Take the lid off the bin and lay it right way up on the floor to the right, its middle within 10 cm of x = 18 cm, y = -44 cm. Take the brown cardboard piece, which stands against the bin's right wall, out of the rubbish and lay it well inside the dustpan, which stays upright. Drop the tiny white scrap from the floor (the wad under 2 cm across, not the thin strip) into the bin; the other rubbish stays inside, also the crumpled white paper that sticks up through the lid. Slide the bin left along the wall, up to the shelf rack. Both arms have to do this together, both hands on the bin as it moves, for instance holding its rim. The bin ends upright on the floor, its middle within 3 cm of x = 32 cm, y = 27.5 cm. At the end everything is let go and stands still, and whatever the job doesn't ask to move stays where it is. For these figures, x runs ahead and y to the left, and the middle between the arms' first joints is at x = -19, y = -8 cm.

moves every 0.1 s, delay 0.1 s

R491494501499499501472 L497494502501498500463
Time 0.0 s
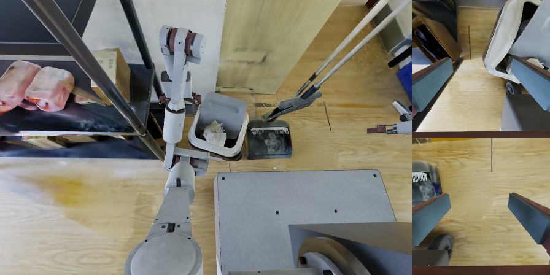C569 R678674326497596526600504499074e695661253 L479656337501600499600499501075e476643286

R482485502498499502472 L493489502502495501463
R475480504498498502480 L491485504502494501473
R471477506498497502500 L490483505502493500493
R468474506497497503500 L489480506504492501500
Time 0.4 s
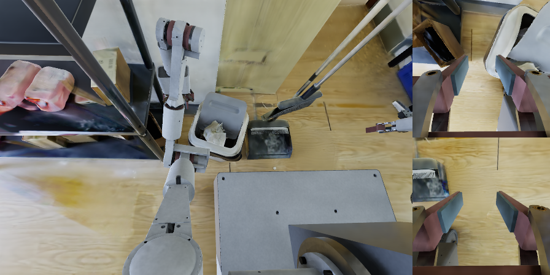C569 R667666326493597521600506503049e689659264 L476649340499600504599500511041e476639290

R464472506497497503500 L488478507504491501500
R463472506497497503500 L488477507504491501500
R462471506497497504500 L487476507504491501500
R463471506497497504500 L488477507504491501500
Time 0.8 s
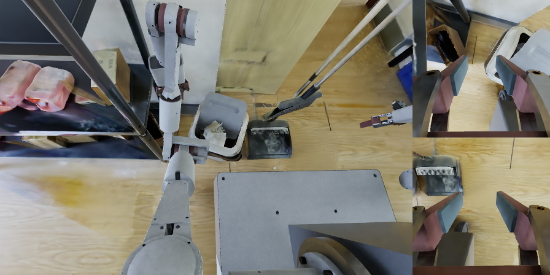C569 R652656327488598514599511507049e678652278 L471638344497599511597501524042e476634295

R464472505497497503500e476479532 L488478507504491501500e503486512
R466474505497497503500e478480528 L489480506503492500500e503487511
R469476505497497503500 L490481505503493500500
R473478505498497502500 L491484504502494501500
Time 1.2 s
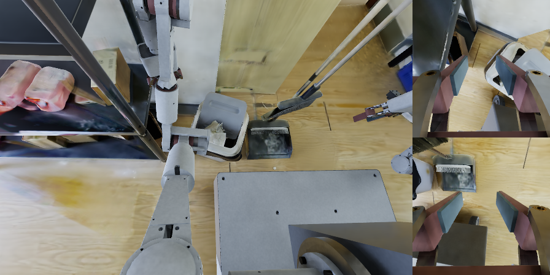C569 R638646328484598508598515511049e668645288 L467629347494599516593500536042e476628299

R477481504499498502500 L492487503502495501500
R488489502 L495494501
R497496501 L497500499
R500498500 L498501498
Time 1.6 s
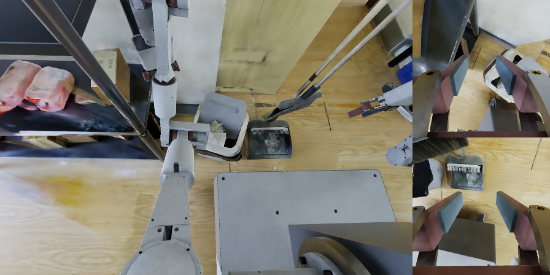C569 R633642329483598507598516512049e663642292 L466626348493598517592500539042e475626301

R500498500 L498501498
R500498501 L499501499
R500498501
hold
R497499501e499499501
R491499503e497498502
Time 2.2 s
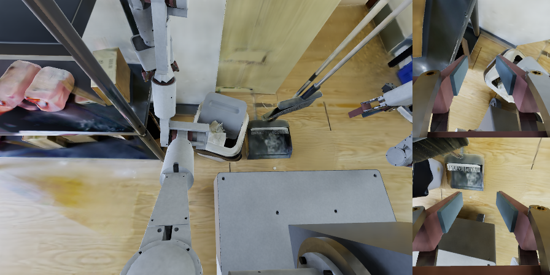C569 R633642329483598507598517511049e662641292 L466626347493598517592500539042e475626301

R483499505500501500500e494497503
R474499506500502500500e491495504
R466499507501502500500e488494504
R459499507501503501500e486493504
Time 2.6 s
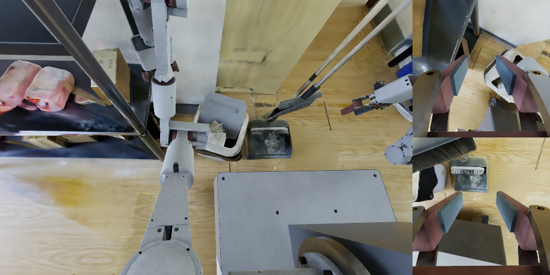C569 R623642331483598508598517508049e659639294 L466626347493598517592500539042e475626301

R453500505500504501500e484492505
R447501503500504501500e483491506
R443503500500505501500e482490506
R441504496499506501500e481489506
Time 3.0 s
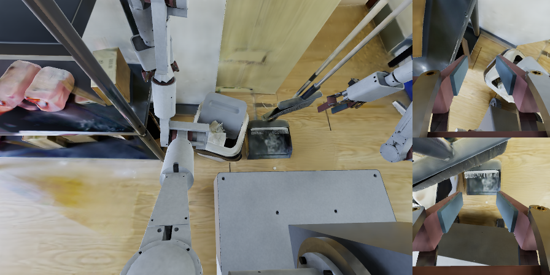C569 R600643332481598509598519500049e652636296 L466626347493598517592500539042e475626301

R440506492499506501500e480488506
R440509490499508500500e480487505
R442511487498509500500e480486505
R445513483497508500500e481486504
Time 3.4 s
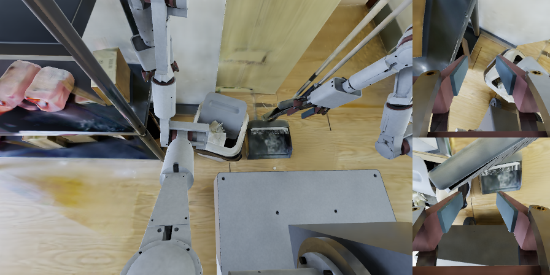C569 R574647328481598509597520487049e644631298 L466626347493598517592500539042e475626301

R449515482497509500500e482487504
R454516483498511500500e483487503
R459517483498511499500e483487502
R464518484498510499500e484488502
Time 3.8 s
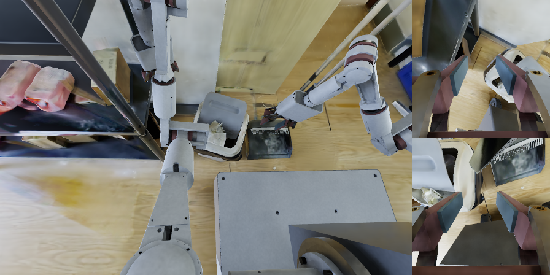C569 R553654320482598508593520469049e637625299 L466626347493598517592500539042e475626301

R469518485499510499500e486489501
R475516487499510499500e488490501
R480514490499508499500e490491501
R485511493499506499500e492493501
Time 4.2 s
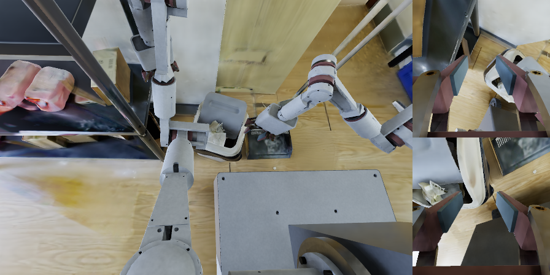C569 R541661313485598509587518454049e631621299 L466626347493598517592500539042e475626301

R490508495499505500500e494495500
R495505497500503500500e497498500
R498502499e498499500
hold
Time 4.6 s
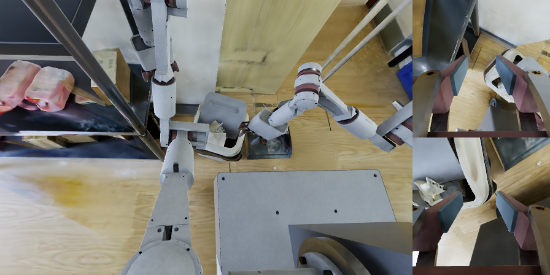C569 R539663312485598509585517451049e630620299 L466626347493598517592500539042e475626301

hold
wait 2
R499505500 L500494501
R498510501 L500489503499500499500
R498508501 L500490503
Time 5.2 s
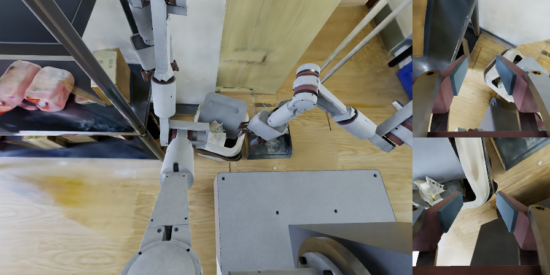C569 R538665312485598509585518451049e629621298 L465624348493598516592500540042e475624302

R499506500e493512487 L500490502
R499507500e493514485 L500488503499500500500
R496509498 L500486503
R498506500 L500490502
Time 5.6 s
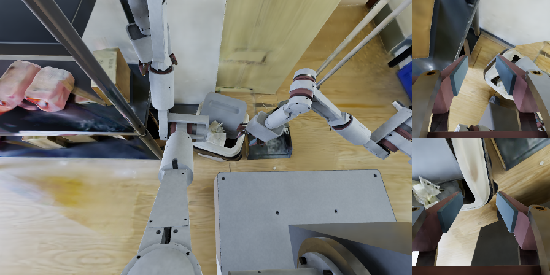C569 R537668313485598509585517451049e628624295 L465619349493599515592500540042e475619305

R499505500 L500491503499500499500
R499506501 L500488503
R499507500e496507492 L500485503
R499506500e495507491 L501487503
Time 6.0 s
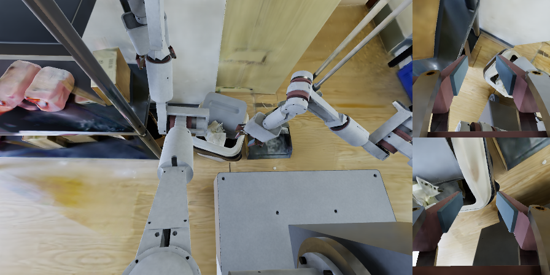C569 R537671313485598509586517451049e628626293 L465614350494599514592500540042e475614308

R498506499 L501487503499500500500
R498506500 L500486504
R499506500 L500486504499500499500
R499507501 L500486503e505486507
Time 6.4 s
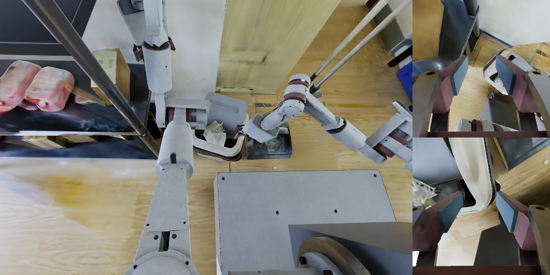C569 R536673313485598509585518451049e627627292 L465609351495599512592500540042e475609310

R499504500 L500491502
R500504500 L501492502
R499506501 L501490502499500500500
R499506501 L500489503
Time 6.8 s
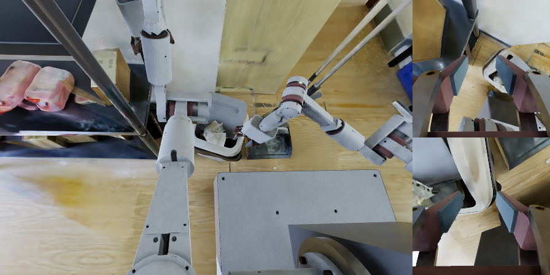C569 R536675313485598509585518451049e628628291 L465605352495599511592500540042e476605312

R499505500 L500490503
R499504500 L500490502499500499500
R500502500 L501494501
R500503500 L500495501
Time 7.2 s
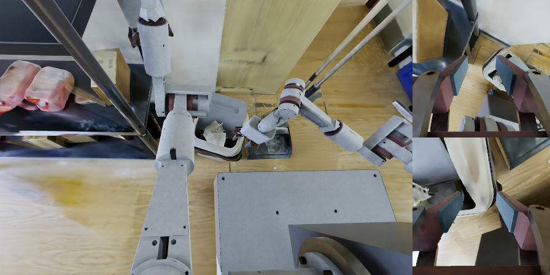C569 R535677313485598509585518451049e628629291 L465601353496599510592500540042e476600314

R500504500 L500494501
R500504500 L500493502
R499503501 L500493502
R499503501 L500494501
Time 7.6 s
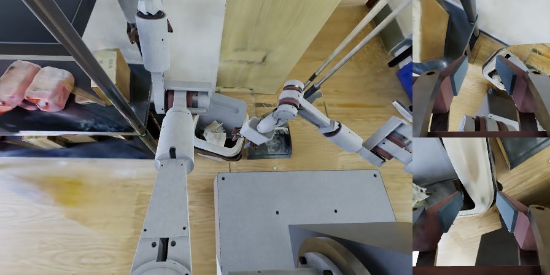C569 R535679313485598509585518451049e628629290 L465599353496599510592500540042e476598315

R500503500 L500495501
R500503500 L500496501
R500502500 L501496501499500500500
R500502500 L501497501
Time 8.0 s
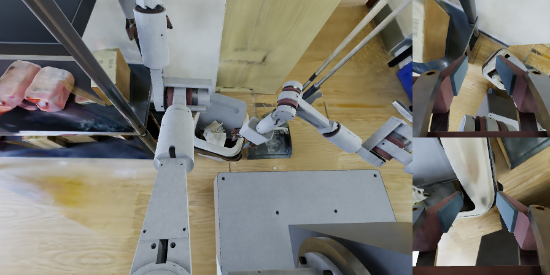C569 R535680313485598509585518451049e628629290 L465597354496599509592500540042e476596315

R499502500 L500497501
R500502500 L500497500
R500502500 L500497500
R499502500 L500498501
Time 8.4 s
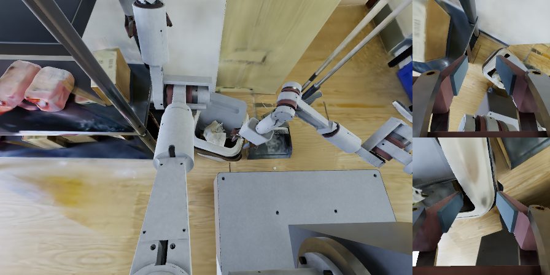C569 R535681313485598509585518451049e628630290 L465596354496599509592500540042e476595316

R500502500 L500498501
R500502500 L500498500
R499502500 L500497500
R500502501 L500497501
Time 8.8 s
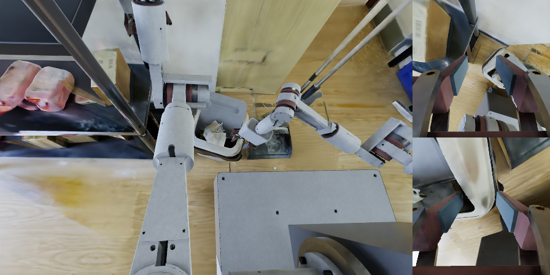C569 R534681314485598509585518451049e628630290 L465595354496599509592500540042e476594316

R500502501 L500498501
R499502500 L500498501
R500502500 L500497501499500499500e494497500
R500502500 L501497500e494497500
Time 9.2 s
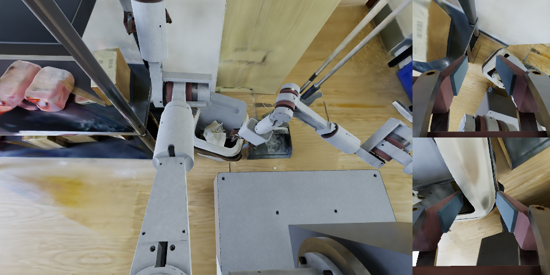C569 R534682314485598509585518451049e628630289 L466594354497600509592499539042e476593316

L499498500
hold
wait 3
R500501500499500500494
R500501500499500500494
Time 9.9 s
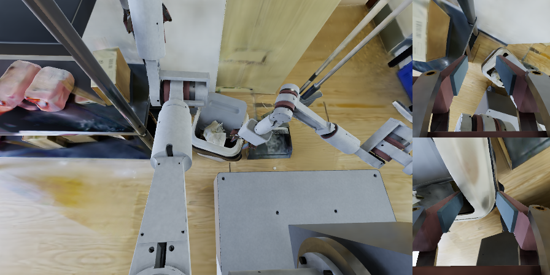C569 R535683314485599508586517451046e628630289 L465593354497600508592499540042e475592316

R500500500500500500488
R500500500500500500488
R500500500500500500488
R500500500500500500488
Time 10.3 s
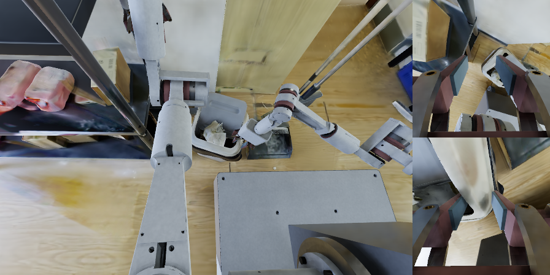C569 R535683314485599508586517451031e628630289 L465593354497600508592499540042e475592316

R500500500500500500488
R500500500500500500488
R500500500500500500494
R500500500500500500488
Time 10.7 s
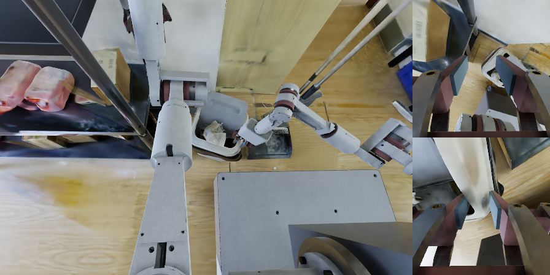C569 R535683314485599508585517451028e628630289 L465593354497600508592499540042e475592316

R500500500500500500494
R500500500500500500494
R500500500500500500494
R500500500500500500504
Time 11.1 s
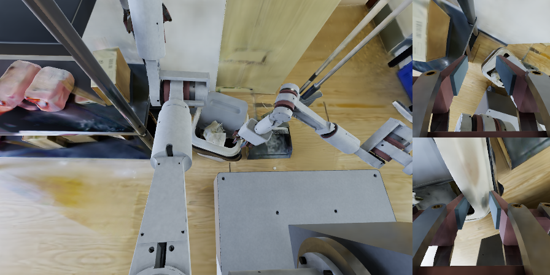C569 R535683314485599508585517451028e628631289 L465593354497600508592499540042e475592316

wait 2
R505498498500500500490
R511497496
R509498498500500500473
R507497498500500500477
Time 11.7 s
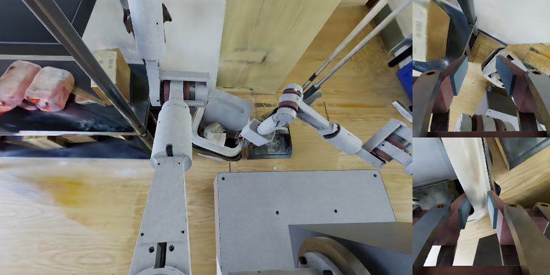C569 R538682313485599508585517451019e630631290 L465593354497600508592499540042e475592316

R509495497500500500482
R505484499500500500485
R499474501500500500485e491491502
R496468502500500500485e488488503
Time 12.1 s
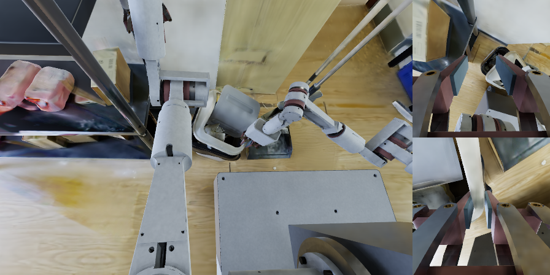C569 R540677313486599508586516451015e630630291 L465593354497600508592499540042e475592316

R496467501
R499466501501499501490
R501466499501497503490
R506474495501492506490
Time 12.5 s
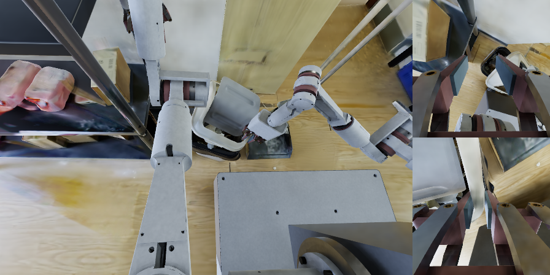C569 R539662312484598508586518453015e629627293 L465593354497600508592499540042e475592316

R511482493501488509490
R515486493501487510490
R516486492502486510490
R516487493502486510490
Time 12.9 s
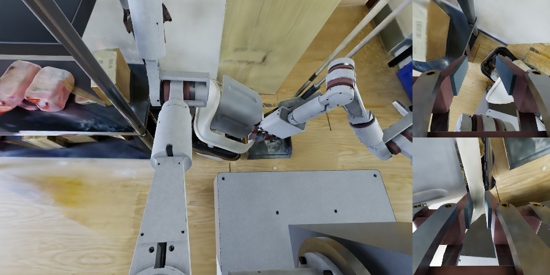C569 R545653308466594504591533475015e640631295 L465593354497600508592499540042e475592316

R515486492501487511490
R516485492501487510490
R518485491502486510490
R526479486501488507490
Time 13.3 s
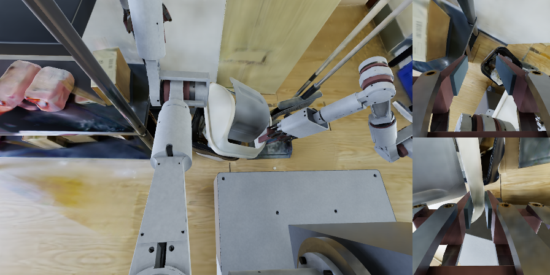C569 R553646303453588496588547495015e651635296 L465593354497600508592499540042e475592316

R535473482501489504490
R537470481501491503490
R538469480501493501490e505497503
R537469480502493501490e500496504
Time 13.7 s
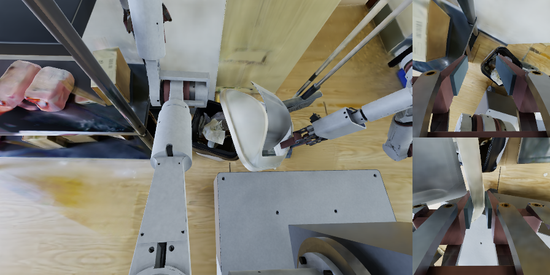C569 R569633294451587490586550507015e656635298 L465593354497600508592499540042e475592316

R535470480501492501490
R529476485501494501490
R523480489501496501490
R512490494
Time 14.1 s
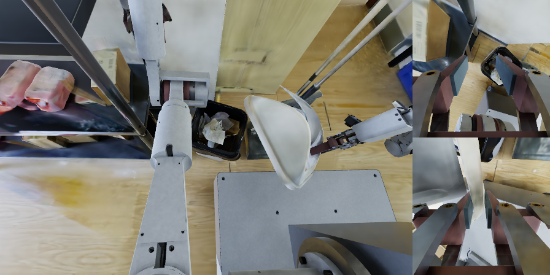C569 R581624288451586487585551515015e656633299 L465593354497600508592499540042e475592316

R502497499
hold
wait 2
R507502503499500499490e505500501
R525508511498499497490e521502502
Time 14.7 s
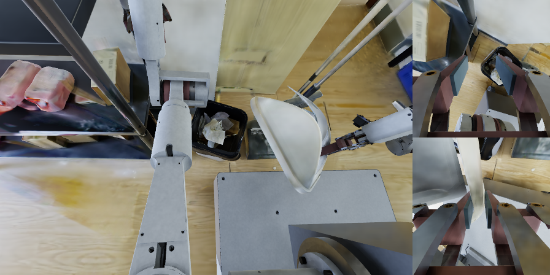C569 R582623288451586486585551516015e660633300 L465593354497600508592499540042e475592316

R550515519497498494490e540504502
R573519524495498492490e558505500
R591518523493498492490e572504495
R606515519492498493490e582501489
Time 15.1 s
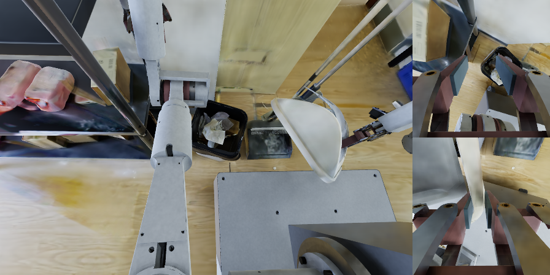C569 R611630297461590478589543517015e681633299 L465593354497600508592499540042e475592316

R613508511491498494490e586496481
R612501500492497496490e584491475
R608495492493498498490e580488469
R596489486494498499490e569485467
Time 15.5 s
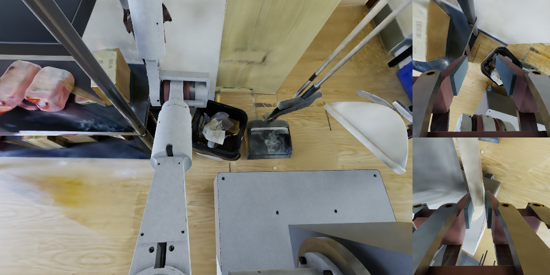C569 R659631299468588465590540518015e713631292 L465593354497600508592499540042e475592316

R580487483496498500490e557484469
R559488484498499501490e541487474
R535492490e524492483
R513497496e509496494
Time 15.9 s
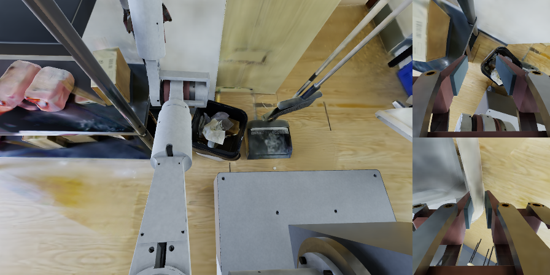C569 R685626293468586461589541518015e733626282 L465593354497600508592499540042e475592316

R502500499
hold
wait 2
R498503501499501500490e500501500
R493511505498504499490e500504495
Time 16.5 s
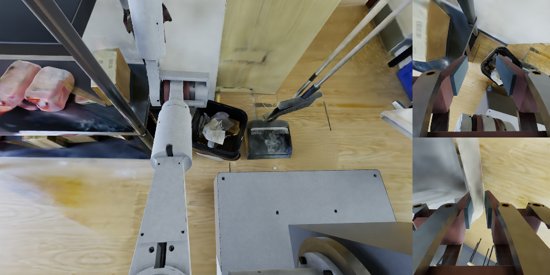C569 R685626293468586461589541518015e735626280 L465593354497600508592499540042e475592316

R488523510498509497490e502507490
R485536513498513495490e504511484
R484549516498515494490e504514478
R488562518499517491490e505515474
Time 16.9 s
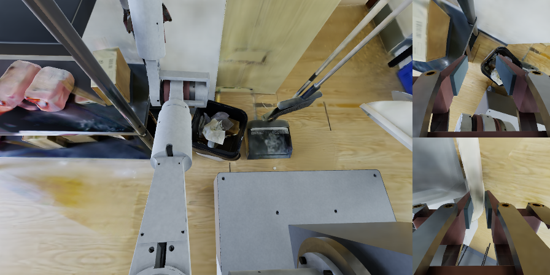C569 R678641300466587465593536499015e736630274 L465593354497600508592499540042e475592316

R494574518500517488490e506515470
R503583516501516486490e507514468
R513590511503514485490e507514464
R523592505505511483490e507512462
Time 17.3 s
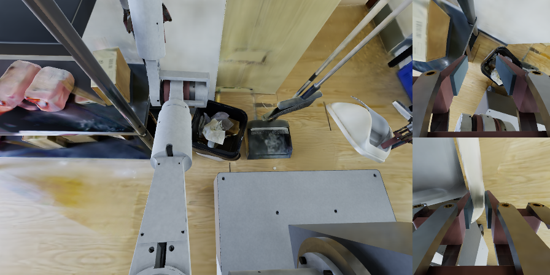C569 R679677308477594477596517476015e739636261 L465593354497600508592499540042e475592316

R531591499507507481490e507510462
R538585492507503481490e507507462
R541577488508500482490e507505463
R538565484508497484490e507503466
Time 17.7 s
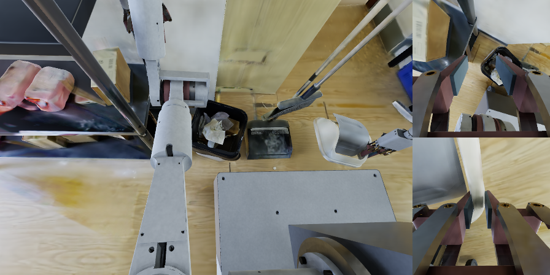C569 R696717308506600493595492471015e742639244 L465593354497600508592499540042e475592316

R535554483507494485490e506501470
R529543484505493488490e504500476
R524532485504494491490e504499480
R516522488503495494490e503499484
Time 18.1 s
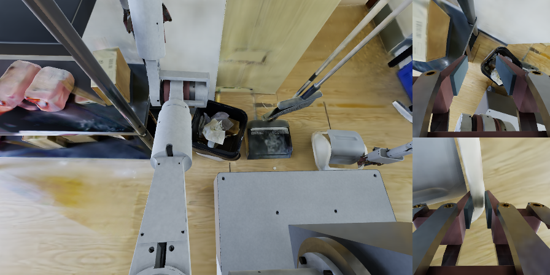C569 R708733303522598503596479479015e744640235 L465593354497600508592499540042e475592316

R509512492502497496490e502499491
R502504495e501500497
R500501499
hold
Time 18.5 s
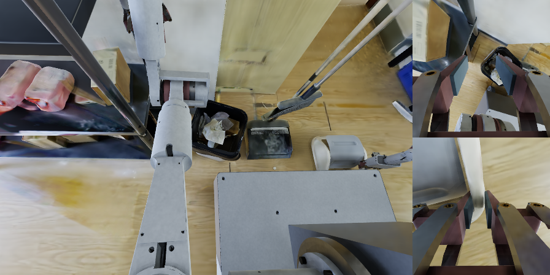C569 R710736301525597505595476482015e745639232 L465593354497600508592499540042e475592316

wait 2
R500501500
R500502500
R500502500
R500503500
R500503500
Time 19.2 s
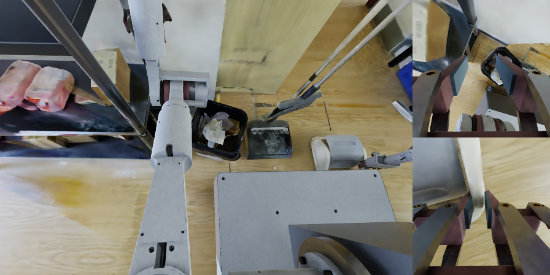C569 R710737301525597506595476482015e745639232 L465593354497600508592499540042e475592316

R500502500
R500502500
R500503500
R500503500
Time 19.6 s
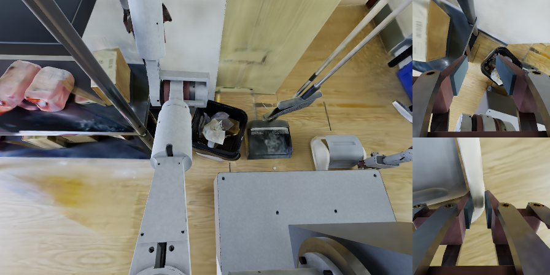C569 R710738301525597506595476482015e745640232 L465593354497600508592499540042e475592316

R500502499
R500502500
R500503500
R500503499
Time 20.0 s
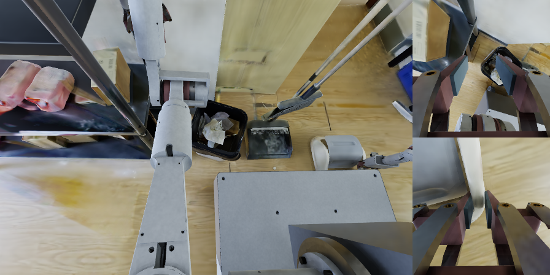C569 R710739301525597506595476482015e744640232 L465593354497600508592499540042e475592316

R500503499
R500503500
R500502500
R500502500
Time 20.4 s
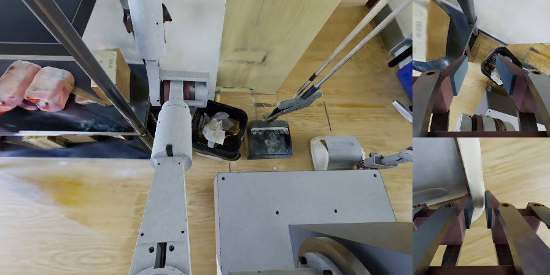C569 R710740301525597506595476481015e744640232 L465593354497600508592499540042e475592316

R500503500
R500503500
R500503500
R500502500
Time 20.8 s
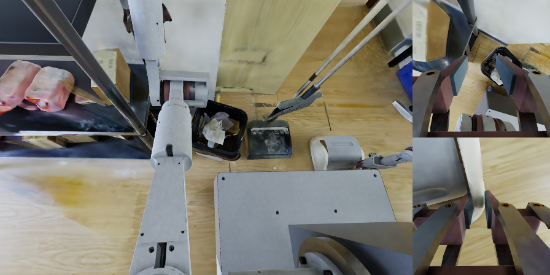C569 R710741301525597506595476482015e744640232 L465593354497600508592499540042e475592316

R500502499
R500503500
R500503500
R499503500
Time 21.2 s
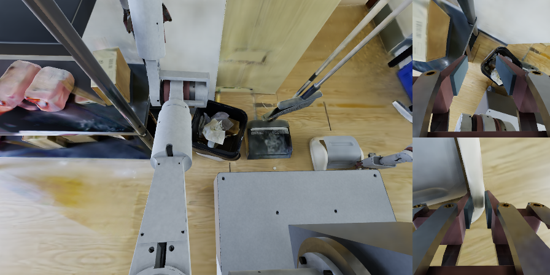C569 R710741302525597506595477481015e744641232 L465593354497600508592499540042e475592316

R500500500
R500500500
hold
R500500500
R500499499
R500498499
hold
R500500500500500500523
R500500500500500500523
R500500499500500500520
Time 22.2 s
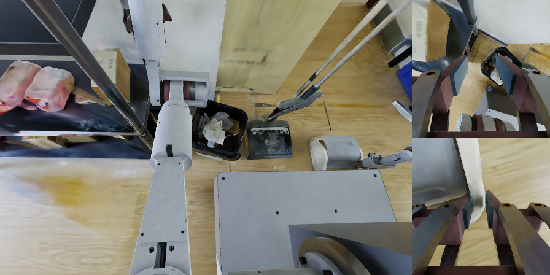C569 R710741302525597506595476481034e744641232 L465593354497600508592499540042e475592316

R500500499500500500505
R496485499
R492469499
R483460506499497504500
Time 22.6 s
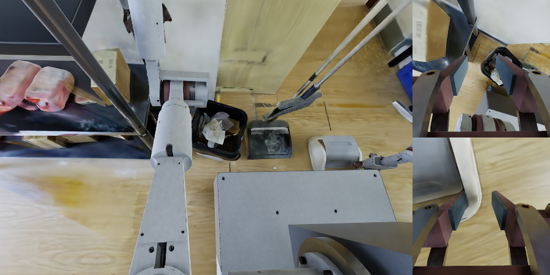C569 R707733300524597505596477482036e744640234 L465593354497600508592499540042e475592316

R476456511498495507500
R471459520497494510500
R467463526495492513500
R465463528495491514500
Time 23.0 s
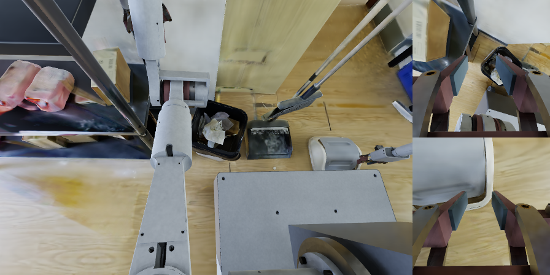C569 R694716308507600499600493494036e743639243 L465593354497600508592499540042e475592316

R466464527496491514500
R466464526495491514500
R466465526495492514500
R472471523496494512500
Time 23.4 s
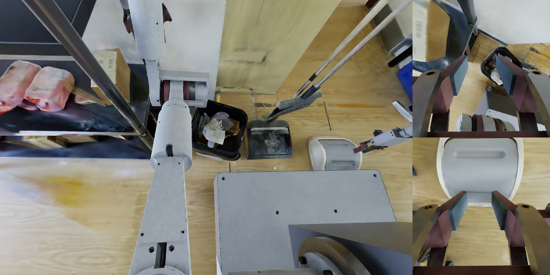C569 R679701317487599490599514507036e739639255 L465593354497600508592499540042e475592316

R478476518497495509500
R488487510499497504500
R497497503
hold
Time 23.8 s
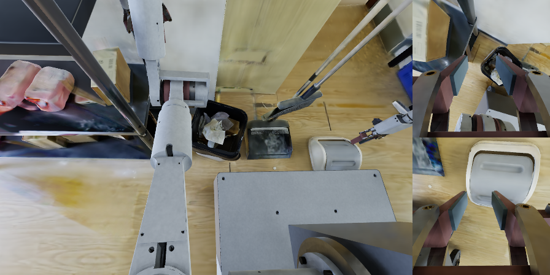C569 R674696321482598488598520510036e735639262 L465593354497600508592499540042e475592316

hold
hold
hold
hold
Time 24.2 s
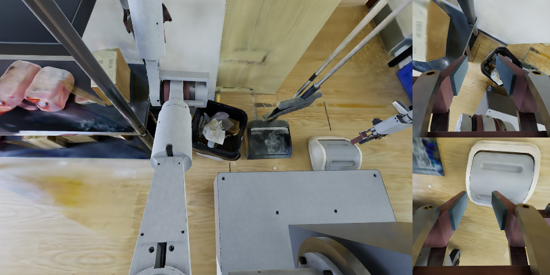C569 R674696321482598488598520510036e735639262 L465593354497600508592499540042e475592316

hold
hold
R492505500e496502502
R473518500497500501500e485508509
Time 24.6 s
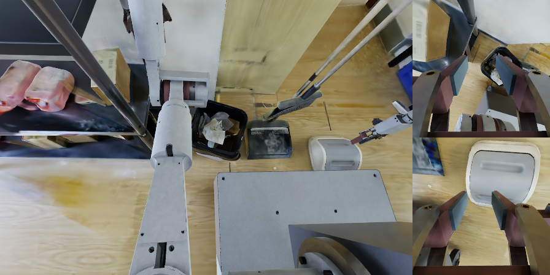C569 R673697321482598487598520510036e733640263 L465593354497600508592499540042e475592316

R448534497494500502500e471514518
R425547493494499501500e458518524
R412553485493498499500e447519528
R405556479494496497500e438517530
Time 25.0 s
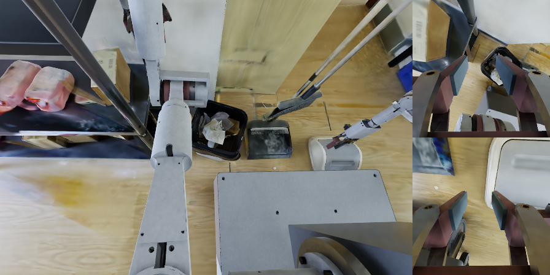C569 R645716317481596478598521508036e717646271 L465593354497600508592499540042e475592316

R406554474496495495500e434513529
R416548473499495494500e435508525
R426542475501494493500e437504521
R442533479503494493500e445501516
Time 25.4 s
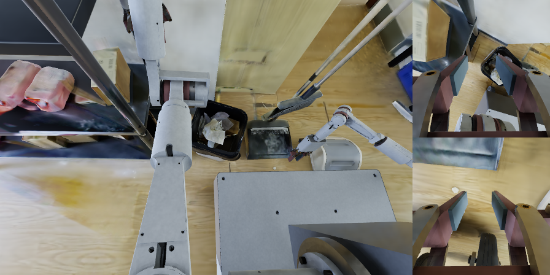C569 R606739305493597476598511515036e690650281 L465593354497600508592499540042e475592316

R458523485504495495500e459499511
R475512491502497498500e476499506
R491504497e491499502
hold
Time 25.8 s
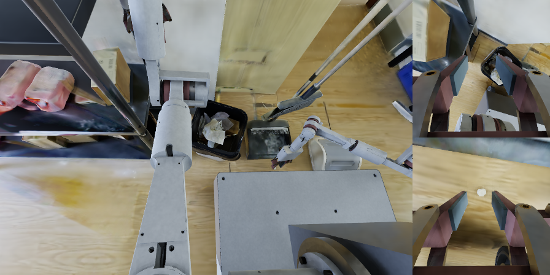C569 R598744301497598479598507519036e679650284 L465593354497600508592499540042e475592316

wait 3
R500501499
R500502498
R500502498e495509486
R500502499501499499500e492512482
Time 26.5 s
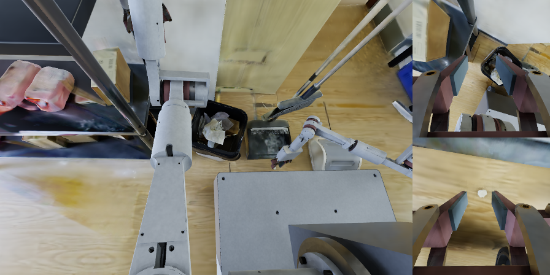C569 R599745302498598480598506519036e678651283 L465593354497600508592499540042e475592316

R499502497
R499502497
R500502498
hold
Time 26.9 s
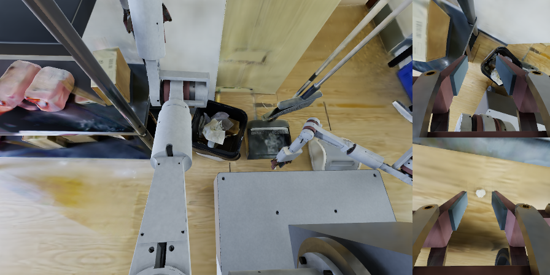C569 R598745301498598480598506519036e677654279 L465593354497600508592499540042e475592316

R500501499
R500502499
R500502498
R500502498500499500500
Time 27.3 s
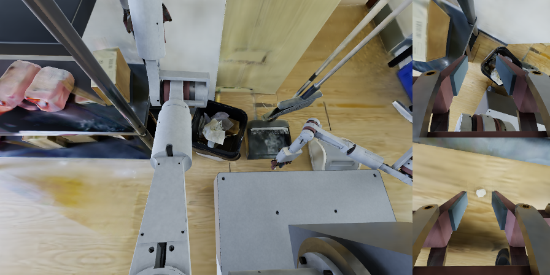C569 R598746300498598480598506520036e677654279 L465593354497600508592499540042e475592316

Re501497505 Le500500500
R500501499
R502502499
R501502499
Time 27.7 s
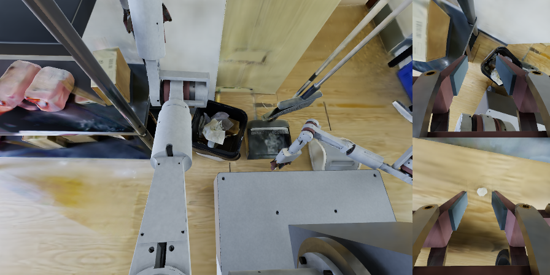C569 R598746300498598480598506520036e677653280 L465593354497600508592499540042e475592316

hold
R500501499500499499500
R500502498
R500502499
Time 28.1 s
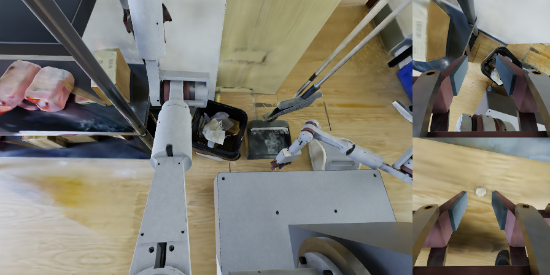C569 R598747299499598480598505521036e677653280 L465593354497600508592499540042e475592316

Re502498503 Le500500500
R500501499
R501502499
R500502499501499500500
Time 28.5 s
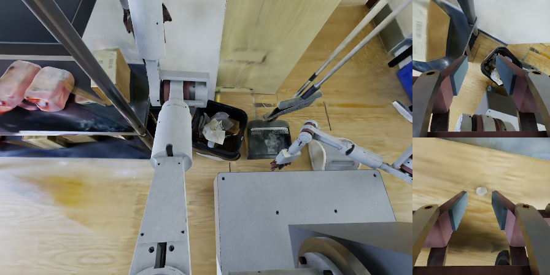C569 R598748299499598480598505521036e677653280 L465593354497600508592499540042e475592316

R500502498
R500501498
R500501500
R500502500
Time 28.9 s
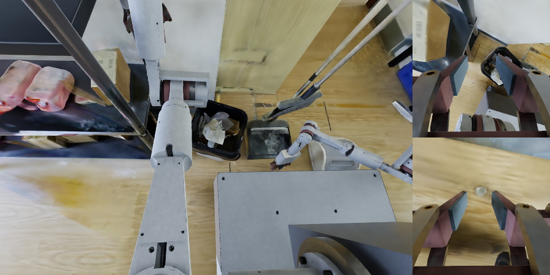C569 R598748299499598480597505522036e677653280 L465593354497600508592499540042e475592316

R500503500
R500502500
R500502500
R500502500
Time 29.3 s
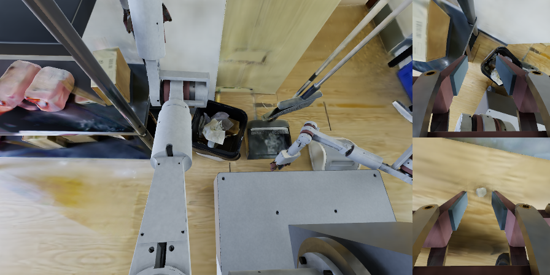C569 R598749299499598481597505522036e677653280 L465593354497600508592499540042e475592316

R500502500
Re500497505 Le500500500
R500501499
R501502500
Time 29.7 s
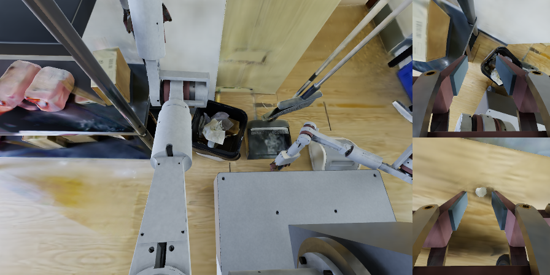C569 R598750298499598480597505522036e677653280 L465593354497600508592499540042e475592316

R500502500
R500503500
R500502500
R500500500
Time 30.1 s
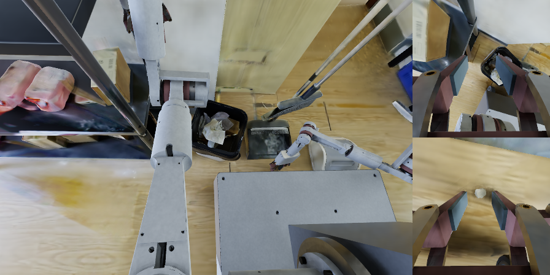C569 R598750299499598480598505521037e677653280 L465593354497600508592499540042e475592316

hold
R500500500
R500499499
R501498499
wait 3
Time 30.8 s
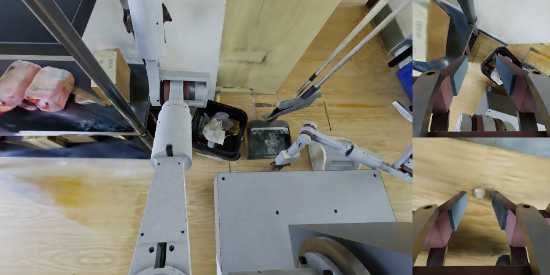C569 R599750299500598481597505522037e677653280 L465593354497600508592499540042e475592316

hold
R499500501
R499500502
R500500502e497502497
R499500502e497502497
R498500502
R499500502
hold
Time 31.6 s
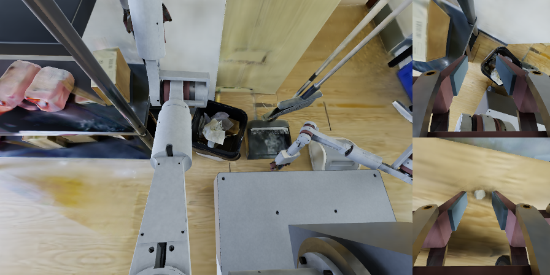C569 R599750299500598480597505522037e677653280 L465593354497600508592499540042e475592316

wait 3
R500500500500500500495
R500500500500500500495
R500500500500500500490
R500500500500500500490
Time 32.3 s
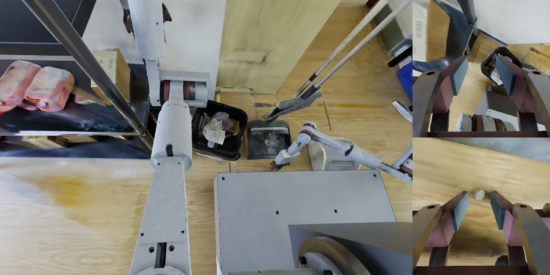C569 R599750300500598481597504522029e677653280 L465593354497600508592499540042e475592316

R500500500500500500490
R500500500500500500490
R500500500500500500490
R500500500500500500490
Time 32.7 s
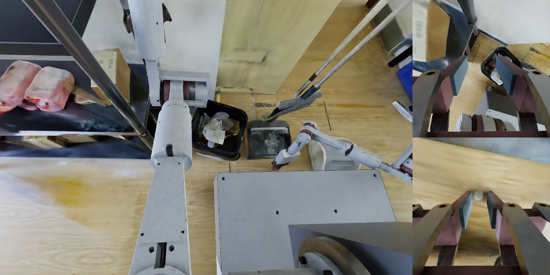C569 R599750300500598481598504522018e677653280 L465593354497600508592499540042e475592316

R499500500500500500491
R500500500500500500493
R500500500500500500493
R500500500500500500495
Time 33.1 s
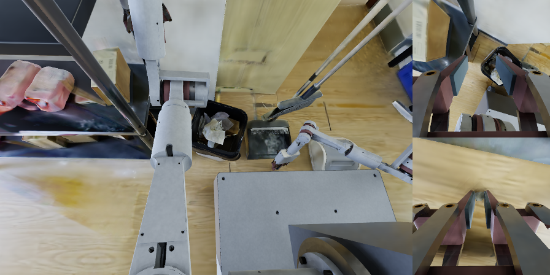C569 R598750300500598481597505522014e676653280 L465593354497600508592499540042e475592316

R500500500500500500495
R501500500500500500505
hold
hold
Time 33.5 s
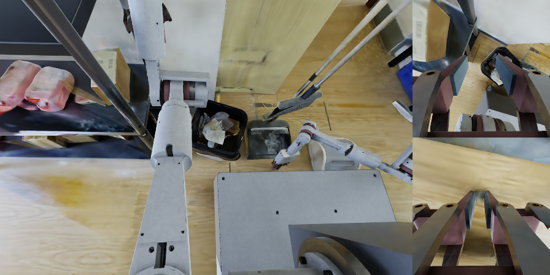C569 R598750300500598481597505522014e677653281 L465593354497600508592499540042e475592316

hold
R500484501
R501469503
R493464505503493502500e500501498
R484463505505486504500e496500499
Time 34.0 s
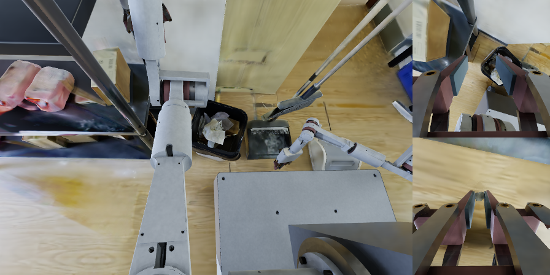C569 R597738301500599483595505529014e677651282 L465593354497600508592499540042e475592316

R478466503505484505500
R479471502506483505500
R480472503506484505500
R480472502506484505500e492498503
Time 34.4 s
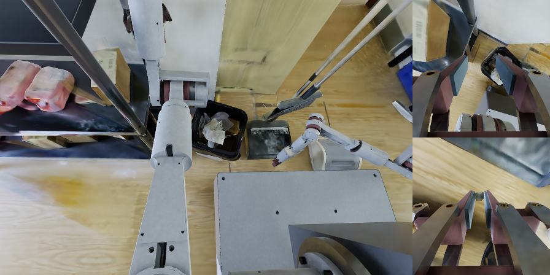C569 R589726302496599489586509550014e675650284 L465593354497600508592499540042e475592316

R479471503506483505500e489501499
R478471502506483505500
R479472502506484505500
R480472502506484505500e488500499
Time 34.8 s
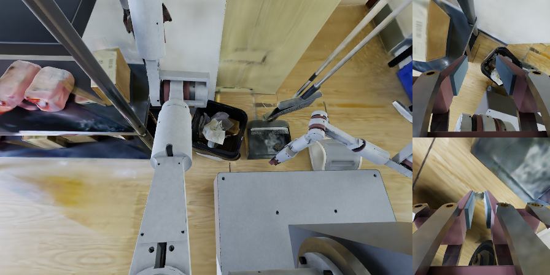C569 R580714302490599496569510572014e671649286 L465593354497600508592499540042e475592316

R480471502506483504500e485503495
R477471500506484505500
R478472501506484505500
R480472503506483504500
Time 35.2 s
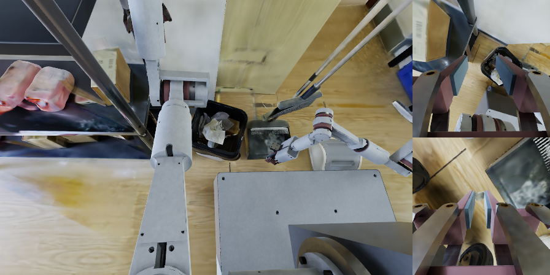C569 R570700303482598502545506589014e666647287 L465593354497600508592499540042e475592316

R479471503506483505500e486498500
R479471503506483505500e485500497
R478472500505484505500
R480472501506484505500
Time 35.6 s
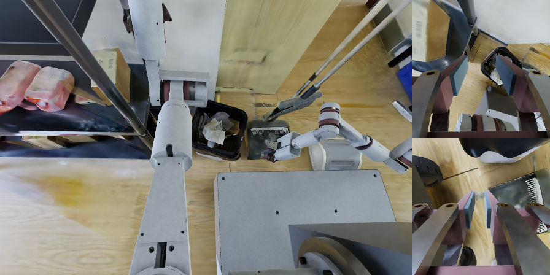C569 R562690303475597504522501597014e662645289 L465593354497600508592499540042e475592316

R483476502505487504500
R487482502504490503500e489499499
R493490501502495501500e492503495
R498497499
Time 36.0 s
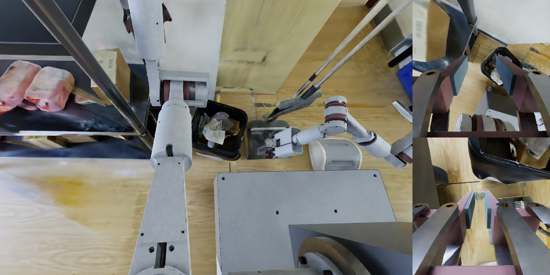C569 R556682304469595506507496600014e659643291 L465593354497600508592499540042e475592316

hold
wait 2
R499501500500499500500e500500500
R496501501502495500500e498499501
R491501503505490500500e496497503
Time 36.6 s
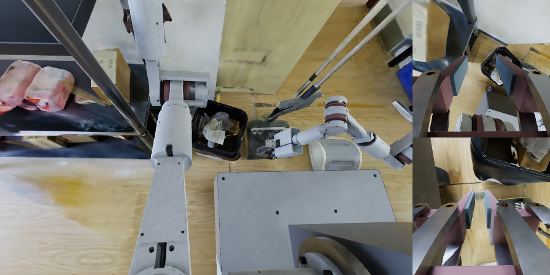C569 R555682304469595506501494600014e657642291 L465593354497600508592499540042e475592316

R487501504506486499500e493495504
R485502505508483499500e491493505
R481503506510480499500e491492506
R481503506511478498500e488490507
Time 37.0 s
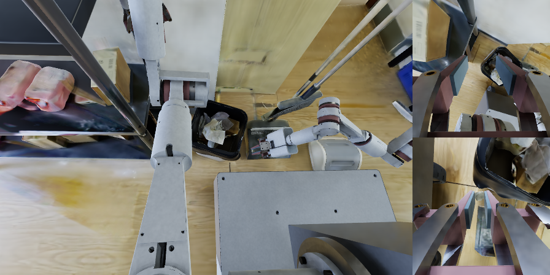C569 R549683306468594509478483596014e654640293 L465593354497600508592499540042e475592316

R479503507512476497500e487490507
R478503508513475497500e486489507
R479503508513475497500e487489506
R480503509513475496500e487489506
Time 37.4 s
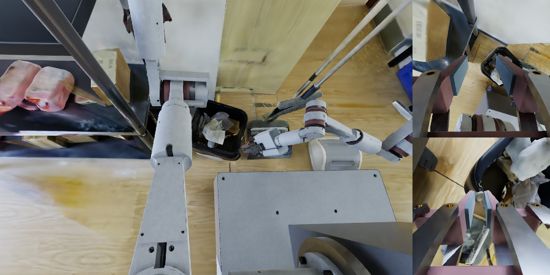C569 R540684309467593515443467575014e649636296 L465593354497600508592499540042e475592316

R481503509512476495500e486488506
R482503508512478495500e487489505
R484502508512480496500e490490504
R486502507510482496500e492492504
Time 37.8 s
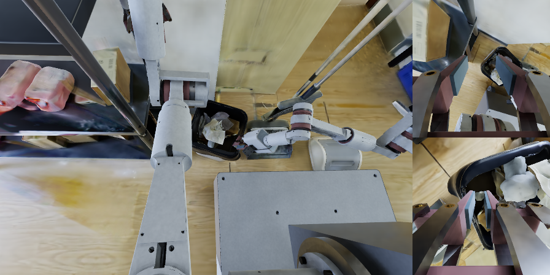C569 R532685313466592521420460544014e644631298 L465593354497600508592499540042e475592316

R489502507508485496500e493493503
R492501505506490498500e495495502
R496500502503495499500e498498501
Re499499500
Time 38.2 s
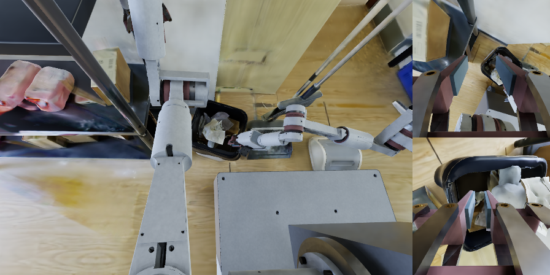C569 R528685315466591524412460527014e642629299 L465593354497600508592499540042e475592316

hold
hold
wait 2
R500501501500499500534
R500501500500500500534
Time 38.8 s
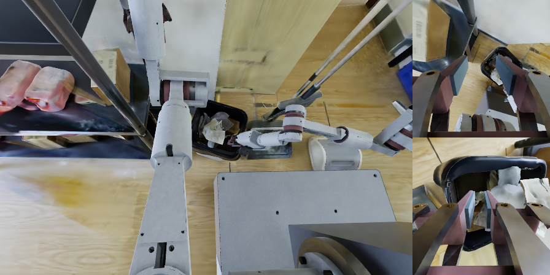C569 R528685315465591524412460526022e641629299 L465593354497600508592499540042e475592316

R500500500500500500525
R500500500500499500508
hold
hold
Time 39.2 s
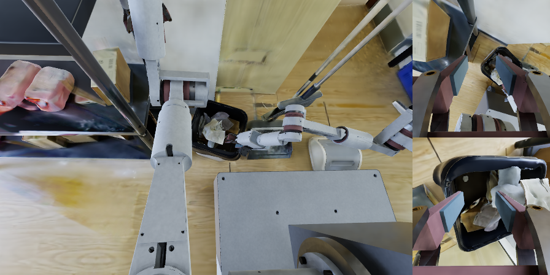C569 R528686315466591524412460526047e641629299 L465593354497600508592499540042e475593316

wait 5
L501506502500501501500e500505499
L502525508500503504500e499521494
L505551515500507508500e498541487
L508573516499512510500e498556479
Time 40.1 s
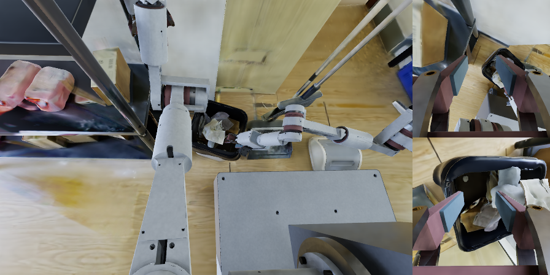C569 R528686315466591524412460526047e641629299 L467608360490599510595506532042e474606311

L514592512497517511500e498567470
L520603504496520511500e497571460
L527610494496523509500e497571452
L533609483496524507500e497566446
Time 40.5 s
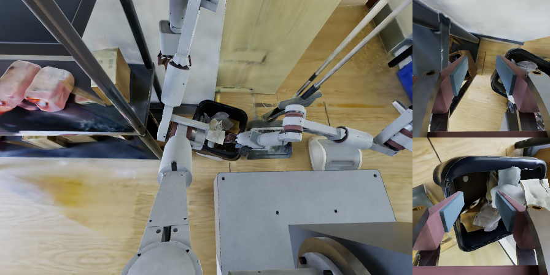C569 R528686315466591524412460526047e641629299 L477651362479597512598521500042e474632295

L536601473495523504500e498556445
L535585468495521502500e498544450
L529563471496517501500e499531460
L518538479497510500500e500518475
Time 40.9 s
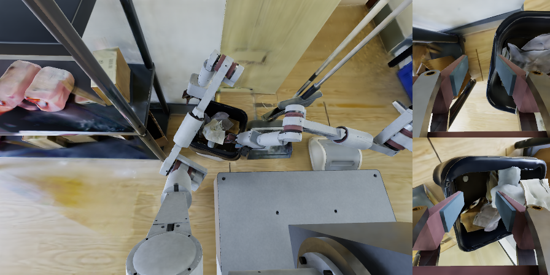C569 R528686315466591524412460526047e641629299 L491683351479597512593523472042e474649279

L507515490499503500500e500507490
L501503498
hold
hold
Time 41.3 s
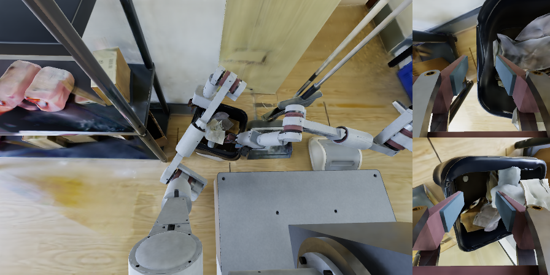C569 R528686315466591524412460526047e642630298 L491685350480597513593523470042e474651275

hold
R504501498 L500503501
R509502496500501500500 L500506502
R511502496e506520485 L499507502
R511502495e505525479 L499507502
R510503492 L499507502
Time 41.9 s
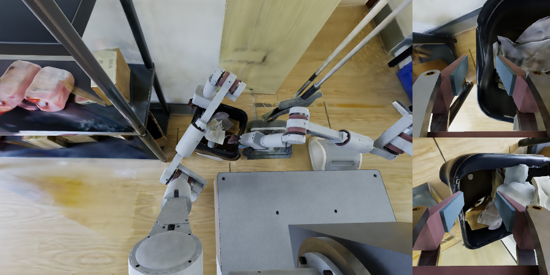C569 R533687313466591524412460526047e644635294 L491688351480597513593523470042e473652274

R510503494500501500500 L499507502
R510504496e504519482 L499507502
R510505496e503523476 L499507501
R505504495 L499504500
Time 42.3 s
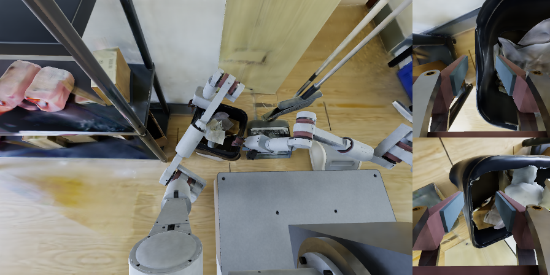C569 R537688312467591525412461526047e646640290 L491690352480597513593523471042e473652274

R503505498499501500500 L499503500
R503507499 L499505501
R502507500 L499505500
R500507501 L499504500
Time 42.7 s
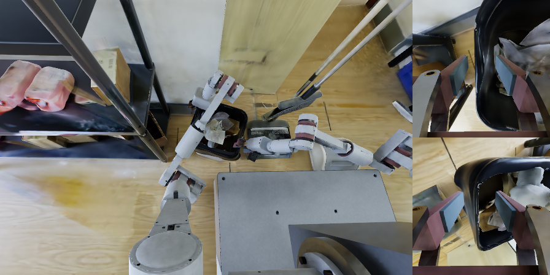C569 R538690312467591524412460527047e647643287 L491692352480597513593523471042e473652273

R499506501 L499504500
R499503501e503496506 L499502500e500500500
R499504501 L500502500
R500505502 L500503501
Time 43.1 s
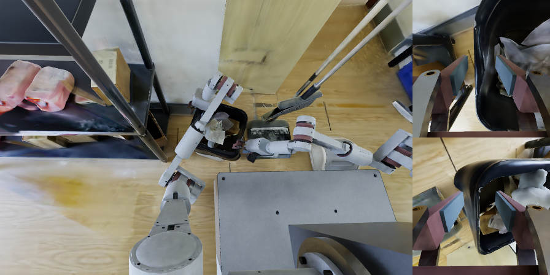C569 R537692312466591524412460527047e648643288 L491693352480597513593523470042e472653272

R499504502 L499503500
R499504501 L499503500
R499504501 L500503500
R499504501 L499502500
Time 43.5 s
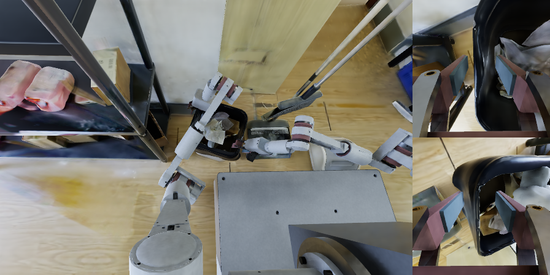C569 R537694312466591524412460527047e648643288 L491694352480597513593523470042e472653272

R499503501 L499502500
R499503501 L500502500
R499502501
R499502500 L499501500
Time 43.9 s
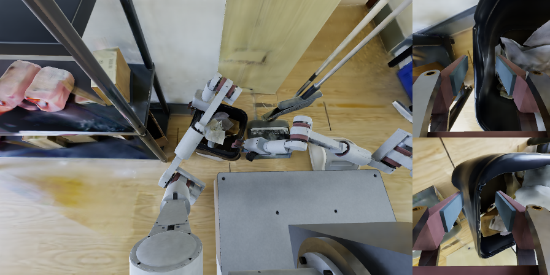C569 R537695313466591524412460528047e648643288 L490695352480597513593523470042e472653272

R499502500 L500502501
R500502501 L500502500
R500502501 L499501500
R499502500 L499501500
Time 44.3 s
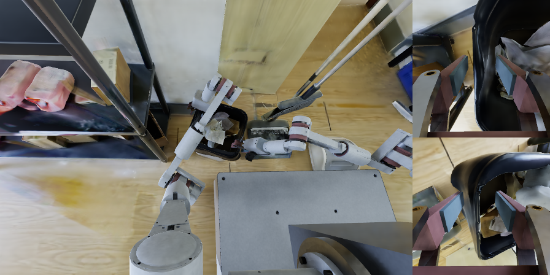C569 R536696313466591524412460527047e648643287 L490696353480597513593523470042e472653272

R499502500 L500502500
R499502500
R499502501 L500501500
R499502501 L499502500
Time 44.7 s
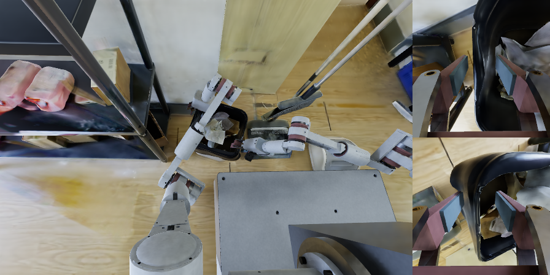C569 R536697313466591524412460528047e648643287 L490696353480597513593523470042e472653271

R499503500 L499502500
R500502500
hold
hold
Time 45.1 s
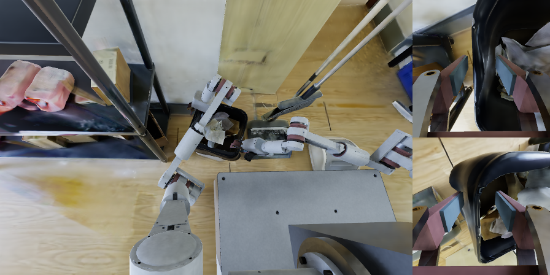C569 R536697314466591525412460528046e647643287 L490697353480597513593523470041e472653271

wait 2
R500500500500501500495 L500500500499500499495
R500500500500501500495 L500500500499500499495
R500500500500500500490 L500501500500500500490
R500500500500500500490 L500500501500500500490
R500500500500500500490 L500500500500500500490
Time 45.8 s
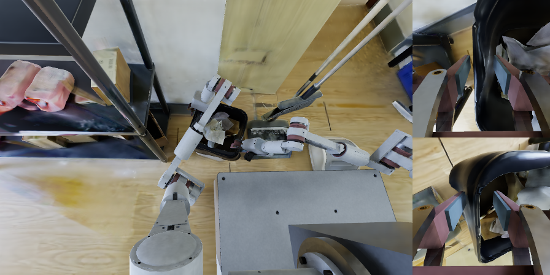C569 R536697314467591525413460528036e647643287 L490697352480597512593523470030e472653271

R500500500500500500490 L500500500500500500490
R500500500500500500490 L500500500500500500490
R500500500500500500490 L500500500500500500490
R500500500500500500490 L500500500500500500491
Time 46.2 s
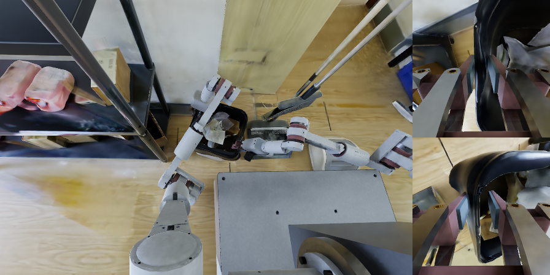C569 R536698314467591525412460528022e647643287 L489697353480597513593523471015e472653271

R500500500500500500490 L500500500500500500493
R500500500501500500490 L500500500500500500494
R499500500500500500495 L500500500500500500495
R499500500500500500495 L500500500500500500495
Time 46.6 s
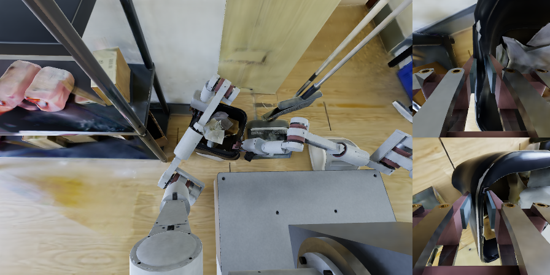C569 R536698314467591525413461529020e647643287 L489697353480597513593523471014e472653271

R500500500500499500495 L500500500500500500505
R500500500500499500505
hold
hold
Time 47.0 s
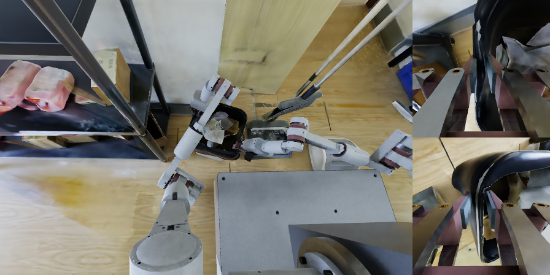C569 R536698314467591524413460528020e647643287 L489697353479597512593523471014e471653271

hold
R496500503500498500500 L495500501500499500500
R493500505500497500500 L490500501500498500500
R492500506500497500500 L488500501500497500500
R492500506500497500500 L488500501500496500500
R492500506500496500500 L488500501500496500500
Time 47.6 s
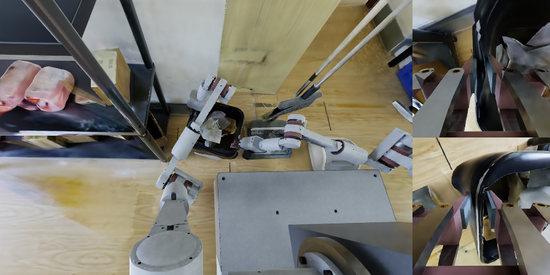C569 R532698316465591523411460524020e645642288 L484697353479597512594523474014e469653271

R492500506500496500500e494499498 L487500501500496500500
R492500506500497500500e494499498 L487500500500497500500
R492500505500497500500 L488500500500497500500
R492500505500497500500 L488500501500496500500
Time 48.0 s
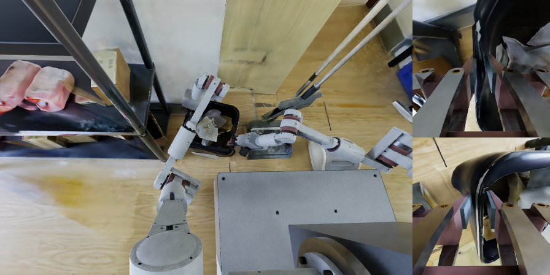C569 R529698319464591521410460520020e642641287 L478697353478597510595523479014e468652271

R492500506500497500500e491502492 L488500501500496500500
R492499506500496500500e491502493 L488500501500496500500
R490499505500497501500 L488500501500497500500
R491500506500497500500 L488500500500497500500
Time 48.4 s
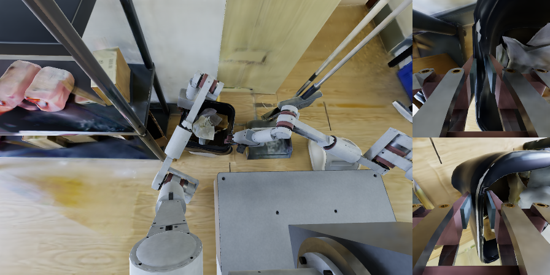C569 R526698321463591520410460516020e639641286 L474697353478597509596523483014e466652271

R492500505500497500500e490500494 L488500500500497500500
R495500503e492504490 L493500501
R495500502499498500500 L494500500500498500500
R494500504 L492500500
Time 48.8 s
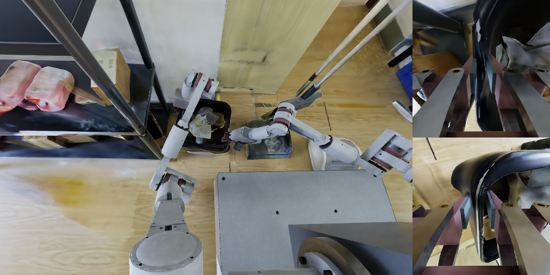C569 R523698323463591519409460513020e636640284 L470697353478597509596523486014e465652270

R495499504500498500500 L492500501500498500500
R495499503500497500500e493501494 L493500500500497500500
R495500503e492502492 L493500500
R495500502 L494500500500498500500
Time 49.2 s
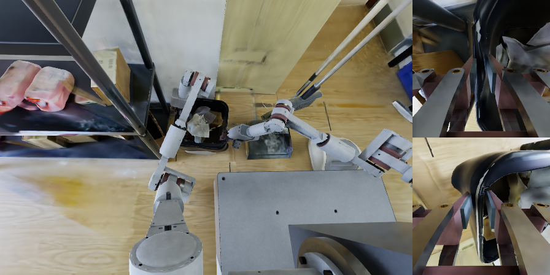C569 R521698325463591518409461510020e633639284 L467697354478597508597523489014e464652270

R496500502500498500500 L495500500
R496500502 L495500501
R496500502 L495500500500498500500
R496499502500498500500 L496500500
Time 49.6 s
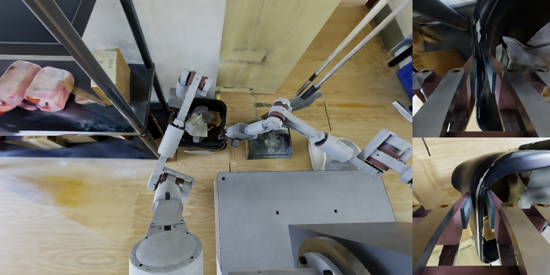C569 R519698326462591517408461509020e631638284 L465697354478597508597523491014e463651270

R497500502 L496500500
R498500502 L496500500500498500500
R497500501 L497500500
R498500501500499500500 L498500500
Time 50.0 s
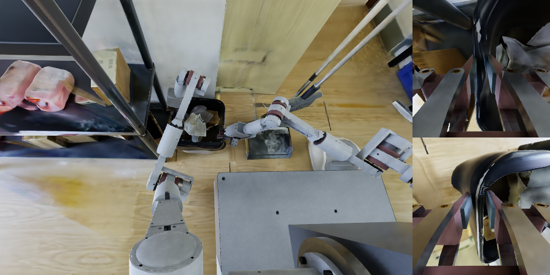C569 R518698326462591517408461507020e630637284 L463697354477597507597523492014e462651270

R498500501 L498500500
R498500501e497502496 L498500500
R498499501500499501500e498502496 L498500500
R498500500 L497500500500499500500
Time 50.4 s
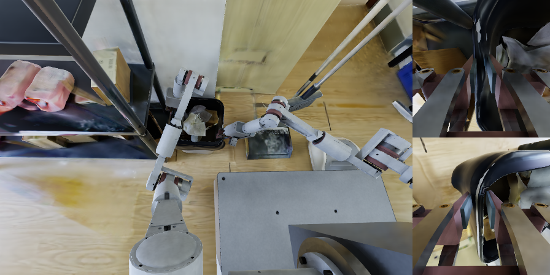C569 R517698327462591516408460506020e629637283 L463697354477597507597523493014e462651270

R498500501500499500500 L497500500
R498500501 L498500500
R498500501500499500500 L498500500500499500500
R498500501 L497500500
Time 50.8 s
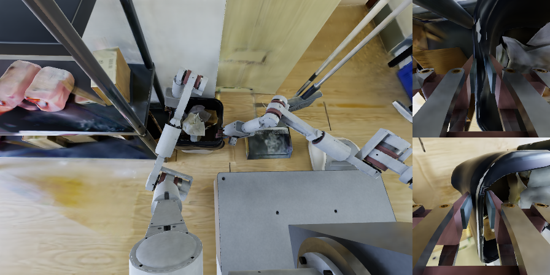C569 R517698327462591516408460506020e629637283 L462697354477597507597523494014e462651270

R498500501 L498500500
R498499501500499500500 L498500500500499500500
hold
hold
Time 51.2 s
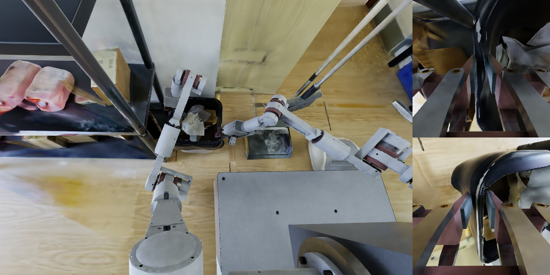C569 R516698328462591516408460505020e628636283 L461697354477597507597523494014e462651270

hold
hold
R499500500500499500520 L500500500500499500540
R499500500500499500520 L500500500500499500540
R500500500500500500514 L500500500500500500540
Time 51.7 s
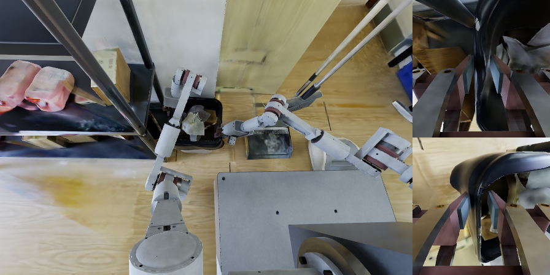C569 R516698328461591516408460504037e628636284 L461697354477597507597523495050e462651270

L500500500500500500535
R506487497 L503487500500500500522
R512474495 L506474499500500500510
R516464489499501500500 L510466499501502500500
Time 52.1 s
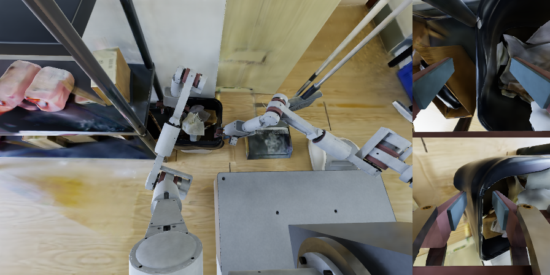C569 R519691325462591515408461504038e630636285 L462690353477597506597523495078e462650272

R520460483499502499500 L512465499501504499500
R514471487 L511477500501505499500
R507486492 L507489501501505499500
R506491493499500499500 L506493499500504499500
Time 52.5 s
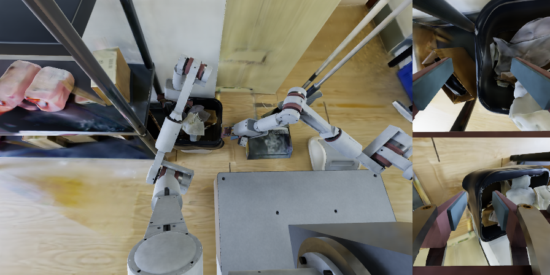C569 R524681321463592515408462506038e633636287 L466682353479597509597522489078e463648275

R506491493e502496506 L505493499500504500500
R506490493500501499500 L506494500500505499500
R506490493 L506494500500504499500
R506490492499500499500 L506493499500504500500
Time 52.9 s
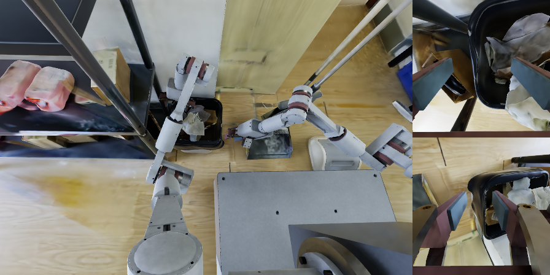C569 R528676317465593514407464508038e634636288 L469679352481598510596521482078e463648276

R505493494 L505494500500504500500
R505493496 L504495500500504499500
R507491495 L505494499500504499500
R508491494 L506494499500504499500
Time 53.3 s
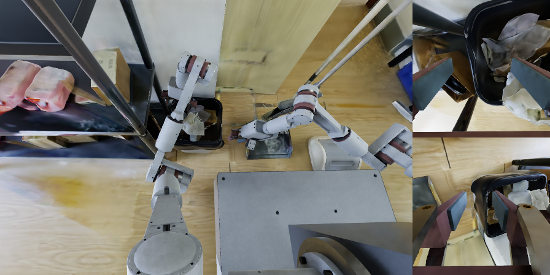C569 R530672315465593514407464508038e635636289 L471676352482598511595520476078e463647277

R508491494499501500500 L506494500500504499500
R508491495 L506493500500504500500
R508490495e506497506 L506493500500505500500
R509490495e506497507 L506494499500505499500
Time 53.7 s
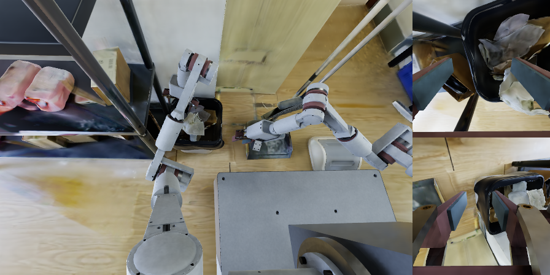C569 R533669312465593513407464509038e636636289 L474674352484598512594519471078e463646278

R507493497 L504495499500503499500
R507493497 L504495500500503499500
R510492498 L506494500500504499500
R511492498 L506493500501505500500
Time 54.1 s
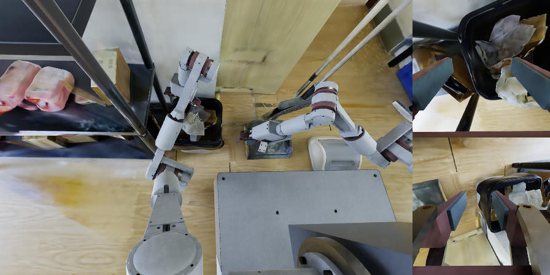C569 R537666311466593513407464509038e639636291 L476671352486598513592518466078e463646279

R511492498499499501500 L506493500501505500500
R510492498 L506494499500504499500e506500502
R511493499 L505494499500504499500e507500502
R511492498 L506494500500504499500
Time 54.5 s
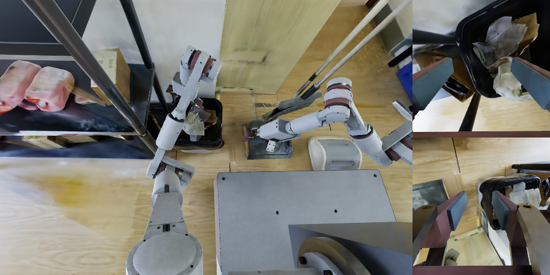C569 R543662310465593512407464509038e642636292 L478668351487598514589518458078e463645279

R508494499 L505495500500504499500
R508494499500499501500 L505495500500504499500
R511493499 L505494499500504500500
R512493500 L506494499500504500500
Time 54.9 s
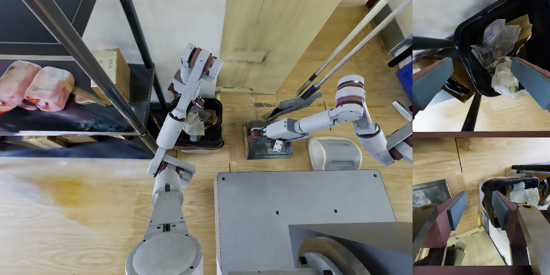C569 R547659310464593511407463508038e645636293 L480666351489598515587517453078e464645281

R511492499500499501500 L506494500500504499500
R511492499 L506493500500504499500
R511493500 L506494499500505499500
R511493500500499501500 L505494499500505499500
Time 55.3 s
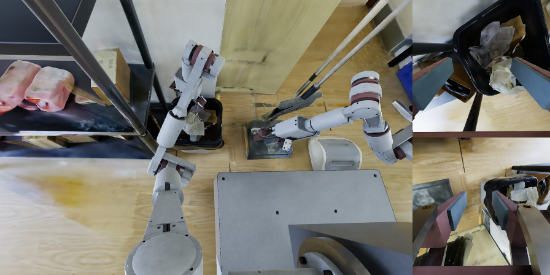C569 R552655309463592511408462507038e648637294 L483663351492598516583515447078e465644282

R509494500 L504495500500503500500
R510494500 L504495500500503500500e507501502
R511493499500499501500 L505495500500503499500e508501501
R511493499 L505496500501503499500
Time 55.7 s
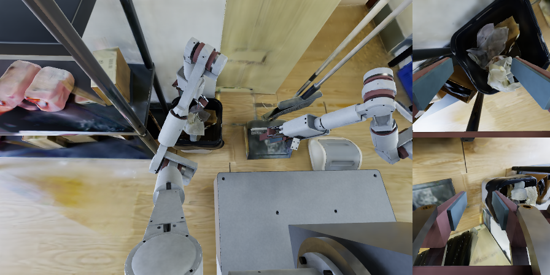C569 R556652309461592510408461506038e650637295 L485661351493598516581515443078e466643283

R511493499 L504496499500503500500
R511493499500499501500 L504495499500503500500
R511493500 L505495500500504499500
R512492500 L505495500500504499500
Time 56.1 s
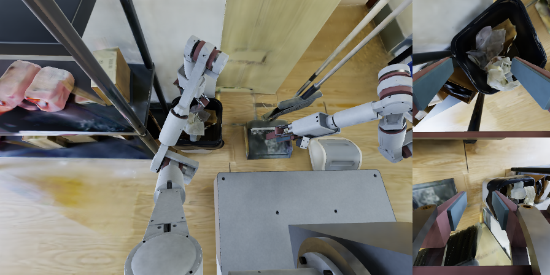C569 R560649309460591510409460506038e653637295 L487660350494598516578515439078e466643284

R509494499500499501500e502503497 L503496500
R509494499e502504496 L501498500
R510493499
R511492500500500501500 Le506502499
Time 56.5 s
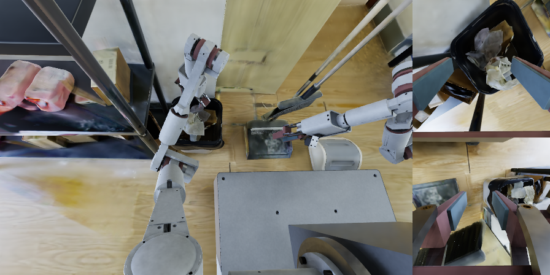C569 R565647308460591509409459505038e655638295 L487658350495598517577515438078e467642284

R511492499500499502500 Le507502499
R511493499
R512493500
R511492500
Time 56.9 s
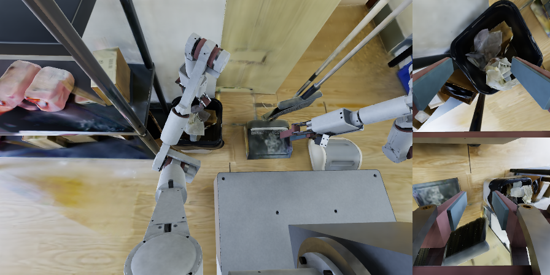C569 R570643308458590509410458504038e657638296 L488658351495598517577515438078e468643284

R509494499499499501500
R509494499e501503497
R511493500e500502497
R510492499500499501500
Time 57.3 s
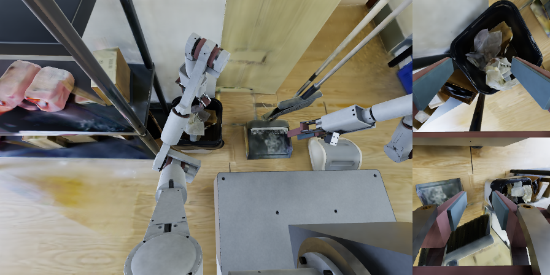C569 R575640308457590508410457504038e658638296 L488658351495598517577515438078e469643284

R510492499
R511493499 Le507502499
R511493499500499501500 Le508502499
R511492500
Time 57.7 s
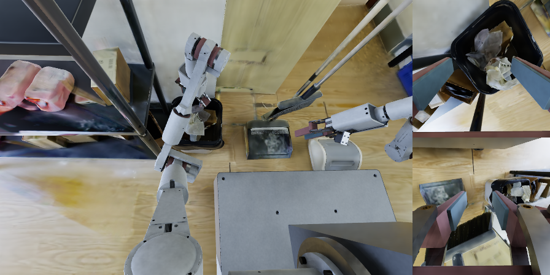C569 R579637307456590507410456503038e659638296 L488658351495598517577515438078e470643284

R509494500
R509494500500499501500e499503497
R511493499e499503496
R511492499500500502500
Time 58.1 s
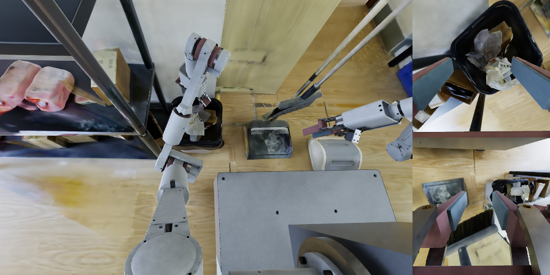C569 R584634307455589507411455502038e661637296 L488658351495598517577515438078e470643284

R510492499
R512492499
R511492499500499501500
R511492500 Le507502499
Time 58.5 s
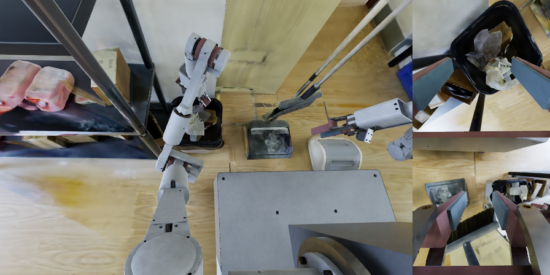C569 R589630307453588506412453502038e661637297 L488658351495598517577515437078e471643284

R509494500 Le507502499
R509494499500499501500e496501498
R511493499e496501498
R510492499
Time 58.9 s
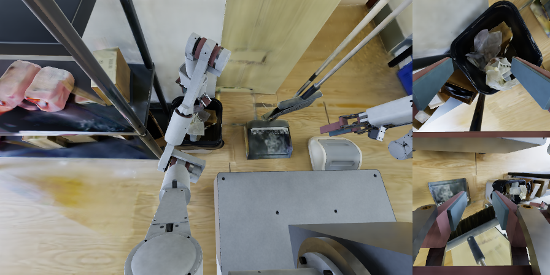C569 R594627307453588506412453501038e662636297 L488658351495598517577515437078e472644284

R510492499500499501500
R511492500
R512492500
R511492499500499501500
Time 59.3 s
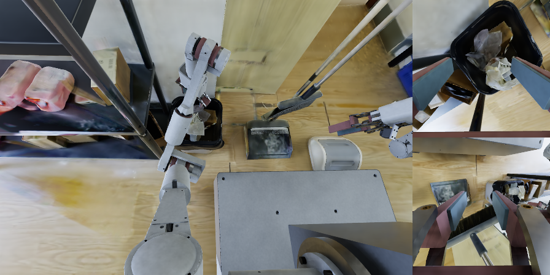C569 R598624306452587505413452500038e662635298 L488658351495598517577515438078e473644284

R509494499 Le507502499
R509494500e496499500 Le507502499
R510493499500499501500e495498500
R510492499
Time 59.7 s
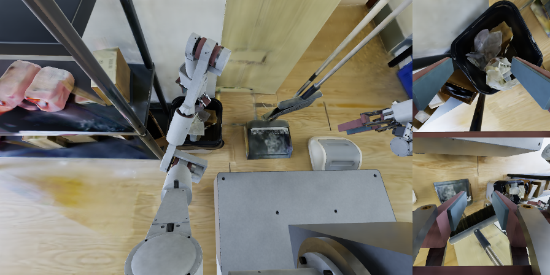C569 R602621306451587504413451500038e662634299 L488658351495598517577515437078e474644284

R510493500
R509493499500499501500
R508494499
R507495500
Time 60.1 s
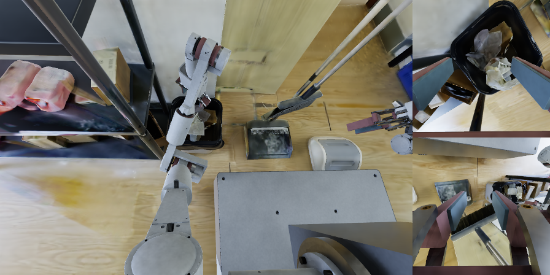C569 R606618305450586503414450498038e662633300 L488658351495598517577515438078e474644284

R507495500
R506495500 Le507502499
R504497500500500501500 Le507502499
R504497499
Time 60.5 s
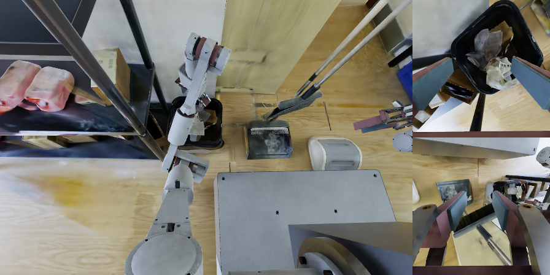C569 R609616306449586504414449498038e662632301 L488658351495598517577515438078e475644284

R505497499
R504497500
R503497500500499501500
R503497500
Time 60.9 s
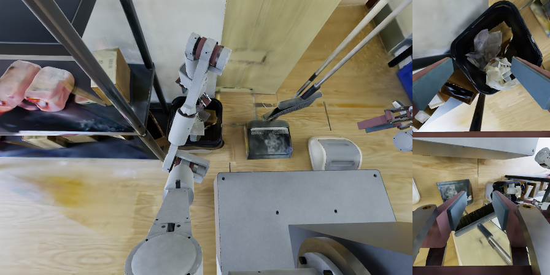C569 R610615305448586503414448498038e663631302 L488658351495598517577515437078e475644284

R504498500
R503498500
R502498500 Le507502499
R502499500 Le508502499
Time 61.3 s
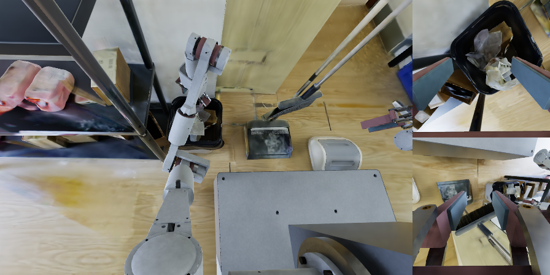C569 R612614305448585503414448498038e663631302 L488658351495598517577515438078e476645284

R502499500
R502499500
R502498500
R502498499e507498502
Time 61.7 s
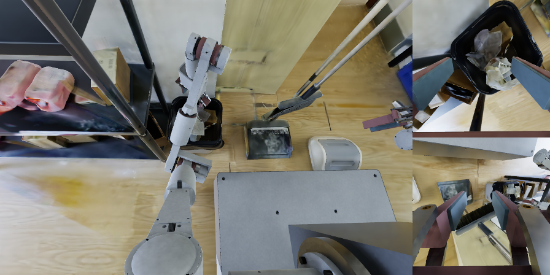C569 R613614305448585503414448498038e663630303 L488658351495598517577515438078e477645284

R501499499e508499502
R502499501
R502499500
R502499500
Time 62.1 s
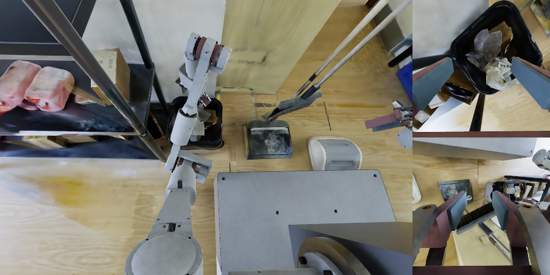C569 R613613305448585503415448498038e665629303 L488658351495598517577515438078e478645284

R502498500 Le507501499
R502498500500499501500 Le508501499
hold
hold
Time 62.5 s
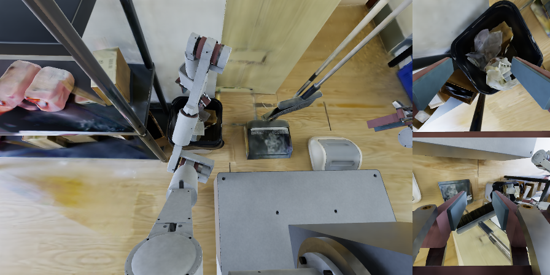C569 R614613305448585503415448497038e665629304 L488658351495598517577515438078e479645284

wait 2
L503504503500504500500e499501499
L510515510500514500500e491502496
L518529515500524499500e482504492
L525542516500530498500e476505489
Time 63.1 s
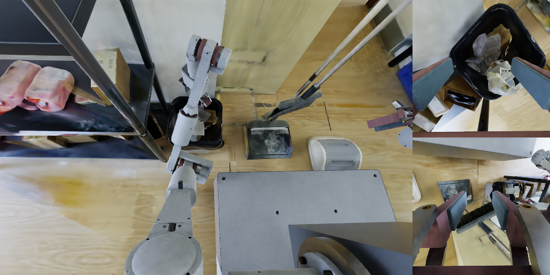C569 R614613305448585503415448497038e665629304 L494667356502598519557514419078e474646281

L529551511499533496500e472505487
L530552504499532494500e472503487
L526549497499527494500e475502488
L519540495499520495500e480501491
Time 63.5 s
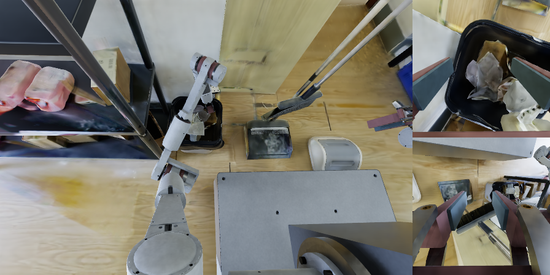C569 R614613305448585503415448497038e665629304 L507688358518597514517511402078e465648277

L510525495499512497500e488500495
L502509498499504499500e496500498
hold
hold
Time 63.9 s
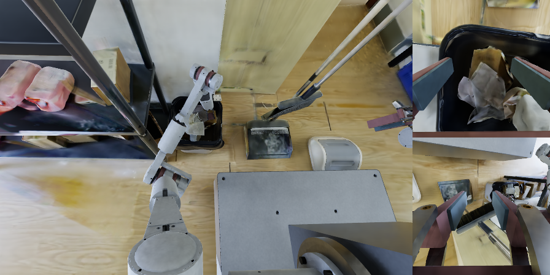C569 R614613305448585503415448497038e665629304 L508693357520597511510509401078e461648275

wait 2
L502505500
L503511498
L502513498
L502514498501500501500
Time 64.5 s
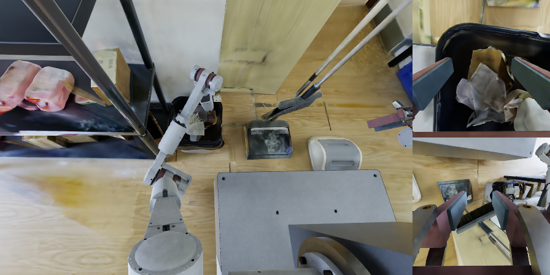C569 R614613305448585503415448497038e665629304 L509696357520597511510509401078e461649273

L503513498
L503513497
L503513499
L503513499
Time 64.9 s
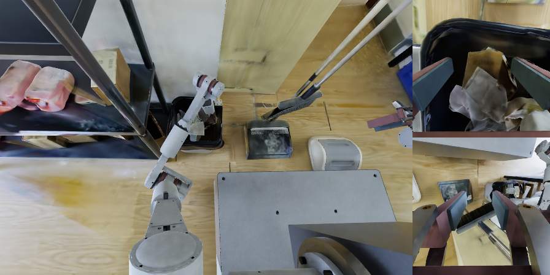C569 R614613305448585503415448497038e665629304 L510702357519597512510510401078e462651271

L502508499
L501507499
L502508499499501500500
L502508499
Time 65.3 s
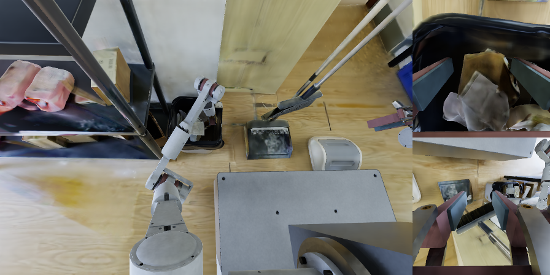C569 R614613305448585503415448497038e665629304 L511706356519598511510509401078e463651271

L502506497496501499500
L501505494494501499500
L501504495494501500500
L501503496495501500500
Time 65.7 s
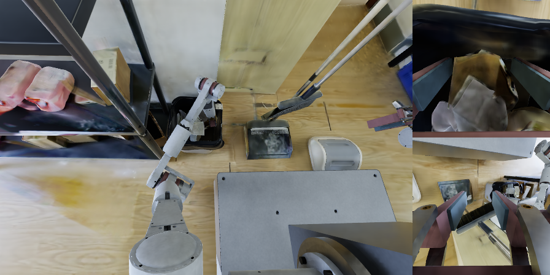C569 R614613305448585503415448497038e665629304 L512708354520598503508501400078e464650272

L502503499
L501504500499500500500
L501505499
L501504499
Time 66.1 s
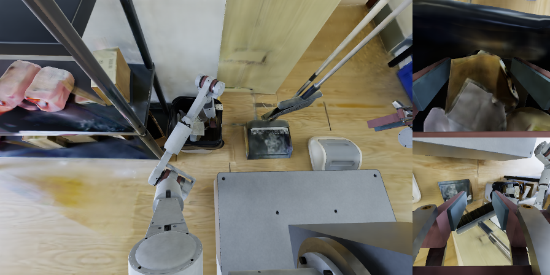C569 R614613305448585503415448497038e665629304 L512710353520598501508499400078e464650274

L501503499499500500500
L501503500
L500502500
L500502500
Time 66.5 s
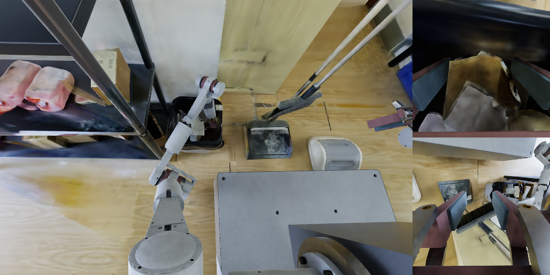C569 R614613305448585503415448497038e665629304 L512711353520598500508499400078e465650274

L501503500
L500503500
L500502500
L501502500
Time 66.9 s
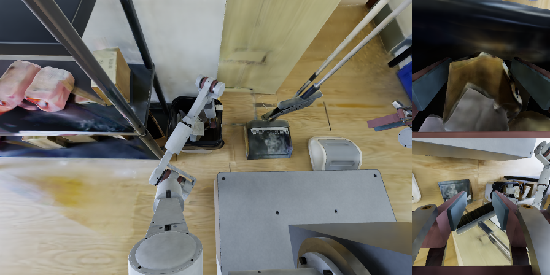C569 R614613305448585503415448497038e665629304 L512712353520598500508499400078e465650274

L501502500
L501503500
L500503500
L500502500
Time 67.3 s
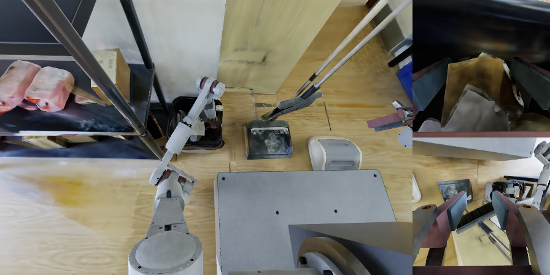C569 R614613305448585503415448497038e665629304 L513713353521598500508499400078e465650274

L501502500
L501502500
L501502500
hold
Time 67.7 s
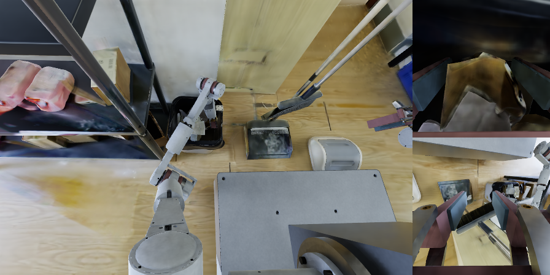C569 R614613305448585503415448497038e665629304 L513713354521598501508499400078e465650273

hold
hold
hold
L499501499499500500460
L500500499499500500460
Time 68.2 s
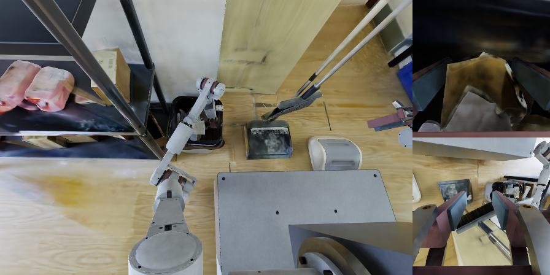C569 R614613305448585503415448497038e665629304 L513713354520598501507499400070e465650274

L501499501500500500460
L500501500500500500460
L500500500500500500460
L500500500500500500460
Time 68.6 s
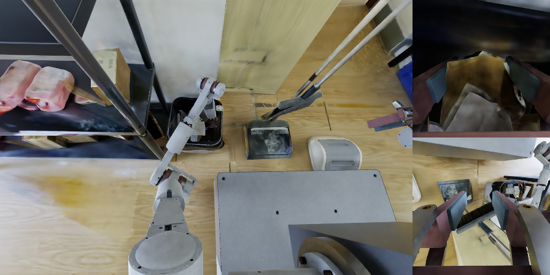C569 R614613305448585503415448497038e665629304 L513714354520598500507499400065e465650274

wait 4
L497487500
L495475500
L495470501
L494469502
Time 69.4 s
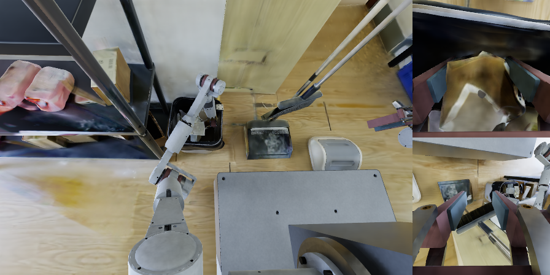C569 R614613305448585503415448497038e665629304 L512706352520598499507498400065e465649275

L495466502
L497464502
L501462502502500499490
L504461501
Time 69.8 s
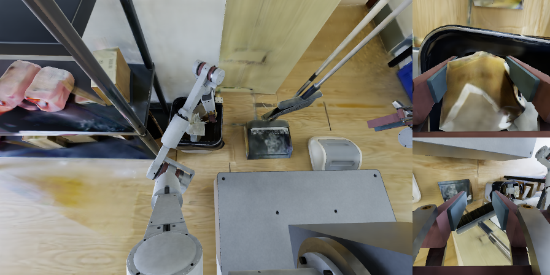C569 R614613305448585503415448497038e665629304 L511689352521598500507498400065e464646278

L519462499507501495490
L533462498513501491490
L537465494513501490490
L538466493513502489490
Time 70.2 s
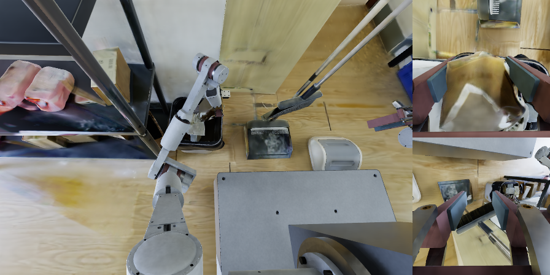C569 R614613305448585503415448497038e665629304 L522674352531594514507513401065e466648277

L532473494511501491490
L525479495509501494490
L513488497505501497490
L503498499
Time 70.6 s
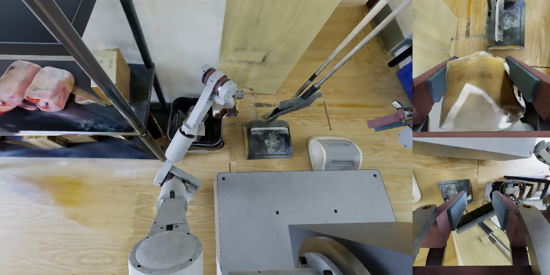C569 R614613305448585503415448497038e665629304 L533665350540588526506525404065e469651273

hold
hold
L505507493499502499490e494502495
L518528473495506496490e480505485
L529552445488510494490e465506472
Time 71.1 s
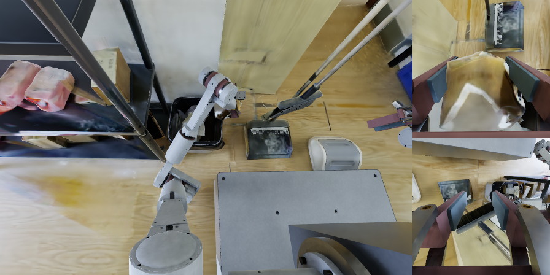C569 R614613305448585503415448497038e665629304 L537669346544587522504523403065e464652269

L531565418483511492490e456505465
L527563405480509491490e454502462
L518553408480507493490e461498468
L509532437486504496490e477498480
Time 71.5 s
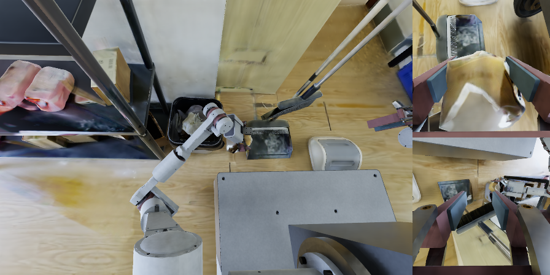C569 R614613305448585503415448497038e665629304 L552696306558581490490494401065e450654256

L501513476495501500490e491499493
L499503496
hold
hold
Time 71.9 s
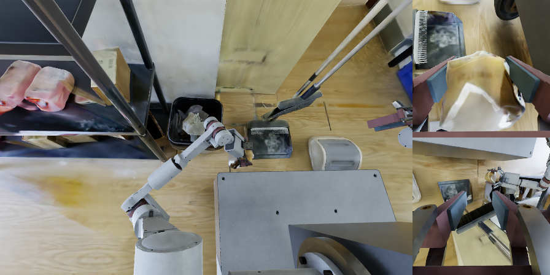C569 R614613305448585503415448497038e665629304 L552698303558581487490491401065e446653253

hold
L504503503500499499490e502500502
L516511511501498498490e508502505
L530522521502496498490e517504510
L541531527503494497490e524505515
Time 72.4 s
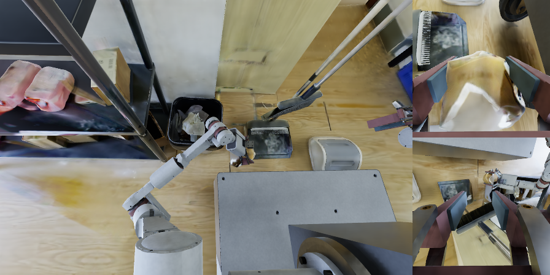C569 R614613305448585503415448497038e665629304 L561705310561579493495494400065e451654256

L548537530504494497490e529505517
L553540531505495498490e534504520
L553539530508497498490e535502521
L551536527509498498490e534501519
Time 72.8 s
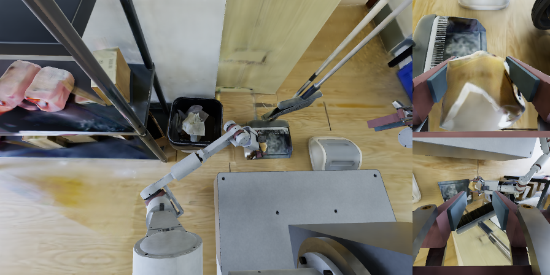C569 R614613305448585503415448497038e665629304 L583721325564577505503505400065e463655263

L545532522509499499490e532499517
L537526518509501499490e528498515
L528518512507501499490e521498511
L517509507504500500490e513499506
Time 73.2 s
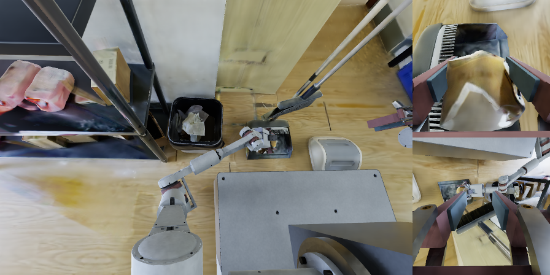C569 R614613305448585503415448497038e665629304 L596731332565575514503516401065e473655269

L506503501e505500502
hold
hold
hold
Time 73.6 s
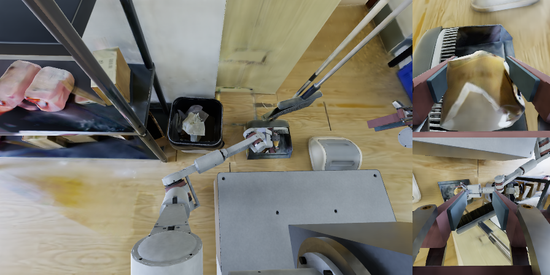C569 R614613305448585503415448497038e665629304 L597731333565575515503517402065e475655269

hold
L500501501
L500502501
L500503501500501499490e509509486
L501502501e513511481
L502502499
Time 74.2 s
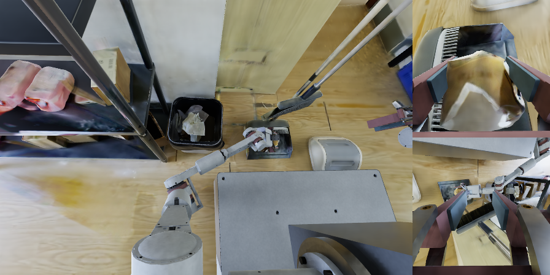C569 R614613305448585503415448497038e665629304 L598732333565574514502517402065e477657268

L501502499
L500502501
L501502501
L501502501
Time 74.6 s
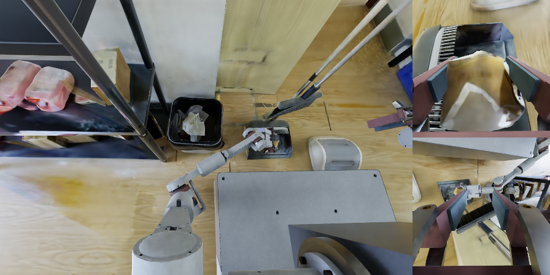C569 R614613305448585503415448497038e665629304 L598733333565574514502517401065e479658265

L500502501e504503496
L500502501e504502496
L501502501
L501502501
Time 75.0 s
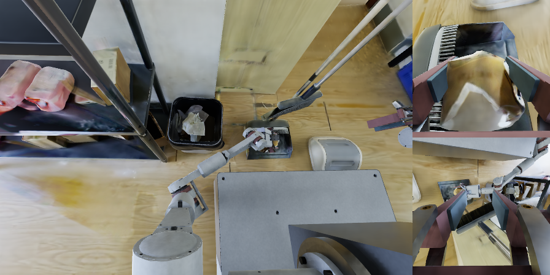C569 R614613305448585503415448497038e665629304 L598734334565574514502517402065e480658265

L501502501
L500502501
L500502500
L500502500
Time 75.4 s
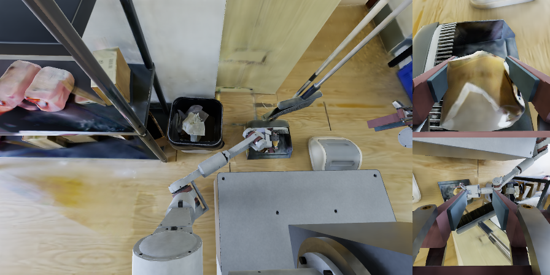C569 R614613305448585503415448497038e665629304 L598735334565574514502517401065e480658265

L500502500
L500502500
L500502500
L500502501
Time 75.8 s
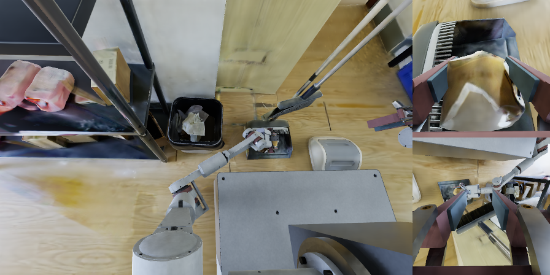C569 R614613305448585503415448497038e665629304 L598736334565574514502517402065e480658265

L500502501
Re500500500 Le497498505
hold
L500502500
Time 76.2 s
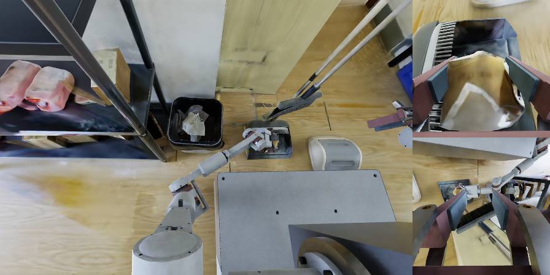C569 R614613305448585503415448497038e665629304 L598736334566574514502517402065e480658266

L500502500
L500502500
L500502500
L500502500
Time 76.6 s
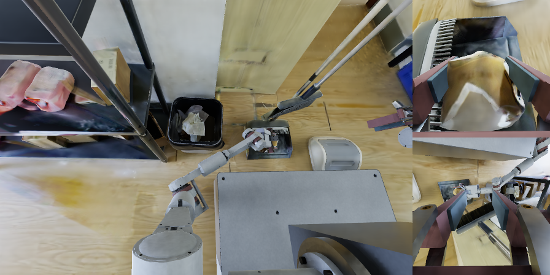C569 R614613305448585503415448497038e665629304 L598737334566574514502517402065e480658266

L500502500
L500502500
L500500500
L500500500
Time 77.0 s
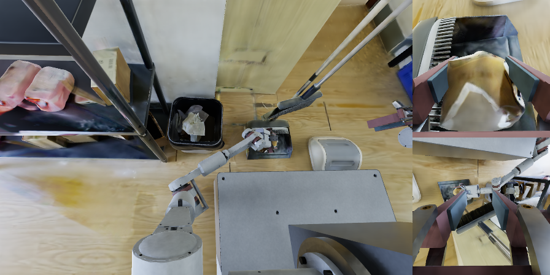C569 R614613305448585503415448497038e665629304 L598737334566574514503517401065e480658266

hold
hold
L500500500500500500514
L500500500500500500514
L500500500500500500512
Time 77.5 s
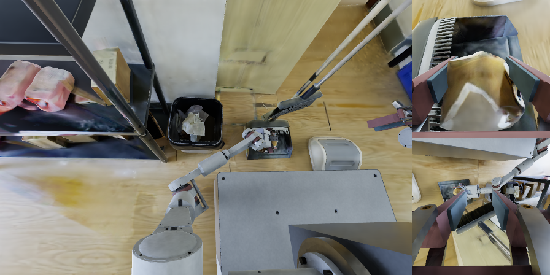C569 R614613305448585503415448497038e665629304 L598737334566574514502517401074e480658266

hold
hold
hold
L495487498
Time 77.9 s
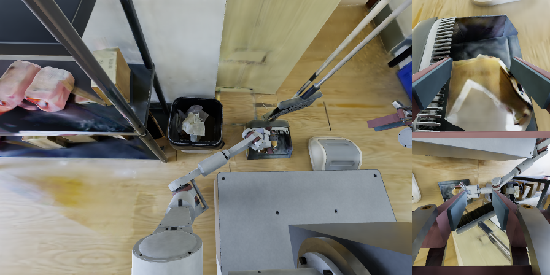C569 R614613305448585503415448497038e665629304 L598736334566574514502517401077e479658265

L490475497
L481474494e485507481
L474476490e482509474
L473478487
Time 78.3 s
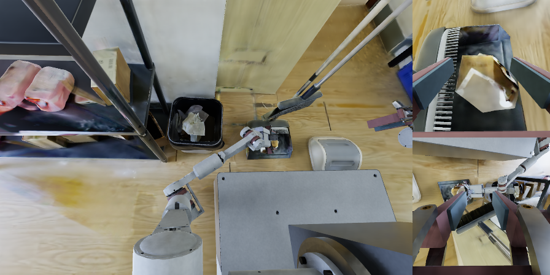C569 R614613305448585503415448497038e665629304 L592726330566574514502517401077e473659261

L470480487
L474481489
L477484491e482501484
L488492495e494503488
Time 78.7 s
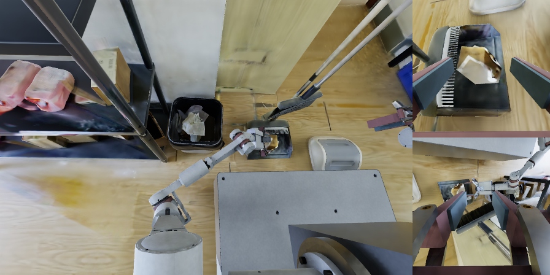C569 R614613305448585503415448497038e665629304 L580718325566574514502517401077e464660255

L498497499
hold
hold
hold
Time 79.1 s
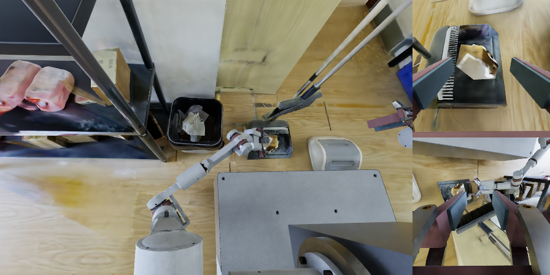C569 R614613305448585503415448497038e665629304 L580718325566574514502517401077e463660253

hold
hold
hold
hold
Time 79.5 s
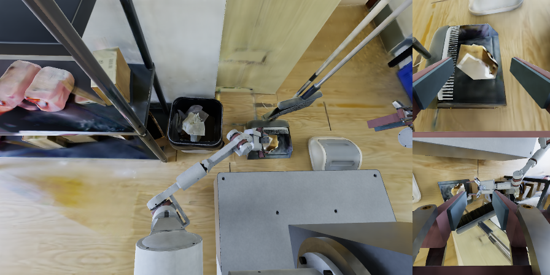C569 R614613305448585503415448497038e665629304 L580718325566574514502517401077e463660253

hold
hold
hold
hold
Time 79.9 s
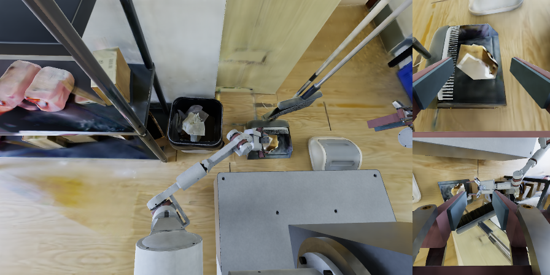C569 R614613305448585503415448497038e665629304 L580718325566574514502517401077e463660253

hold
hold
hold
hold
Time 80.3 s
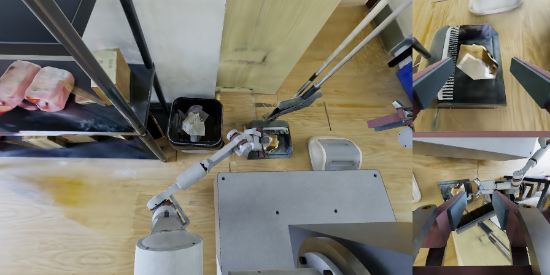C569 R614613305448585503415448497038e665629304 L580718325566574514502517401077e463660253

done
